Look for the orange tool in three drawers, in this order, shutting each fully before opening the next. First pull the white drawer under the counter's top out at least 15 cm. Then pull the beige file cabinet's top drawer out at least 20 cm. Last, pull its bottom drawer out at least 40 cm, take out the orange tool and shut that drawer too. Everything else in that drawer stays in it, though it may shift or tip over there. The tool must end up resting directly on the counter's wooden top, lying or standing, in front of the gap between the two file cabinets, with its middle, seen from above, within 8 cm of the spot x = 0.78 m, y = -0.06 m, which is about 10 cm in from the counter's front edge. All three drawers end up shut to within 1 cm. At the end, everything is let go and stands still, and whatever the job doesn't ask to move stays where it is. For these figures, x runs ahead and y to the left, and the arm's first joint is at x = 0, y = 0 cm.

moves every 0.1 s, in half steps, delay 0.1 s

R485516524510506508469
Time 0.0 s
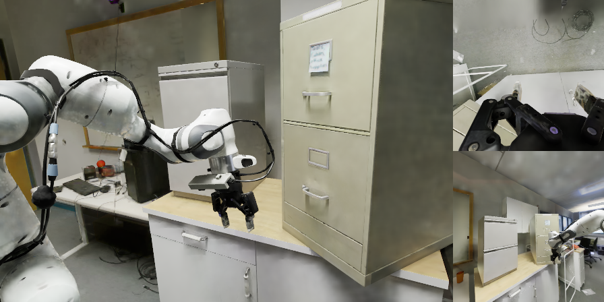C513 R502604428515598488423519560078e406505359

R469532550520514516469
R448556590537524528472
R436574619547532536482
R430584634552538540492
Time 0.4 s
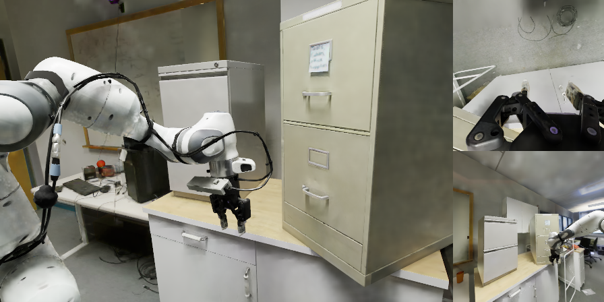C513 R497609435505600498426505567052e407505361

R429588638553538541500
R429588638555538541500
R430588636555538541500
R433586633553538541500
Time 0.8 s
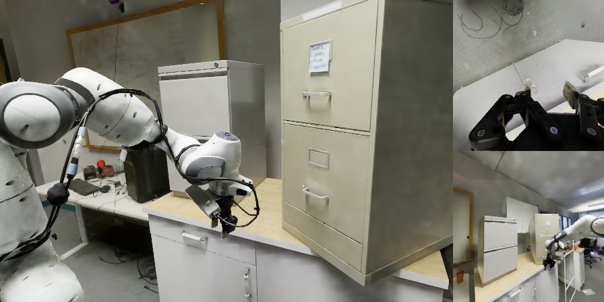C513 R484621457484595528445468577048e413506367

R436586630552536538500
R439584627550536537500
R442584626549536535500
R440586629549536535500
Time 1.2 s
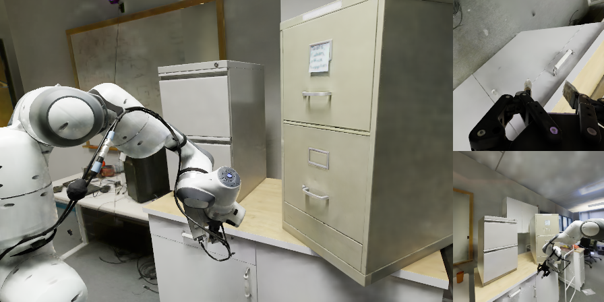C513 R472633477472577558472436571048e419509378

R439590633551536535500
R437590639552536538500
R439588646556536539500
R456578629547530534500
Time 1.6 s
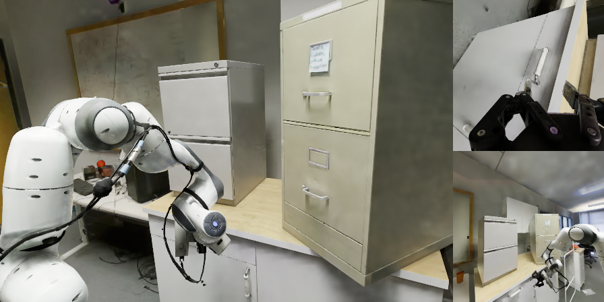C513 R459644495473552581501416554048e426516392

R469568608539526527500
R493544572526516516500
R507520545517510506500
R516500525508506501500
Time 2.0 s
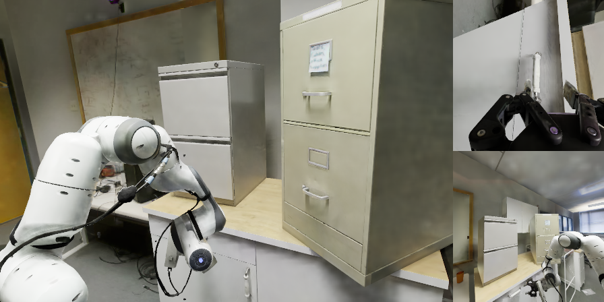C513 R452655509477533592519409538048e433526405

R517488517507504498500
R512486513505502498500
R507488509
R504492506
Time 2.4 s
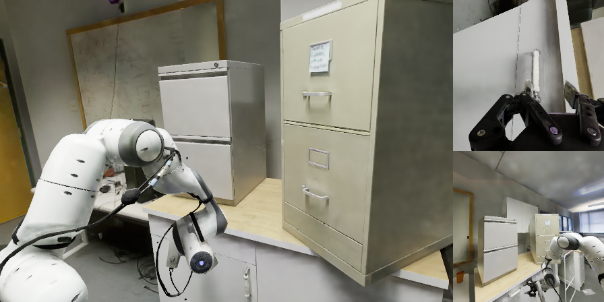C513 R453655511479531593520409535048e435528407

R501496503
hold
hold
hold
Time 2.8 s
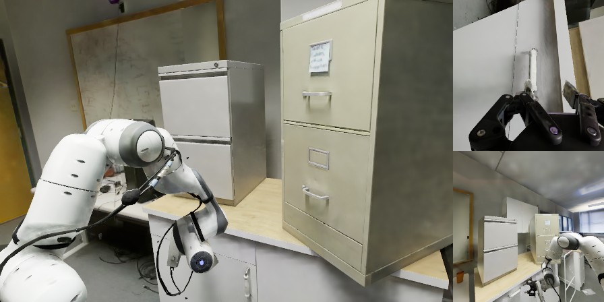C513 R454654511479530593519408534048e435528407

hold
R491516514
R483530528
R472550549
R465570566499498502500
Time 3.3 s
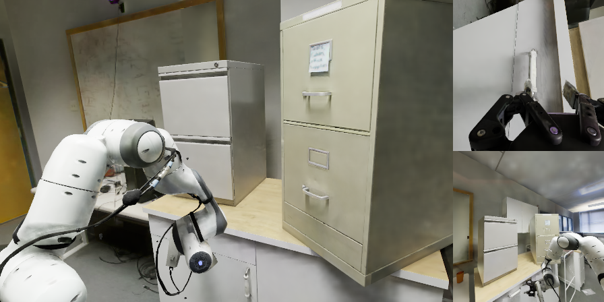C513 R453655513480530593519408533048e435529408

R467570573
R473564573
R484550567
R492540559
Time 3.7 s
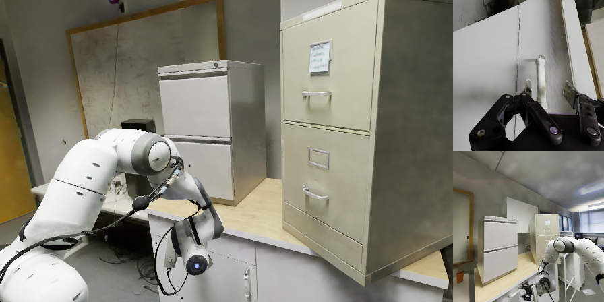C513 R447662522478528594521408532048e437536414

R496532545495498496500
R498528535492500497500
R500524523492500497500
R499522515492500497500
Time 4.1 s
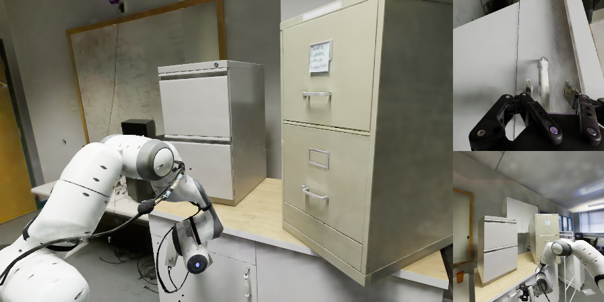C513 R447664528478527594520407531048e437540418

R499520508492500497460
R501520504492500497460
R499518504492500497460
R499518504492500497464
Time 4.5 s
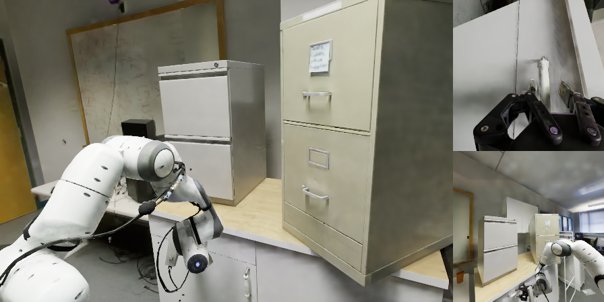C513 R447664529478527594520407531031e437541418

R499514504494500498474
R500510506494500498479
R500510506494500498479
R500510506494500498479
R500510506
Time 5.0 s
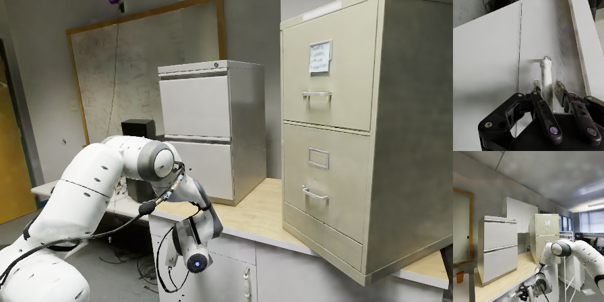C513 R447665529478528593520408532021e437541418

R500510506
R500510506
R500510506
R486508480
R472508454
R447508411
R425508367
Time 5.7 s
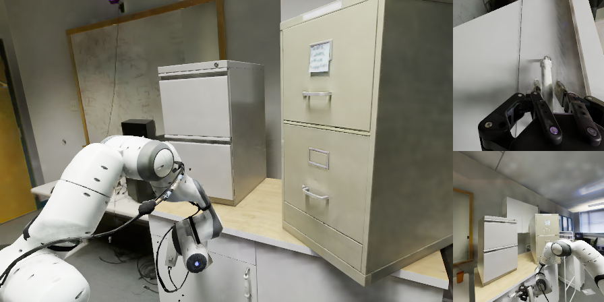C513 R446665528479528594520407532021e436540418

R402506329
R392506306495496502490
R385506295497496503490
R384504292497496503490
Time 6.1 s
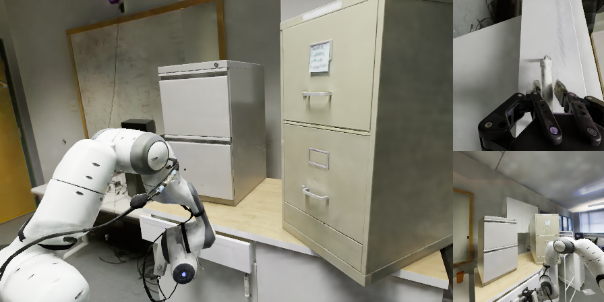C513 R438665513480528594519407532021e435534414

R397504314495496502490
R412504338495496502490
R436504383495496502490
R455504418
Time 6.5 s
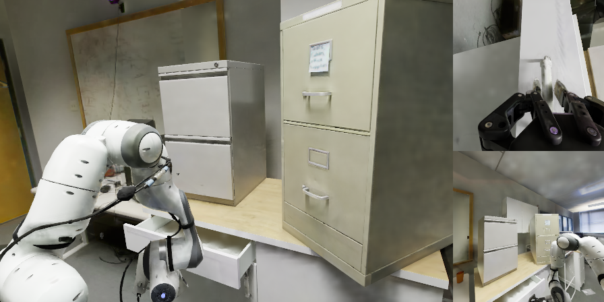C513 R427665493479528594519407532021e433529409

R469504444
R477504458
R480504461
R479504463
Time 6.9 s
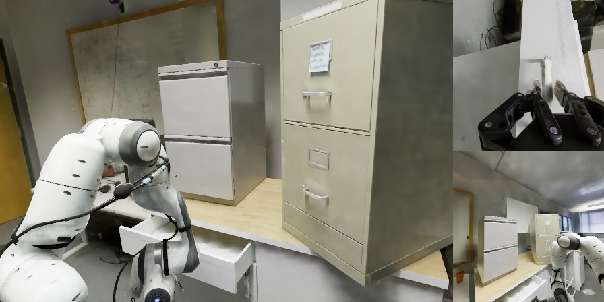C513 R425665490479529593519407533021e433528408

R479504463
R479504463
R494504487
R507504511
R530504553
R553504594
R574504631
R585504652
R588504657
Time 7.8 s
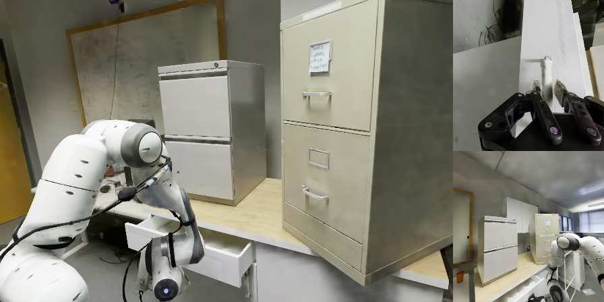C513 R430665499479530593518408534021e433530410

R585504652
R574504631
R564504612
R548504585
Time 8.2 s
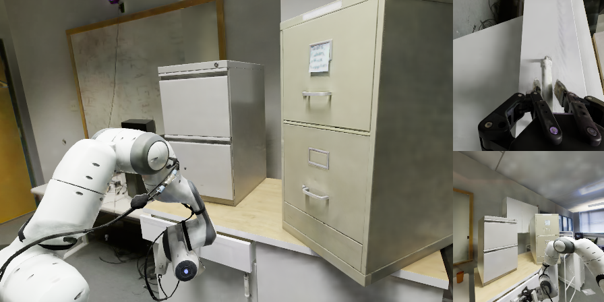C513 R441665519479530593518408534021e435536415

R538504567
R527504548
R521504535
R517504530
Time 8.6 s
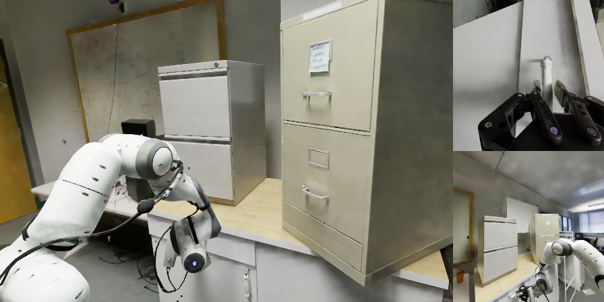C513 R446665527479530593518408533021e436540418

R516504527
R513504524
R516504527
R516504527
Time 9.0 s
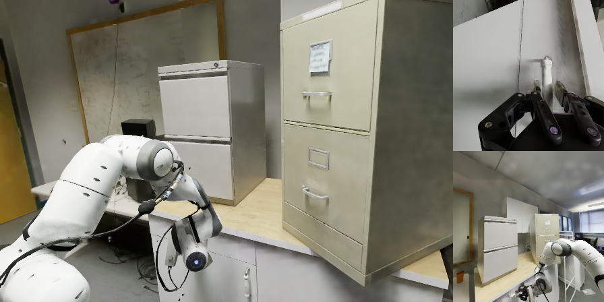C513 R447665529479530593518408534021e436540418

R516504527
R516504527
R516504527
R516504527
R516504527
R516504527
R516504527
R512504519499500502527
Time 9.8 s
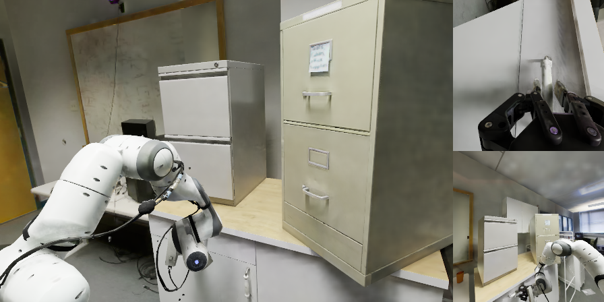C513 R447665529479530593519408534021e436540418

R509504512499500502527
R507496479499500502527
R505490440499500504518
R509470386499500504510
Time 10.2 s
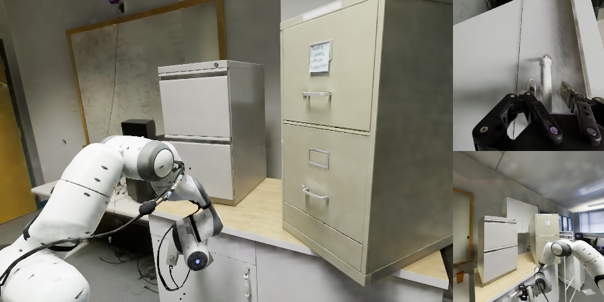C513 R447666529479530593518408534042e437540418

R515444348
R533398339504504501500
R548362345504508501500
R559330366504512499500
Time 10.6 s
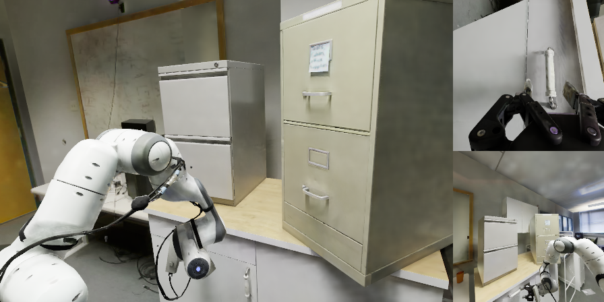C513 R453663513482532593520409536048e437533411

R562312382504516501500
R565306392503518503500
R567310392501518504500
R568316393501518504500
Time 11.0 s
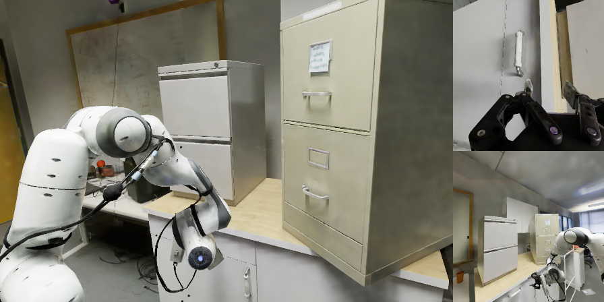C513 R467640500491531595520407532048e430518393

R570320394499518504500
R570326394499520504500
R570330395499520504500
R567332397500520506500
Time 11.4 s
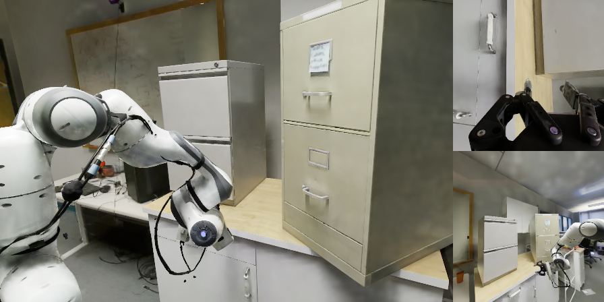C513 R482614488502531595522407530048e418508375

R566336399500520506500
R568340401500520506500
R569344404499520504500
R574344408499520504500
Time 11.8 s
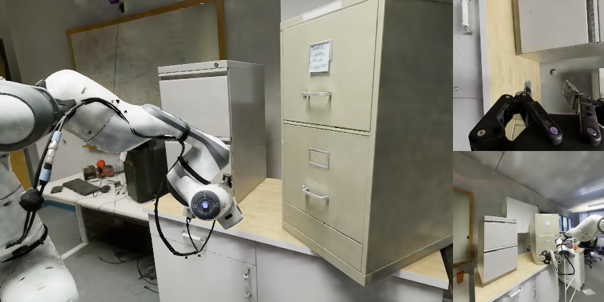C513 R496589476513531594525407527048e406505360

R579346412499520504500
R580348414501520504500
R583350417501522504500
R585354418498522506500
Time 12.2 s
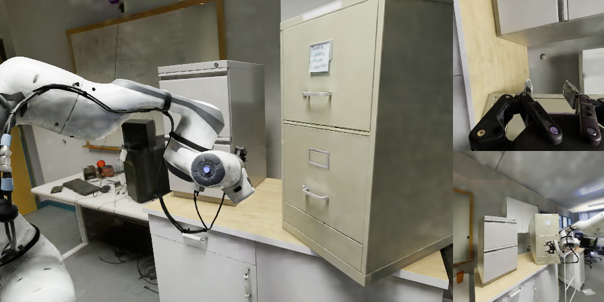C513 R510564463524530592526406523048e397506351

R586356421498520506500
R588358421498520506500
R591360420498520506500
R592362421498522506500
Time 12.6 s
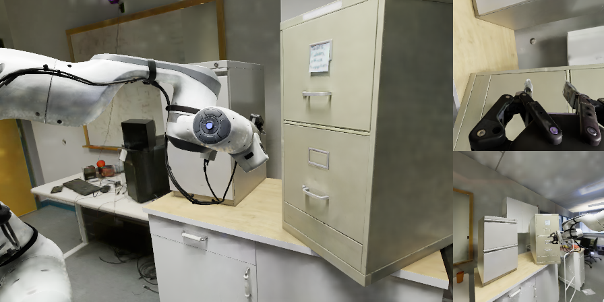C513 R524540452535529589527406520048e393506349

R594362423497520508500
R597364427497520508500
R602366430495520507500
R591394443495514509500
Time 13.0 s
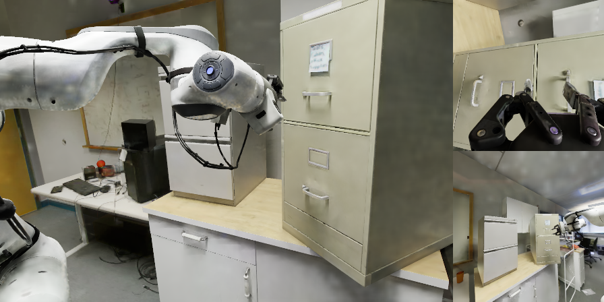C513 R537515439547528584528405516048e394506350

R578418454497510509500
R553462472496504511500
R533494486496500511500
R515514495494498511500
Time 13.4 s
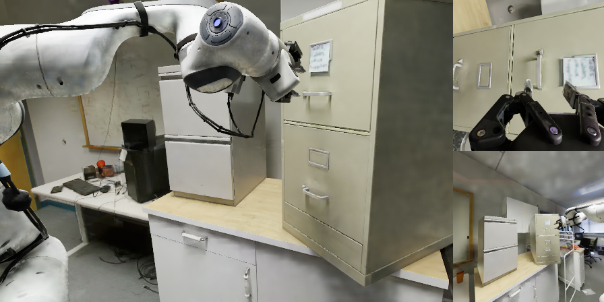C513 R548500433553527580528405513048e399505353

R505522498494498511500
R499522496494496511500
R498520495496496511500
R498516495497496509500
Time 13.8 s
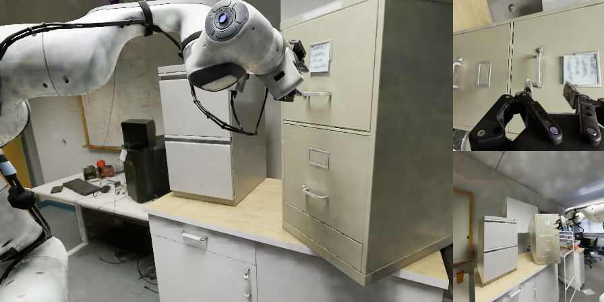C513 R549500433553528580530406514048e401505354

R499512496498498506500
R501506498
hold
hold
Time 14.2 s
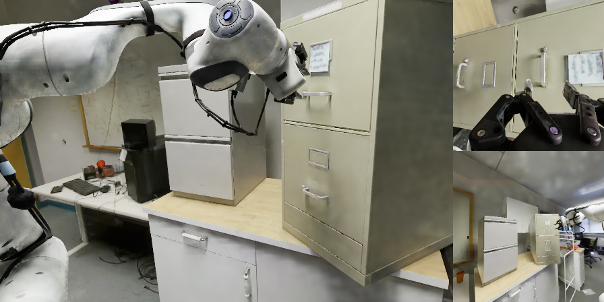C513 R549502432551531580532407516048e402505354

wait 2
R510504519
R524510539
R543520571
R558524598
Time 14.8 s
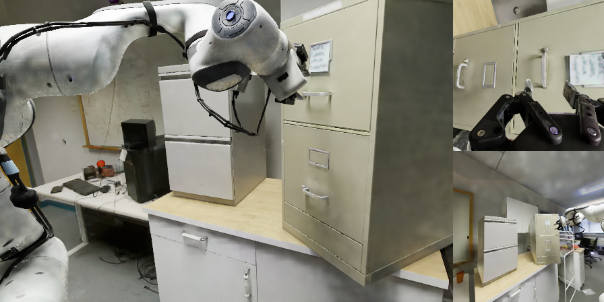C513 R550503434550532580533407516048e403505356

R564522600
R565518591503506497500
R557510572505506498500
R549502558506506496500
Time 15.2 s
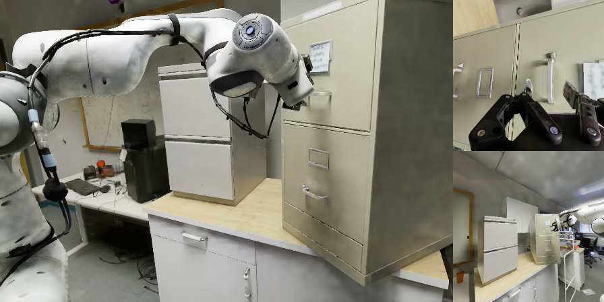C513 R557509447549534580534408519048e412506361

R538496541508506496500
R529492532508506496500
R520490520506506496500
R512488513506506496500
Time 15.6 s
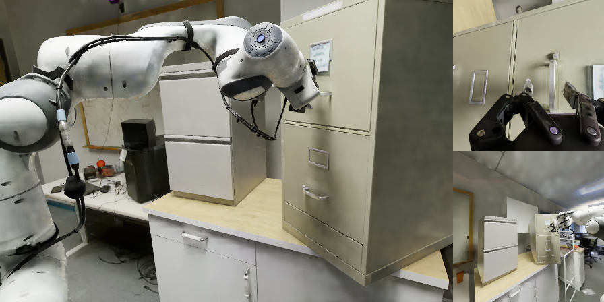C513 R561511453549534580534408519048e417507365

R509486510506506496460
R505486508506506496460
R505488508506506496460
R505490508505506498464
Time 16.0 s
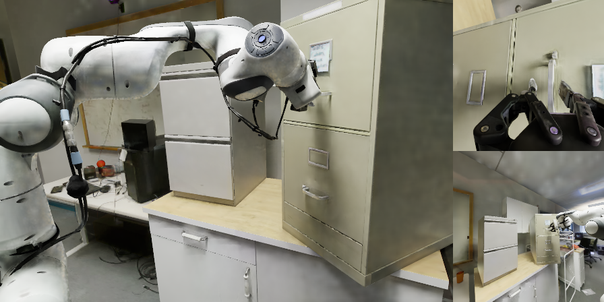C513 R562510453549534580533407518031e418507366

R504494508505504498474
R503498503503502499483
R501500503503500499488
R501500503501500498488
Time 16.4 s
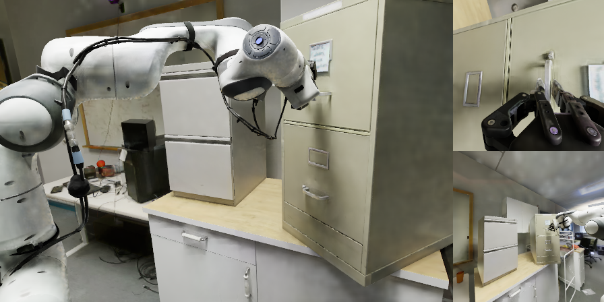C513 R563509454551532580533407516012e418507366

R501500503501500498488
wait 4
R474500489
R447500477
R402500454
R357500431
R317500412
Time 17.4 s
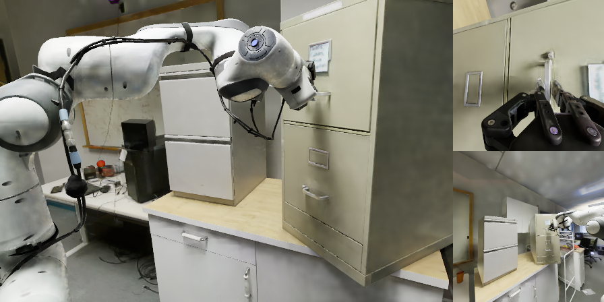C513 R561509453553531579533407514012e415506364

R291502401
R277502394
R273502392
R273502392
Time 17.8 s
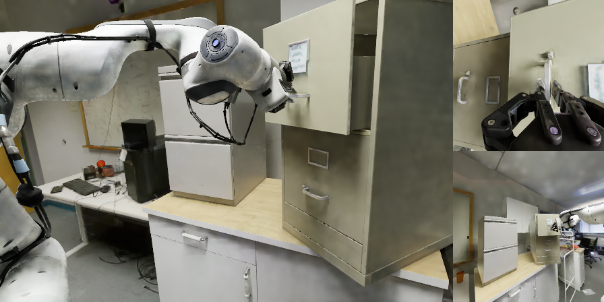C513 R542509444553531579533407514012e398506353

R275500393
R300500406
R324500417
R369500440
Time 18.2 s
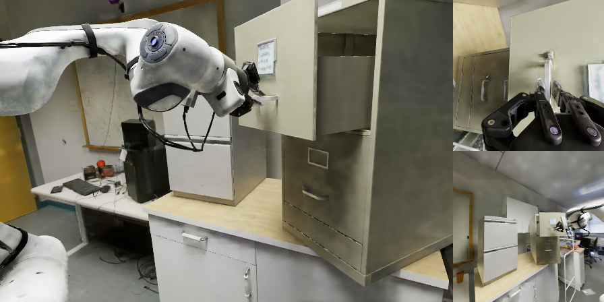C513 R519509433553531579533407514012e376512342

R409500458
R437500473
R456500482
R462500486
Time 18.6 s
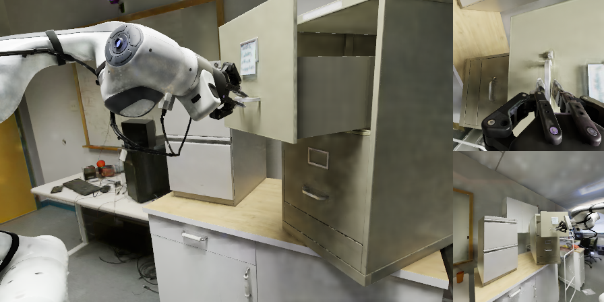C513 R510509428553530580532406514012e367517338

R464500487
R464500487
R464500487
R492500499
R519500513
R562500533
R607500556
R649500575
R681500589
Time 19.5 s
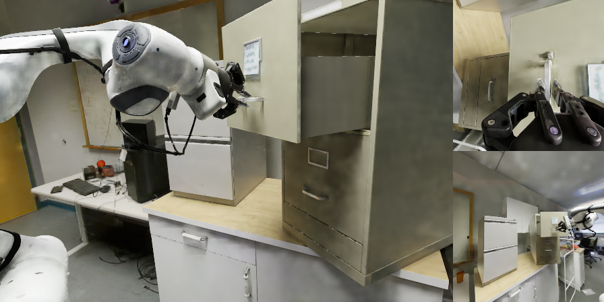C513 R514509430552530580533407514012e371514340

R697500597
R702500599
R696500594
R686500591
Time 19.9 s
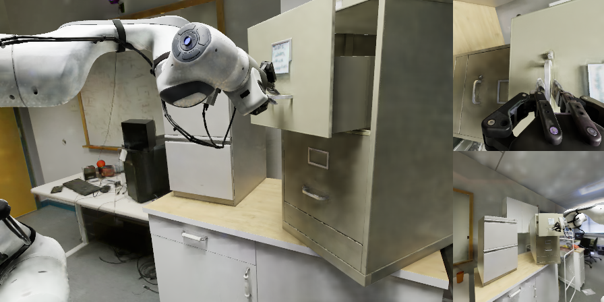C513 R535509440551531581534407514012e391507349

R661500577
R638500565
R607500551
R582500538
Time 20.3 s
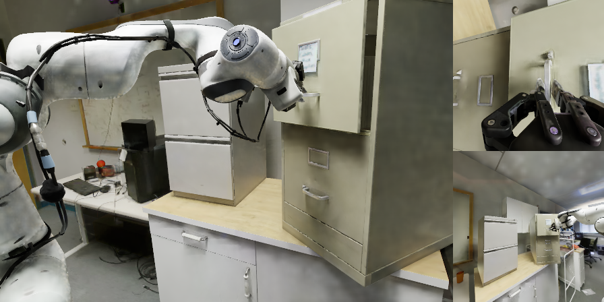C513 R554509450552531580534407514012e410505360

R558500527
R542500519
R533500514
R528500512
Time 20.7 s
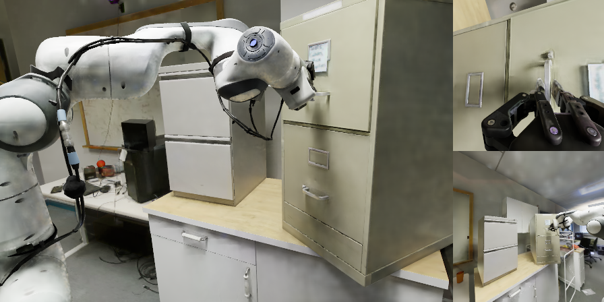C513 R561509453552531579534407514012e416506365

R524500511
R523500508
R519500507
R519500507
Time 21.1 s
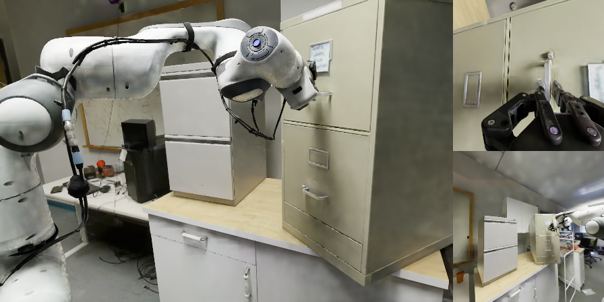C513 R563509454552531580534407514012e418507366

R519500507
R519500507
R519500507
R519500507
R519500507
R519500507
R517500506499496497540
R513500505499496497540
R492494482499496497539
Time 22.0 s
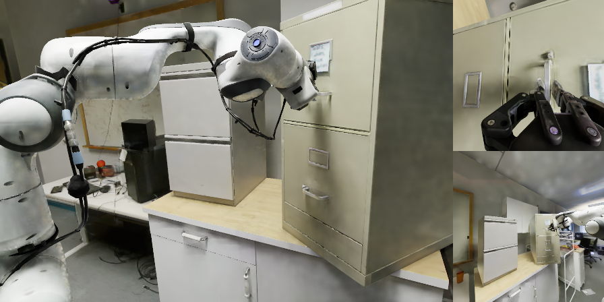C513 R563509454552531580534407514017e418507366

R467488456496496499530
R432480422496498499522
R401480396494500500513
R392518406482508504487
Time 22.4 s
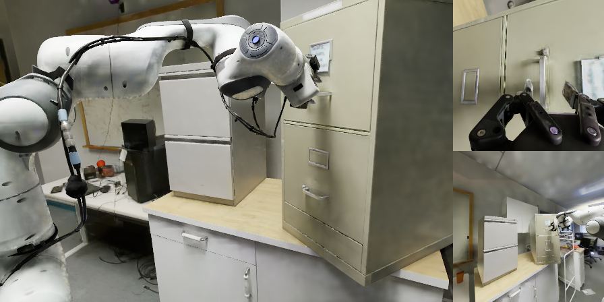C513 R562506450554530579533406513050e416506364

R394554423474516508482
R416608468462530512482
R439644504455542513490
R460662524450546514500
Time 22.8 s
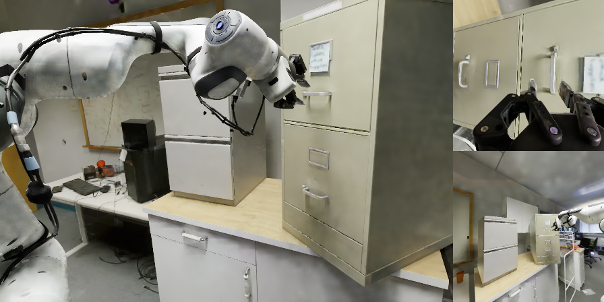C513 R551510441560540569537409521035e403505358

R473662527451548512500
R485656518451548512500
R493648508454550511500
R498648506451552512500
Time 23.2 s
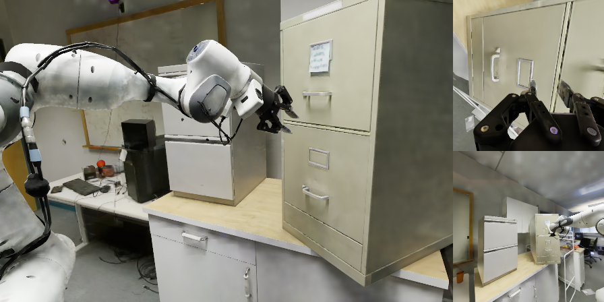C513 R547533450570558542549419532035e400505365

R500652506448554513500
R502654507446558514500
R507646511444560514500
R514614509454550509500
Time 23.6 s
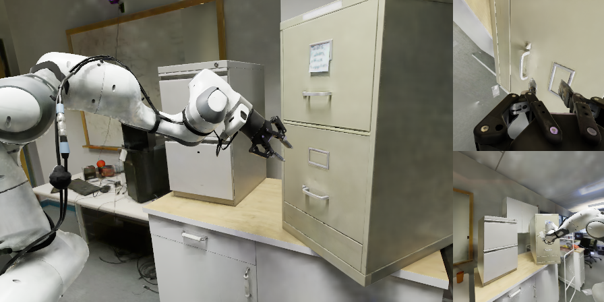C513 R543557455572569507563432537035e406506373

R524584509466540507500
R530548498481526506500
R529526489488518504500
R521510484490510503500
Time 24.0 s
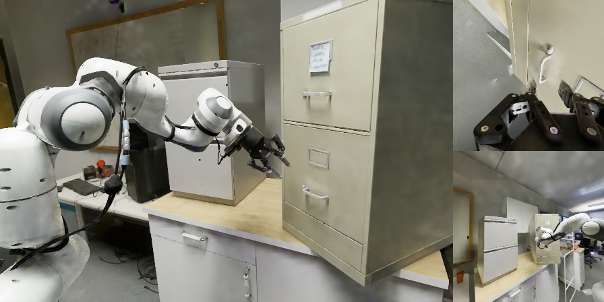C513 R544570459569571484571439535035e423509375

R509498480489508500500
R501494479489506500500
R497494478488506498500
R499498480490504498500
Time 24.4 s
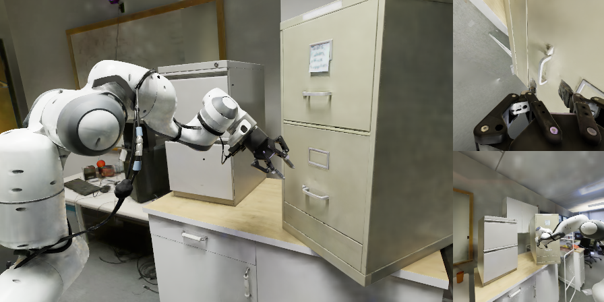C513 R546571458567572482573440534035e428511375

R501502485494502500500
R502504490
R502502494
R501502496
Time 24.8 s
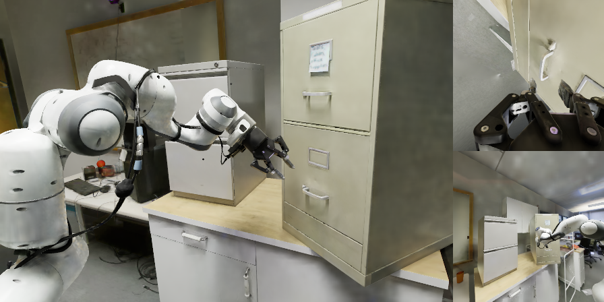C513 R545571457567571478573441534035e428511375

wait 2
R522518493
R543536488
R568562482
R586582484
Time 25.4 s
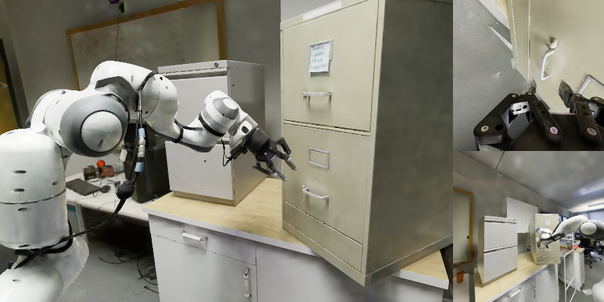C513 R548573454567570477573442535035e430512375

R581580493
R570572502506496500500
R552554510506496500500
R540538512507496498500
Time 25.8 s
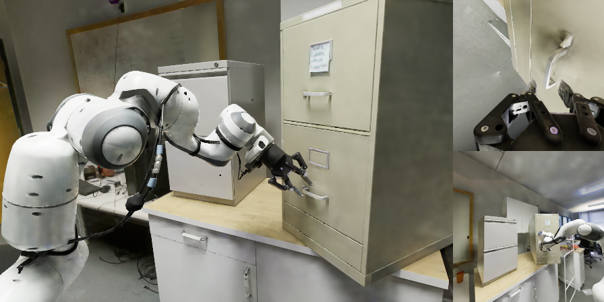C513 R559584449566571475574443536035e439515374

R529526515507496498500
R522518514507496498500
R514510516505496498500
R509502516506498496500
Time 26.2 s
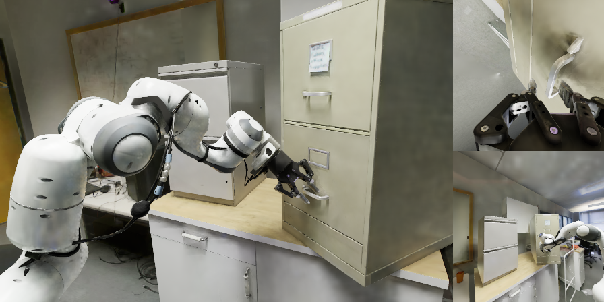C513 R563589449566571476574443536035e443518374

R505498517506498496465
R505498517505498498465
R503498514505496498468
R504498512505498498477
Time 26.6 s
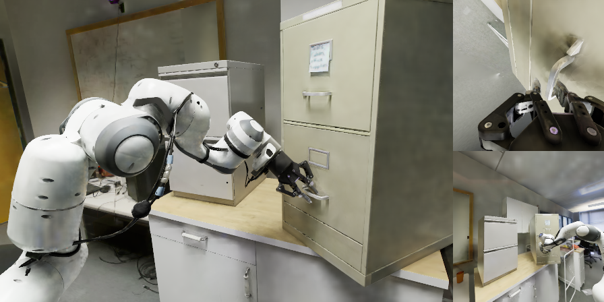C513 R564589449567571476574443535018e444518375

R500502511504498499486
R501502509504498499488
R501502509504498499488
R501502509504498499488
R501502509
R501502509
R501502509
R501502509
R490500505
R478500501
R462496493
R444494484
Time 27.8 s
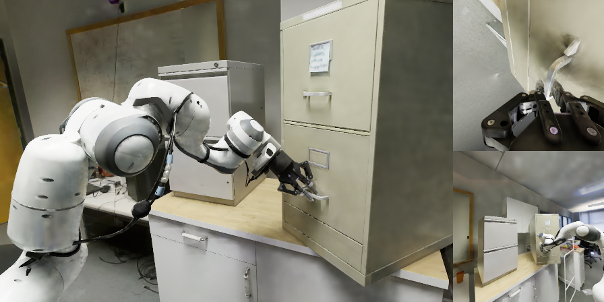C513 R564589450567570477573442536012e443518374

R411494470
R380494455
R343494435
R313494422
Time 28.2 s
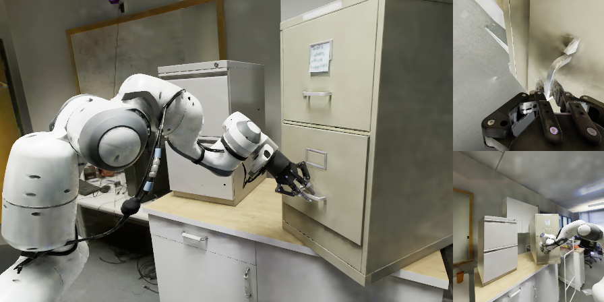C513 R560589448568571481572441536012e437514373

R294494411496506501490
R285494407496506499490
R281494406495506496490
R282494408498504495490
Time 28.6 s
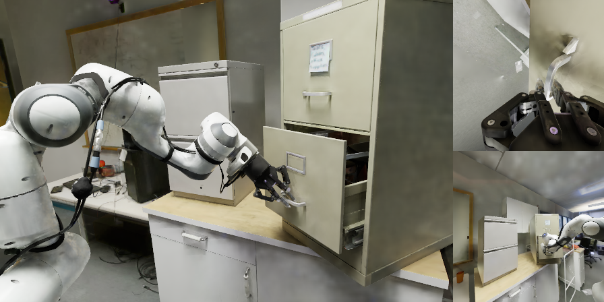C513 R541589438566572481574442535012e413507373

R286494410498504495490
R289494413499502496490
R294494417
R300494419502500494490
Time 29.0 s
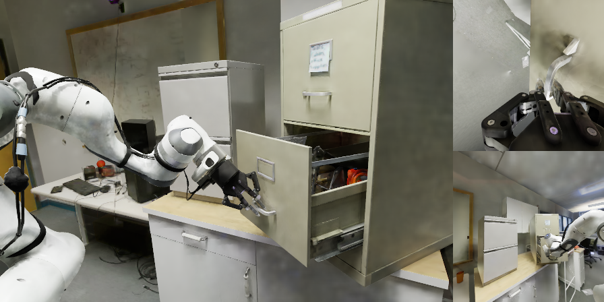C513 R520589428566572478574443536012e387507371

R301494422502500494490
R303494422502500494490
R303494422
R304494425504500495490
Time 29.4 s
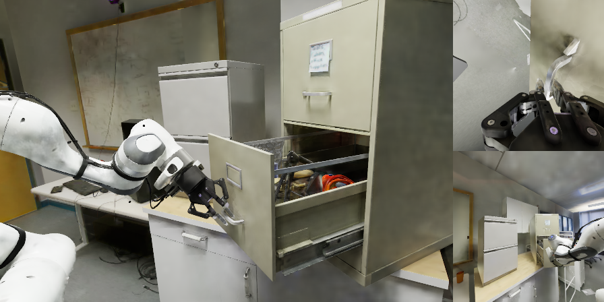C513 R494589415566572477574443536012e360518356

R322494434504498495490e387662312
R342494443506498496490e418660321
R375494459508496496490
R403494474510496497490
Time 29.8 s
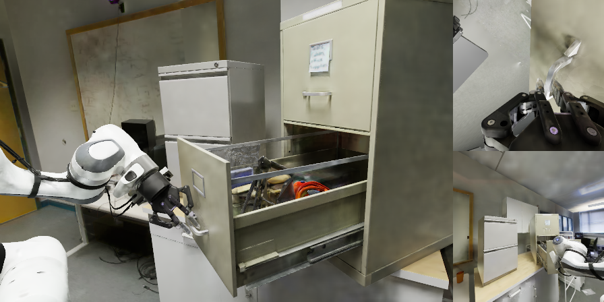C513 R473589405566570474574443536012e346534335

R436494490509496499490
R458494500509498499490
R472494507508498501490
R476494508508500503490
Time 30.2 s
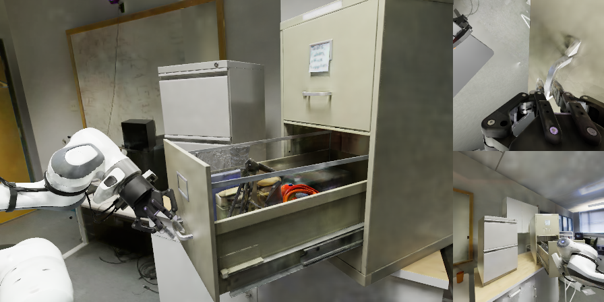C513 R465589401568569476572441537012e343544323

R478494509506500502490
R478494509506500502490
R478494509506500502490
R478494509506500502490
R486498503506500502523
R494500498506500502523
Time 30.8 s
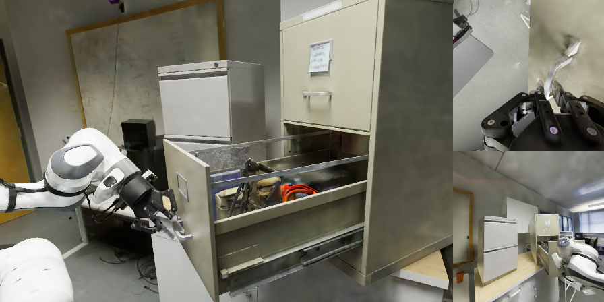C513 R465589401568569477572441536012e343545323

R478482503506500502522
R463468502503500503514
R451432501496490505505
R443400499488478509500
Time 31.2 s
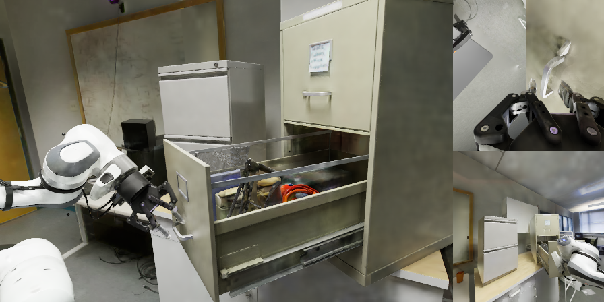C513 R463585403569569480571440536034e343546321

R455364490479458511500
R469340480473442516500
R484326473467432516500
R489324471462426516500
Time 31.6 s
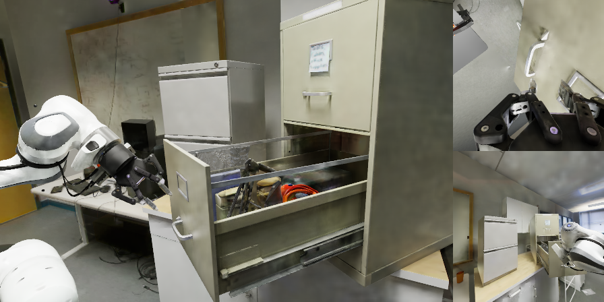C513 R457564404571570489563445555035e347549314

R492324474460424517500
R493326478458422517500
R513344488457424519531
R533362497455424518531e597404509
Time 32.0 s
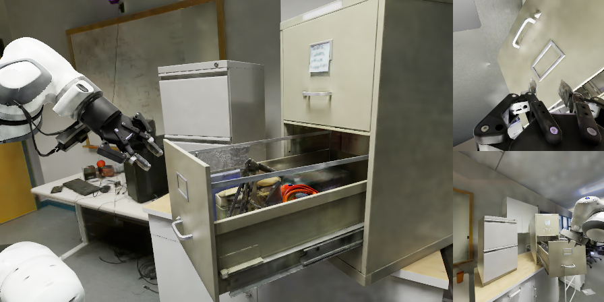C513 R456536400569573505537458583036e357545307

R571402509455426518528e603398520
R599434519456428516519
R635474526456430516510
R658500534459432515500
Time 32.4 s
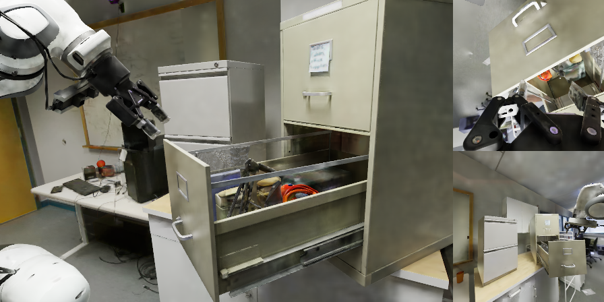C513 R466521400560579516505476597065e371535306

R675512540462430512500
R682516544464430510500
R656510539471438509500
R629502532476448506500
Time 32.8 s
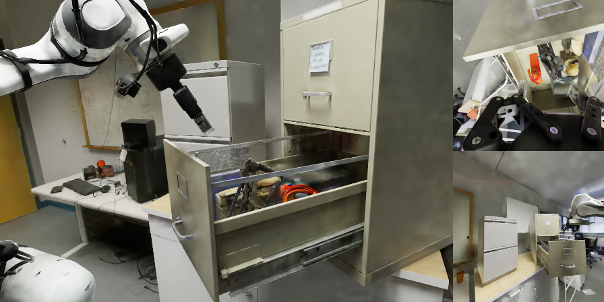C513 R491525404547586520474492596066e389524311

R579492522484466503500
R539486514490480498500e521476535
R514484509494488498500e501486522
R501486504497492497500
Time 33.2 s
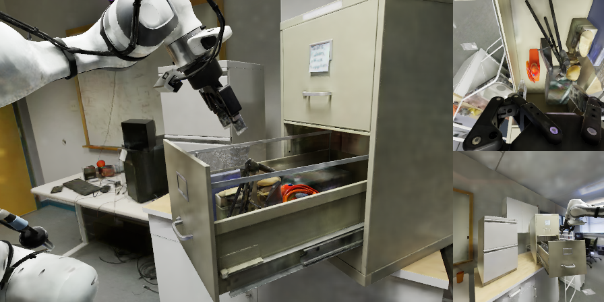C513 R504526407542588520460499592066e399518317

R497490501498492499500
R496494501498494499500
R496496501
R496498501
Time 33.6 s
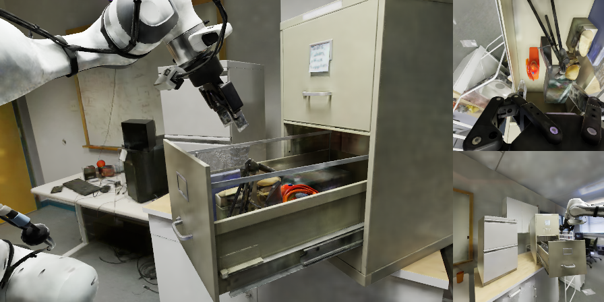C513 R505524407543588520457500590066e399517318

hold
hold
hold
hold
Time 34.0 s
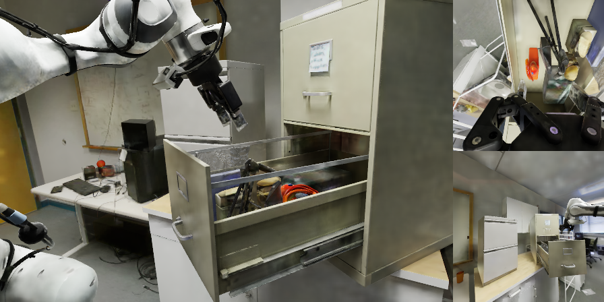C513 R504524407542588520457500590066e398517318

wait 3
R529510513499500502500
R558520527497500503500
R605534551492500505500
R640544572487498508500
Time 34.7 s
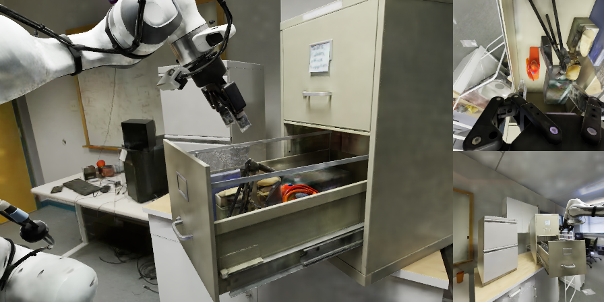C513 R508526408542589519457501590066e400515322

R660550586483498511500
R667550592481500510500
R648558579479502511500
R628564563478502513500
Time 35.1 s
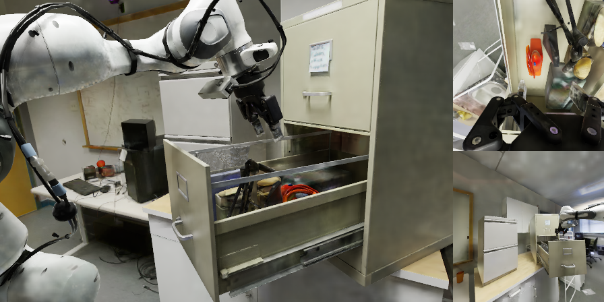C513 R528535418535592515455502589066e411509340

R593580542479504518500
R570594523478504520500
R548586509480504520500
R530574500481502518500
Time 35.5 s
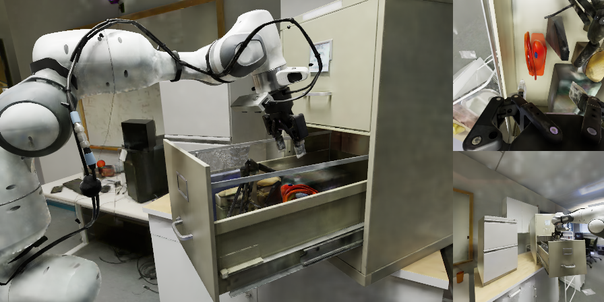C513 R542549426525596508455504589066e420507364

R515542493485502512500
R505516491491502507500
R495498490494502504500
R490490488
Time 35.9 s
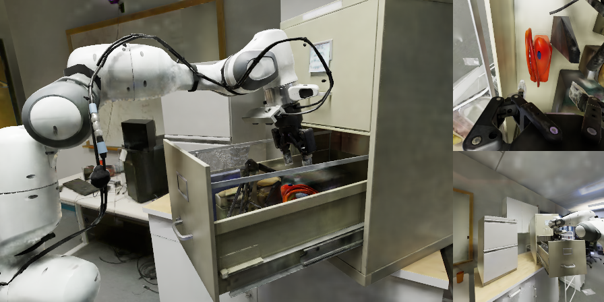C513 R546558427521598502455508589066e423509376

R488490487
R488492487
R491496490
R493498495
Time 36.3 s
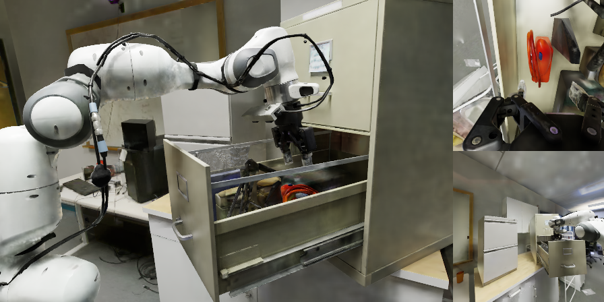C513 R545557426520598501456508589066e423510377

R494500500
R496500501
hold
hold
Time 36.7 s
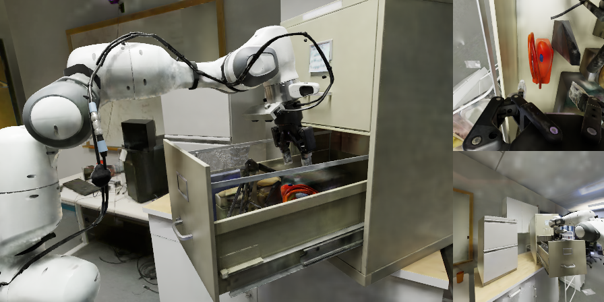C513 R545557425519598500456508589066e423510377

R499514502
R502528501
R507550498
R511570498
R519580500
R521586501
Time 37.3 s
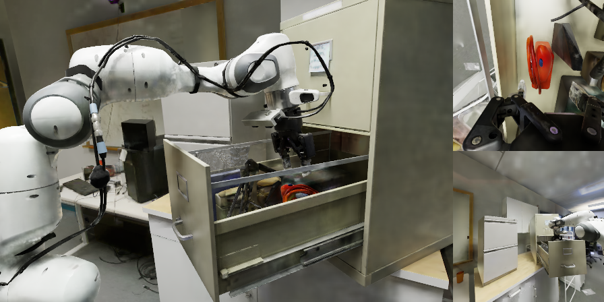C513 R544562425517598500456508589066e423510377

R521580501504502499500
R520574503506502500500
R524566504509500503500
R526562503509500503500
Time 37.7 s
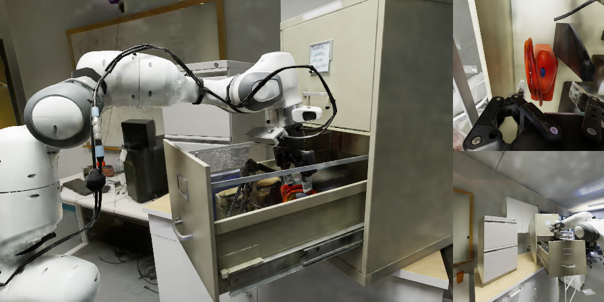C513 R545573425515599501456506590066e424510378

R527554501509500503500
R527546501508500501500
R523532502
R520522503
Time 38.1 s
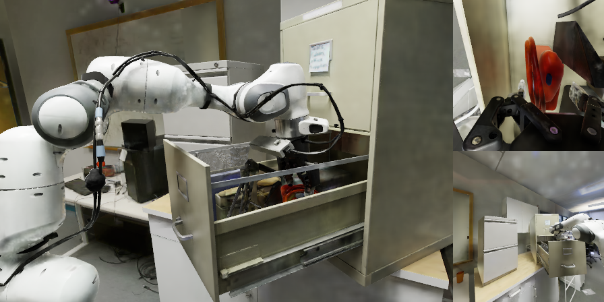C513 R546579425511599504456501590066e425511380

R518516504501502496460
R516512504501502496460
R516512504501502496460
R516510504503502497460
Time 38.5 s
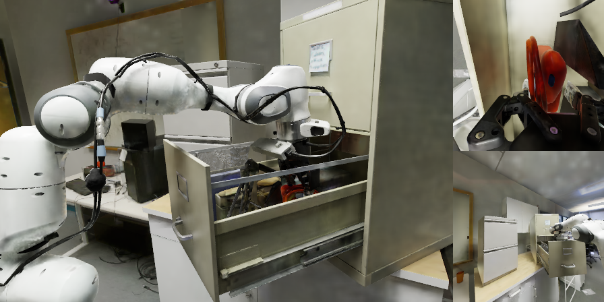C513 R547580425511599504456501590048e426511381

R514510503503500497460
R511510504501500496461
R508510503501500498461
R504510501499500497461
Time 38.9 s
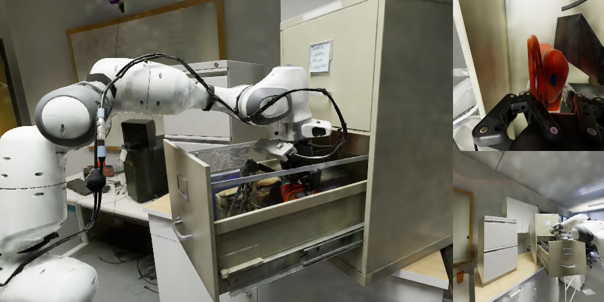C513 R548580425512599506456500590039e426511381

R503510499
R501510498
R499510497
R499510497
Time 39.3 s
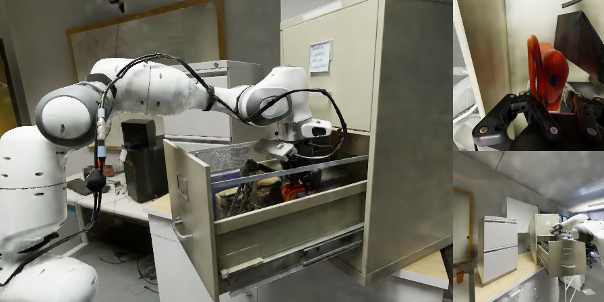C513 R549580425513599506456500590039e426511381

R497492497496500499490
R493476495493500495490
R487442495491500488490
R481410495489500483490
R471358498500502477490
R461318501510502474490
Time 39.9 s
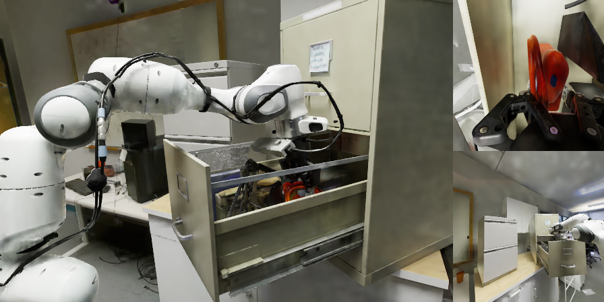C513 R549577425518598500455508589039e425511379

R453290496518502473490
R446282489522500474490
R433288478523502478490
R424298470523504485490
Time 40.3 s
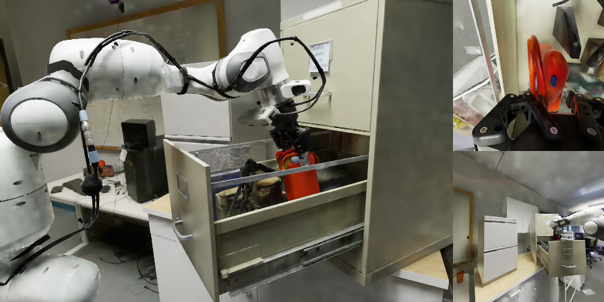C513 R545552427532594506455510589039e420507366

R416308468521504489490
R413312464520506490490
R424340464517506493490
R436366466515508495490
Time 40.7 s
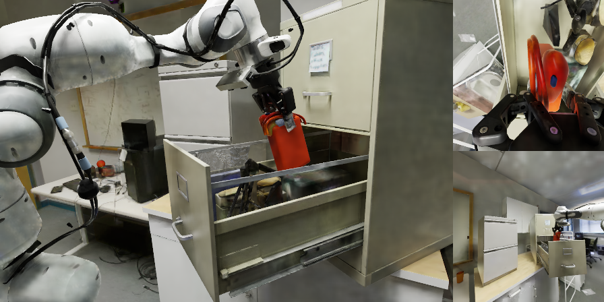C513 R537529426538591516454504589039e416507353

R458412470508508496490
R477446475503508499490
R487470476500508500490
R493478478499508502490
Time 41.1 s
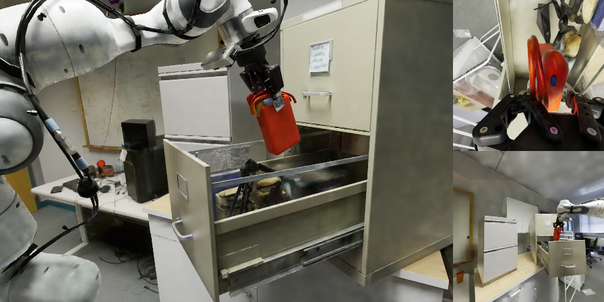C513 R529515424541589522453500589039e414507347

R493478478499508502490e499500504
R495478479499508502490
R496478482500508500490
R498482487
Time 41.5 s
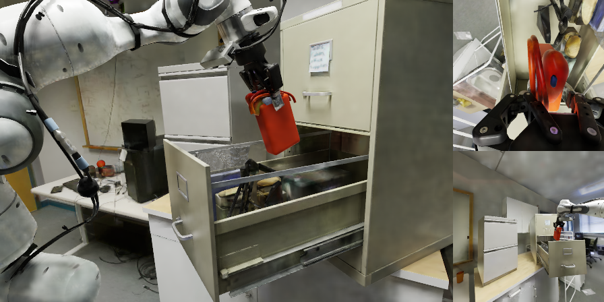C513 R529514423540589521455499589039e414507347

R499490491
R499496497
hold
hold
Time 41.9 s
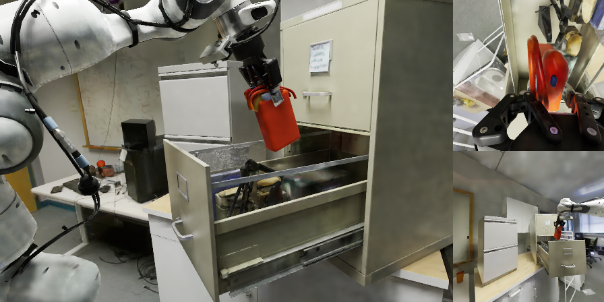C513 R528512422541589520457499590039e414507347

hold
hold
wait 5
R469490504505512504490
R438482507511524506490
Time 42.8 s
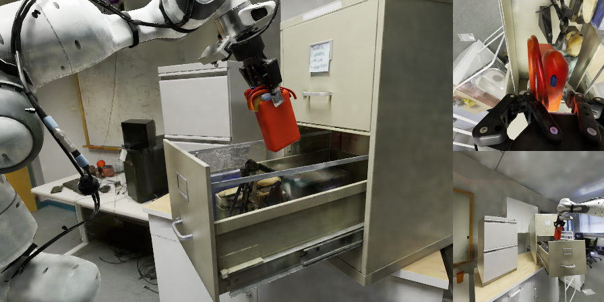C513 R528512422541589519458499591039e413507347

R389468513519542511490
R352456515524556515490
R328452512530564517490
R321452507532568518490
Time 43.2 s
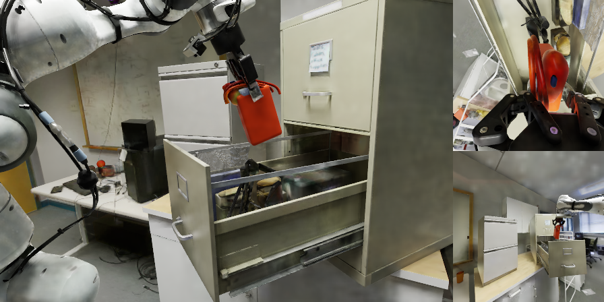C513 R514507425540590518479490597039e409507346

R323458502530570517490
R326464499530570517490
R329476491525568518490
R328486487523564519490
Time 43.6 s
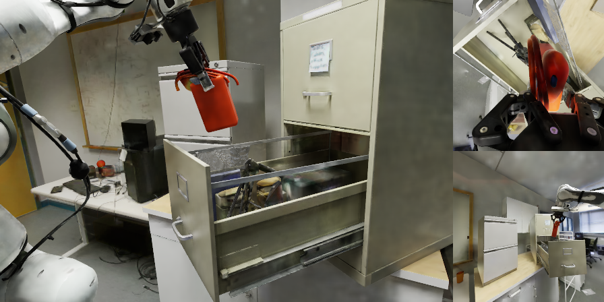C513 R490499427539590518511476597039e403507341

R325498477520560520490
R323506472520556522490e433516463
R325510466518554521490e430520464
R326514465518554521490
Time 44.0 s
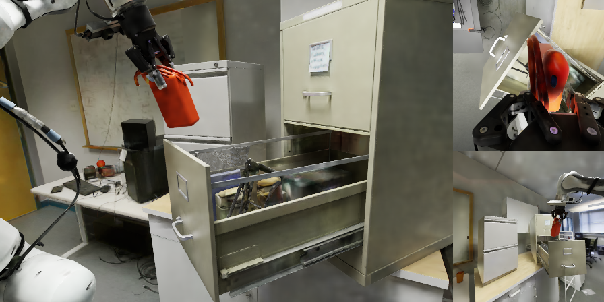C513 R460496425535592515546469583039e394509337

R350536469514548520490
R373558475512540519490
R419602483507528517490
R455638488502520518490
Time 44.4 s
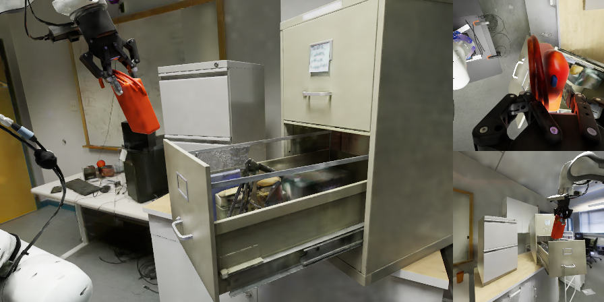C513 R437500422531594513566469569039e386512332

R485670495501512515490
R503688503501506515490
R509698505503504514490
R509700503503502514490e457556429
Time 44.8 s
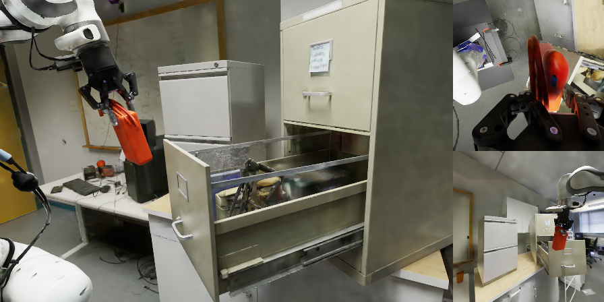C513 R434521422525597507572477565039e381517325

R506700502505500515490e459554436
R504698501505500515490
R504694501505500515490
R506688502505498515490
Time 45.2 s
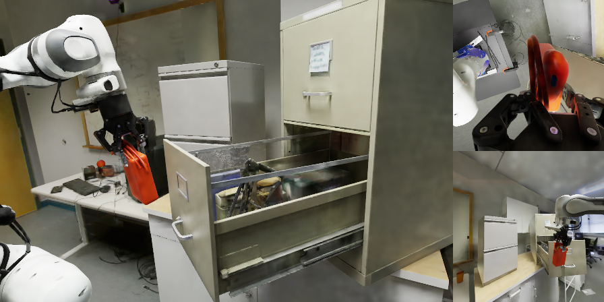C513 R436549423519598504574483565039e377521319

R519648511506498513490
R534608519507498509490
R541562523508498507490e500492513
R544530525509496505490
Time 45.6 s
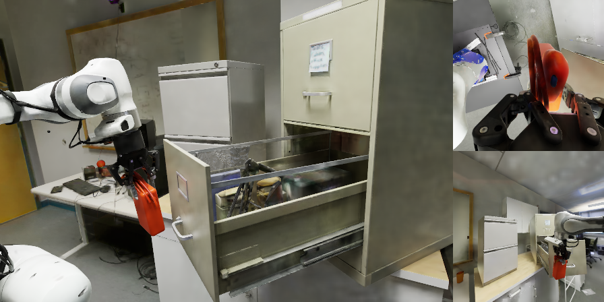C513 R439571424515599502576487564039e376523317

R544512525507496505490
R542504526507496505490
R554500532505496504490
R572498541506494502490
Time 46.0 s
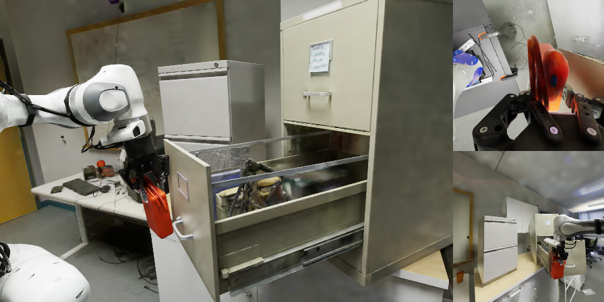C513 R444574426514599503576487563039e377520320

R610498559506494502490
R645498576506494500490
R674498589
R693498595
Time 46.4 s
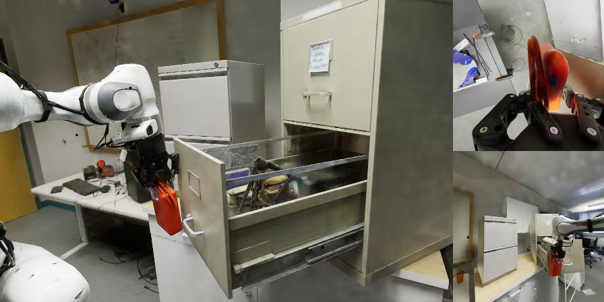C513 R452574431512599505576487564039e381516326

R701498598
R702498599
R701498596
R699498596
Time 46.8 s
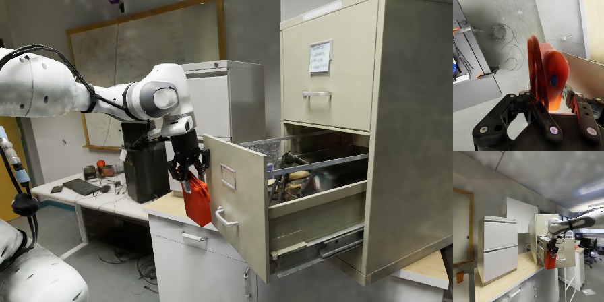C513 R474574442512599506576487564039e393508342

R698498593
R696498592
R694498593
R694498593
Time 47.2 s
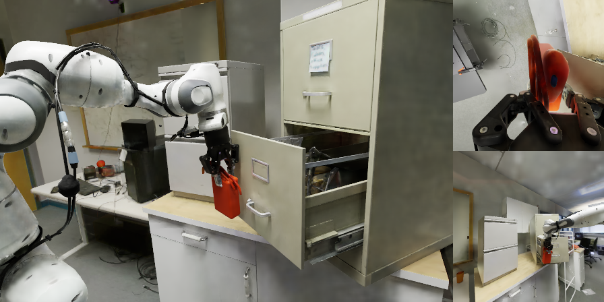C513 R497574452512599505575488565039e407506360

R690498592
R684498590
R669498580
R653498572
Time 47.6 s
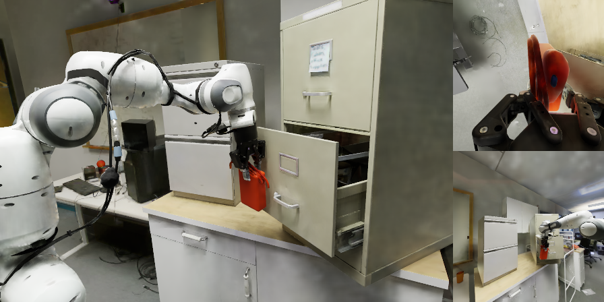C513 R519574463513599506575486564039e421510378

R631498560
R613496553
R591494543
R576492536
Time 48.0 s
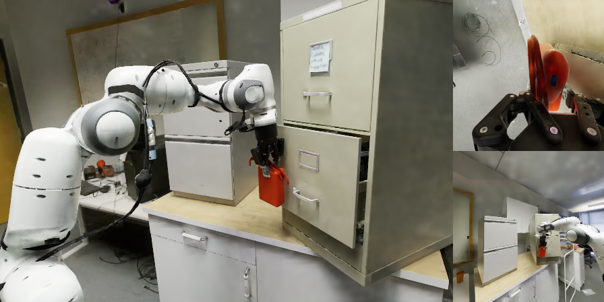C513 R535575471513599505576487564039e434518390

R561492531
R551492525
R545492523
R543492522
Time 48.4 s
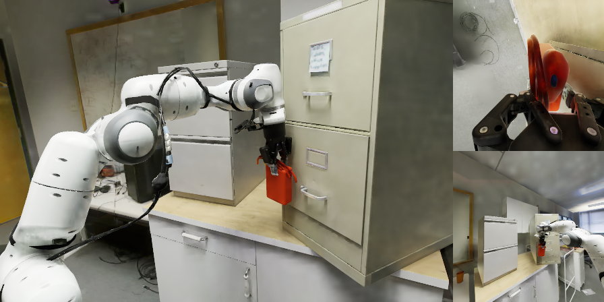C513 R541575474512599505576488564039e440524396

R539492521
R538494518
R539494521504496495490
R541496521506496494490
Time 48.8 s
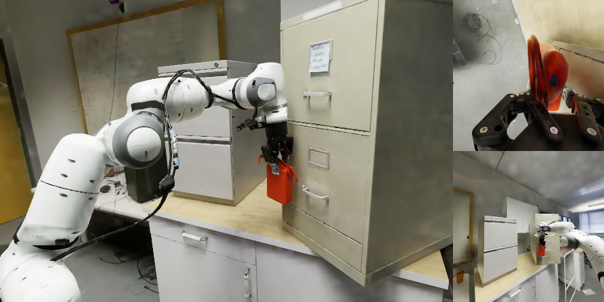C513 R542575474510599503576491564039e443527398

R543496522506496494490
R543496522507496492490
R544498525507496492490
R544498525508496490490
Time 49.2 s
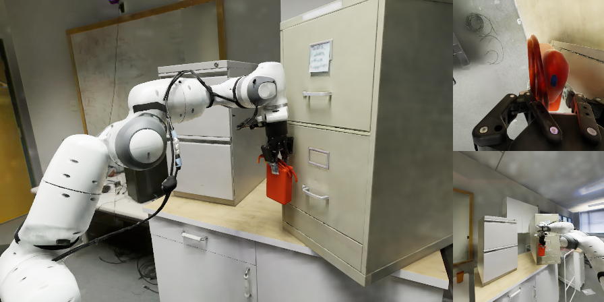C513 R541574474509600502576492564039e444528399

R544498525510496491490
R544498525510496491490
R534498519510496491490
R523498513510496491490
R502498505510496491490
R484498496510496491490
R446502495507496492490
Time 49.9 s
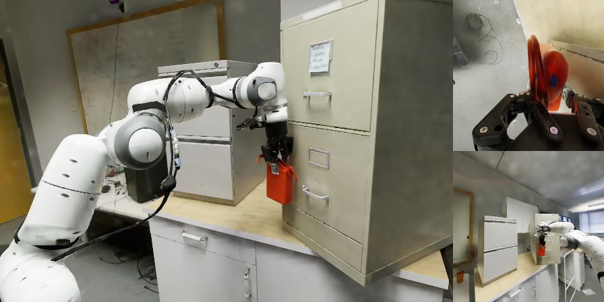C513 R541575474510599503576491564039e442527398

R409502493504496495490
R392508505501482496490
R389512517499468496490
R410524538498448493490
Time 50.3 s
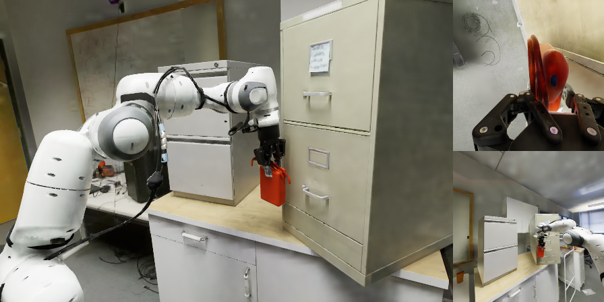C513 R534577476511599505573488568039e436521395

R431534550496432492490
R451542559496422492490
R464544566496416492490
R472544573495414490490
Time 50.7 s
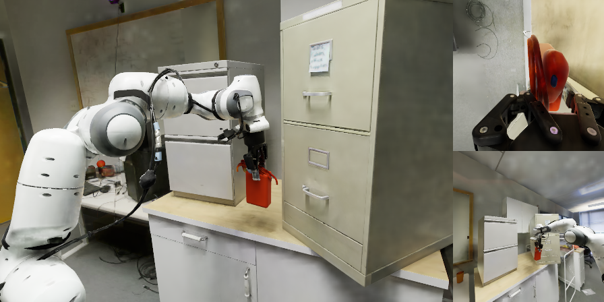C513 R524582484512599506552489584039e432519394

R477544577495414490490
R479544582495414490490
R480542584495412490490
R483538588495412490490
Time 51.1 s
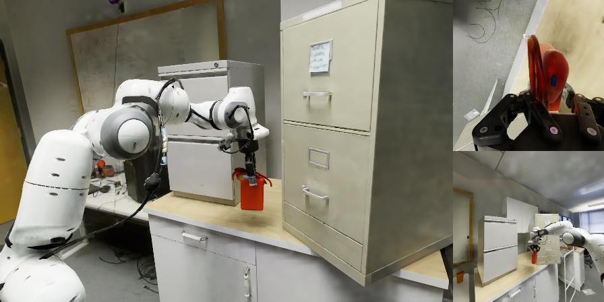C513 R519592496511599508508491599039e433522399

R484536590495412490490
R486536591495414490490
R488538591496414488490
R493546578497428490490
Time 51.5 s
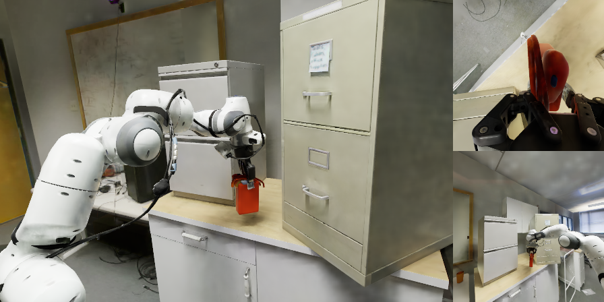C513 R514600508510599509465495594039e436527405

R498556565499442491490
R504558542500462494490
R508554526500476494490
R508536513502486494490
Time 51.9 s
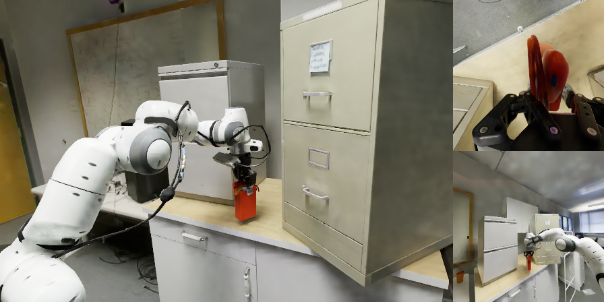C513 R513609516509599510443497582039e439533410

R505520508502490494490
R501502504501492496490
R499502502501494496490
R499502502501494496490
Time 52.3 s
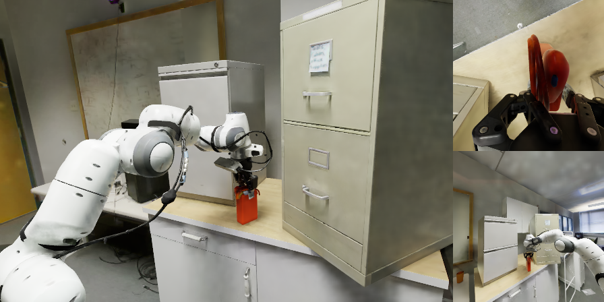C513 R514614518510599511441497580039e440535411

R499502502501494496490
R499502502501494496490
R499502502501494496490
R498502499501494498490
R497502497
R495502496
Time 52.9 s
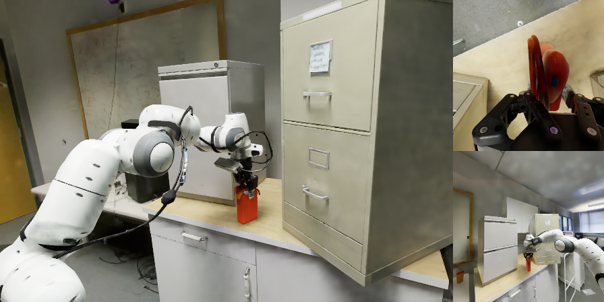C513 R514614519511599512439497579039e440535411

R496502494
R496502494
R496502494
R496502494
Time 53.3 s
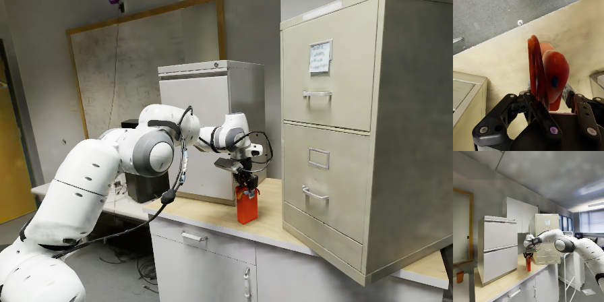C513 R514614519511599512438497578039e440535411

R496502494
R496502494
R498504495
R497502497
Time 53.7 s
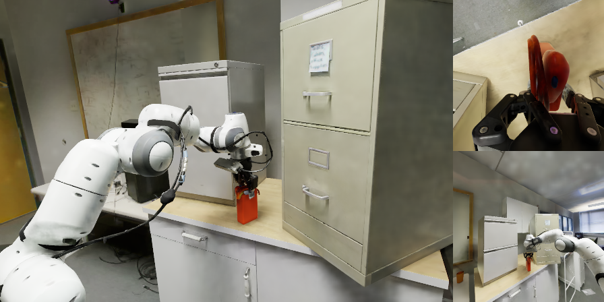C513 R514614518511599512438497578039e440535411

R497502497
R497502497
R497502497497502501540
R497502497497502501540
R497502497497502501540
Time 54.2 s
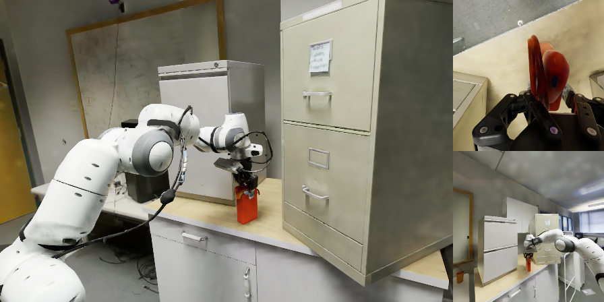C513 R514615518511599512438497578042e440534411

R500496500500502500532
R500468500501502498523
R498446499501502498514
R494410494504502495506
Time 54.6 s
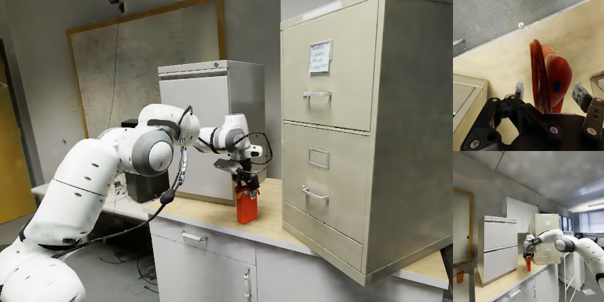C513 R513615517510599511438498578075e439534410

R490380492507502492500
R487360489515502482500
R484350486520502475500
R483372483520502473500
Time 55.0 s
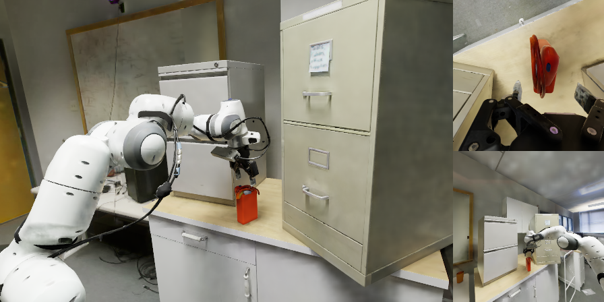C513 R513598517515598515438497578078e436528406

R482396485520504475500
R486442491512504483500
R493476495508504490500
R499496502506504494500
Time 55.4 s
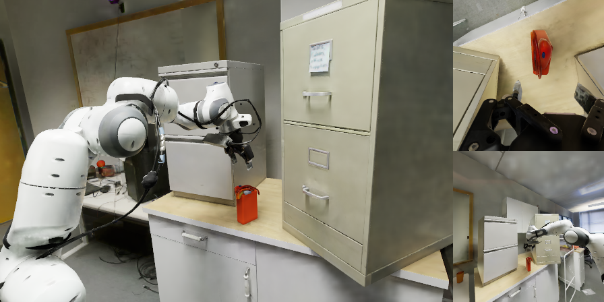C513 R510583514524595522437498578078e429520398

R505504508506504496500
R509502512506504496500
R509498512506504496500
R507496509506504496500
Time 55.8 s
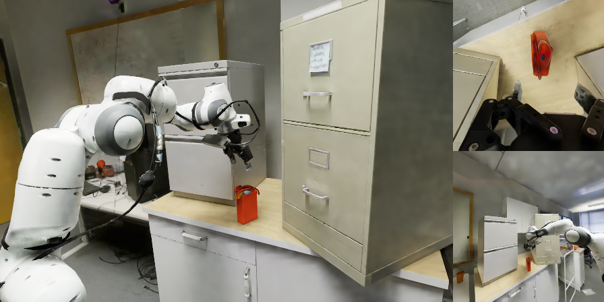C513 R509583514525594522437498578078e428518397

R506496506
R503496503
hold
hold
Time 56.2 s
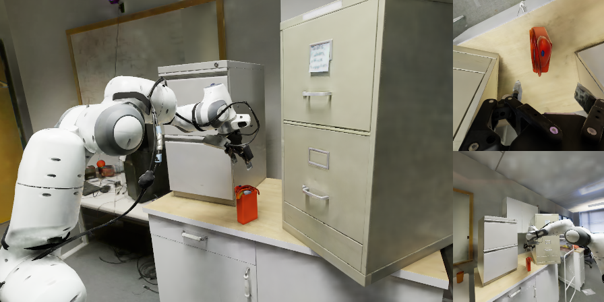C513 R510582515527593524439497579078e428518397

hold
hold
hold
hold
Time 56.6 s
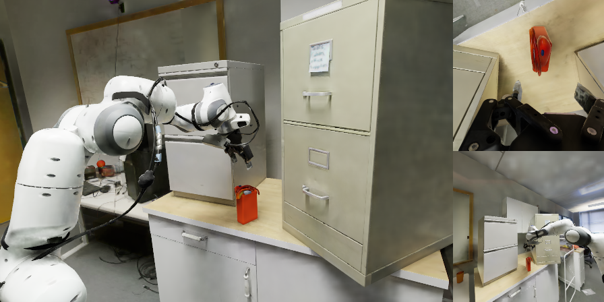C513 R510582515527593524439497579078e428518397

hold
hold
hold
hold
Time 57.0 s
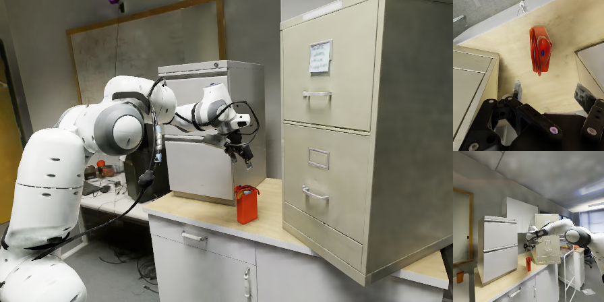C513 R510582515527593524439497579078e428518397

hold
hold
hold
hold
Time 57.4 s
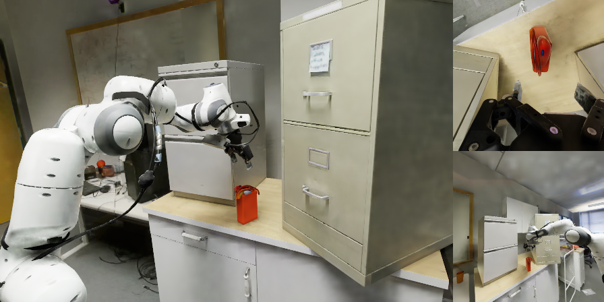C513 R510582515527593524439497579078e428518397

hold
hold
hold
hold
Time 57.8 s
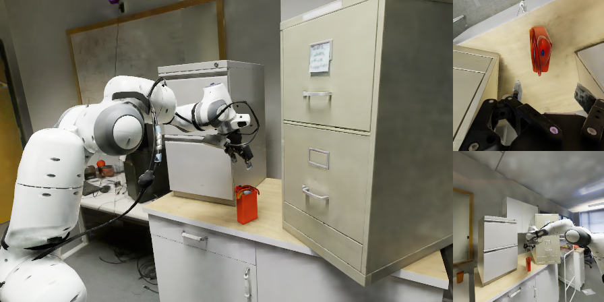C513 R510582515527593524439497579078e428518397

done
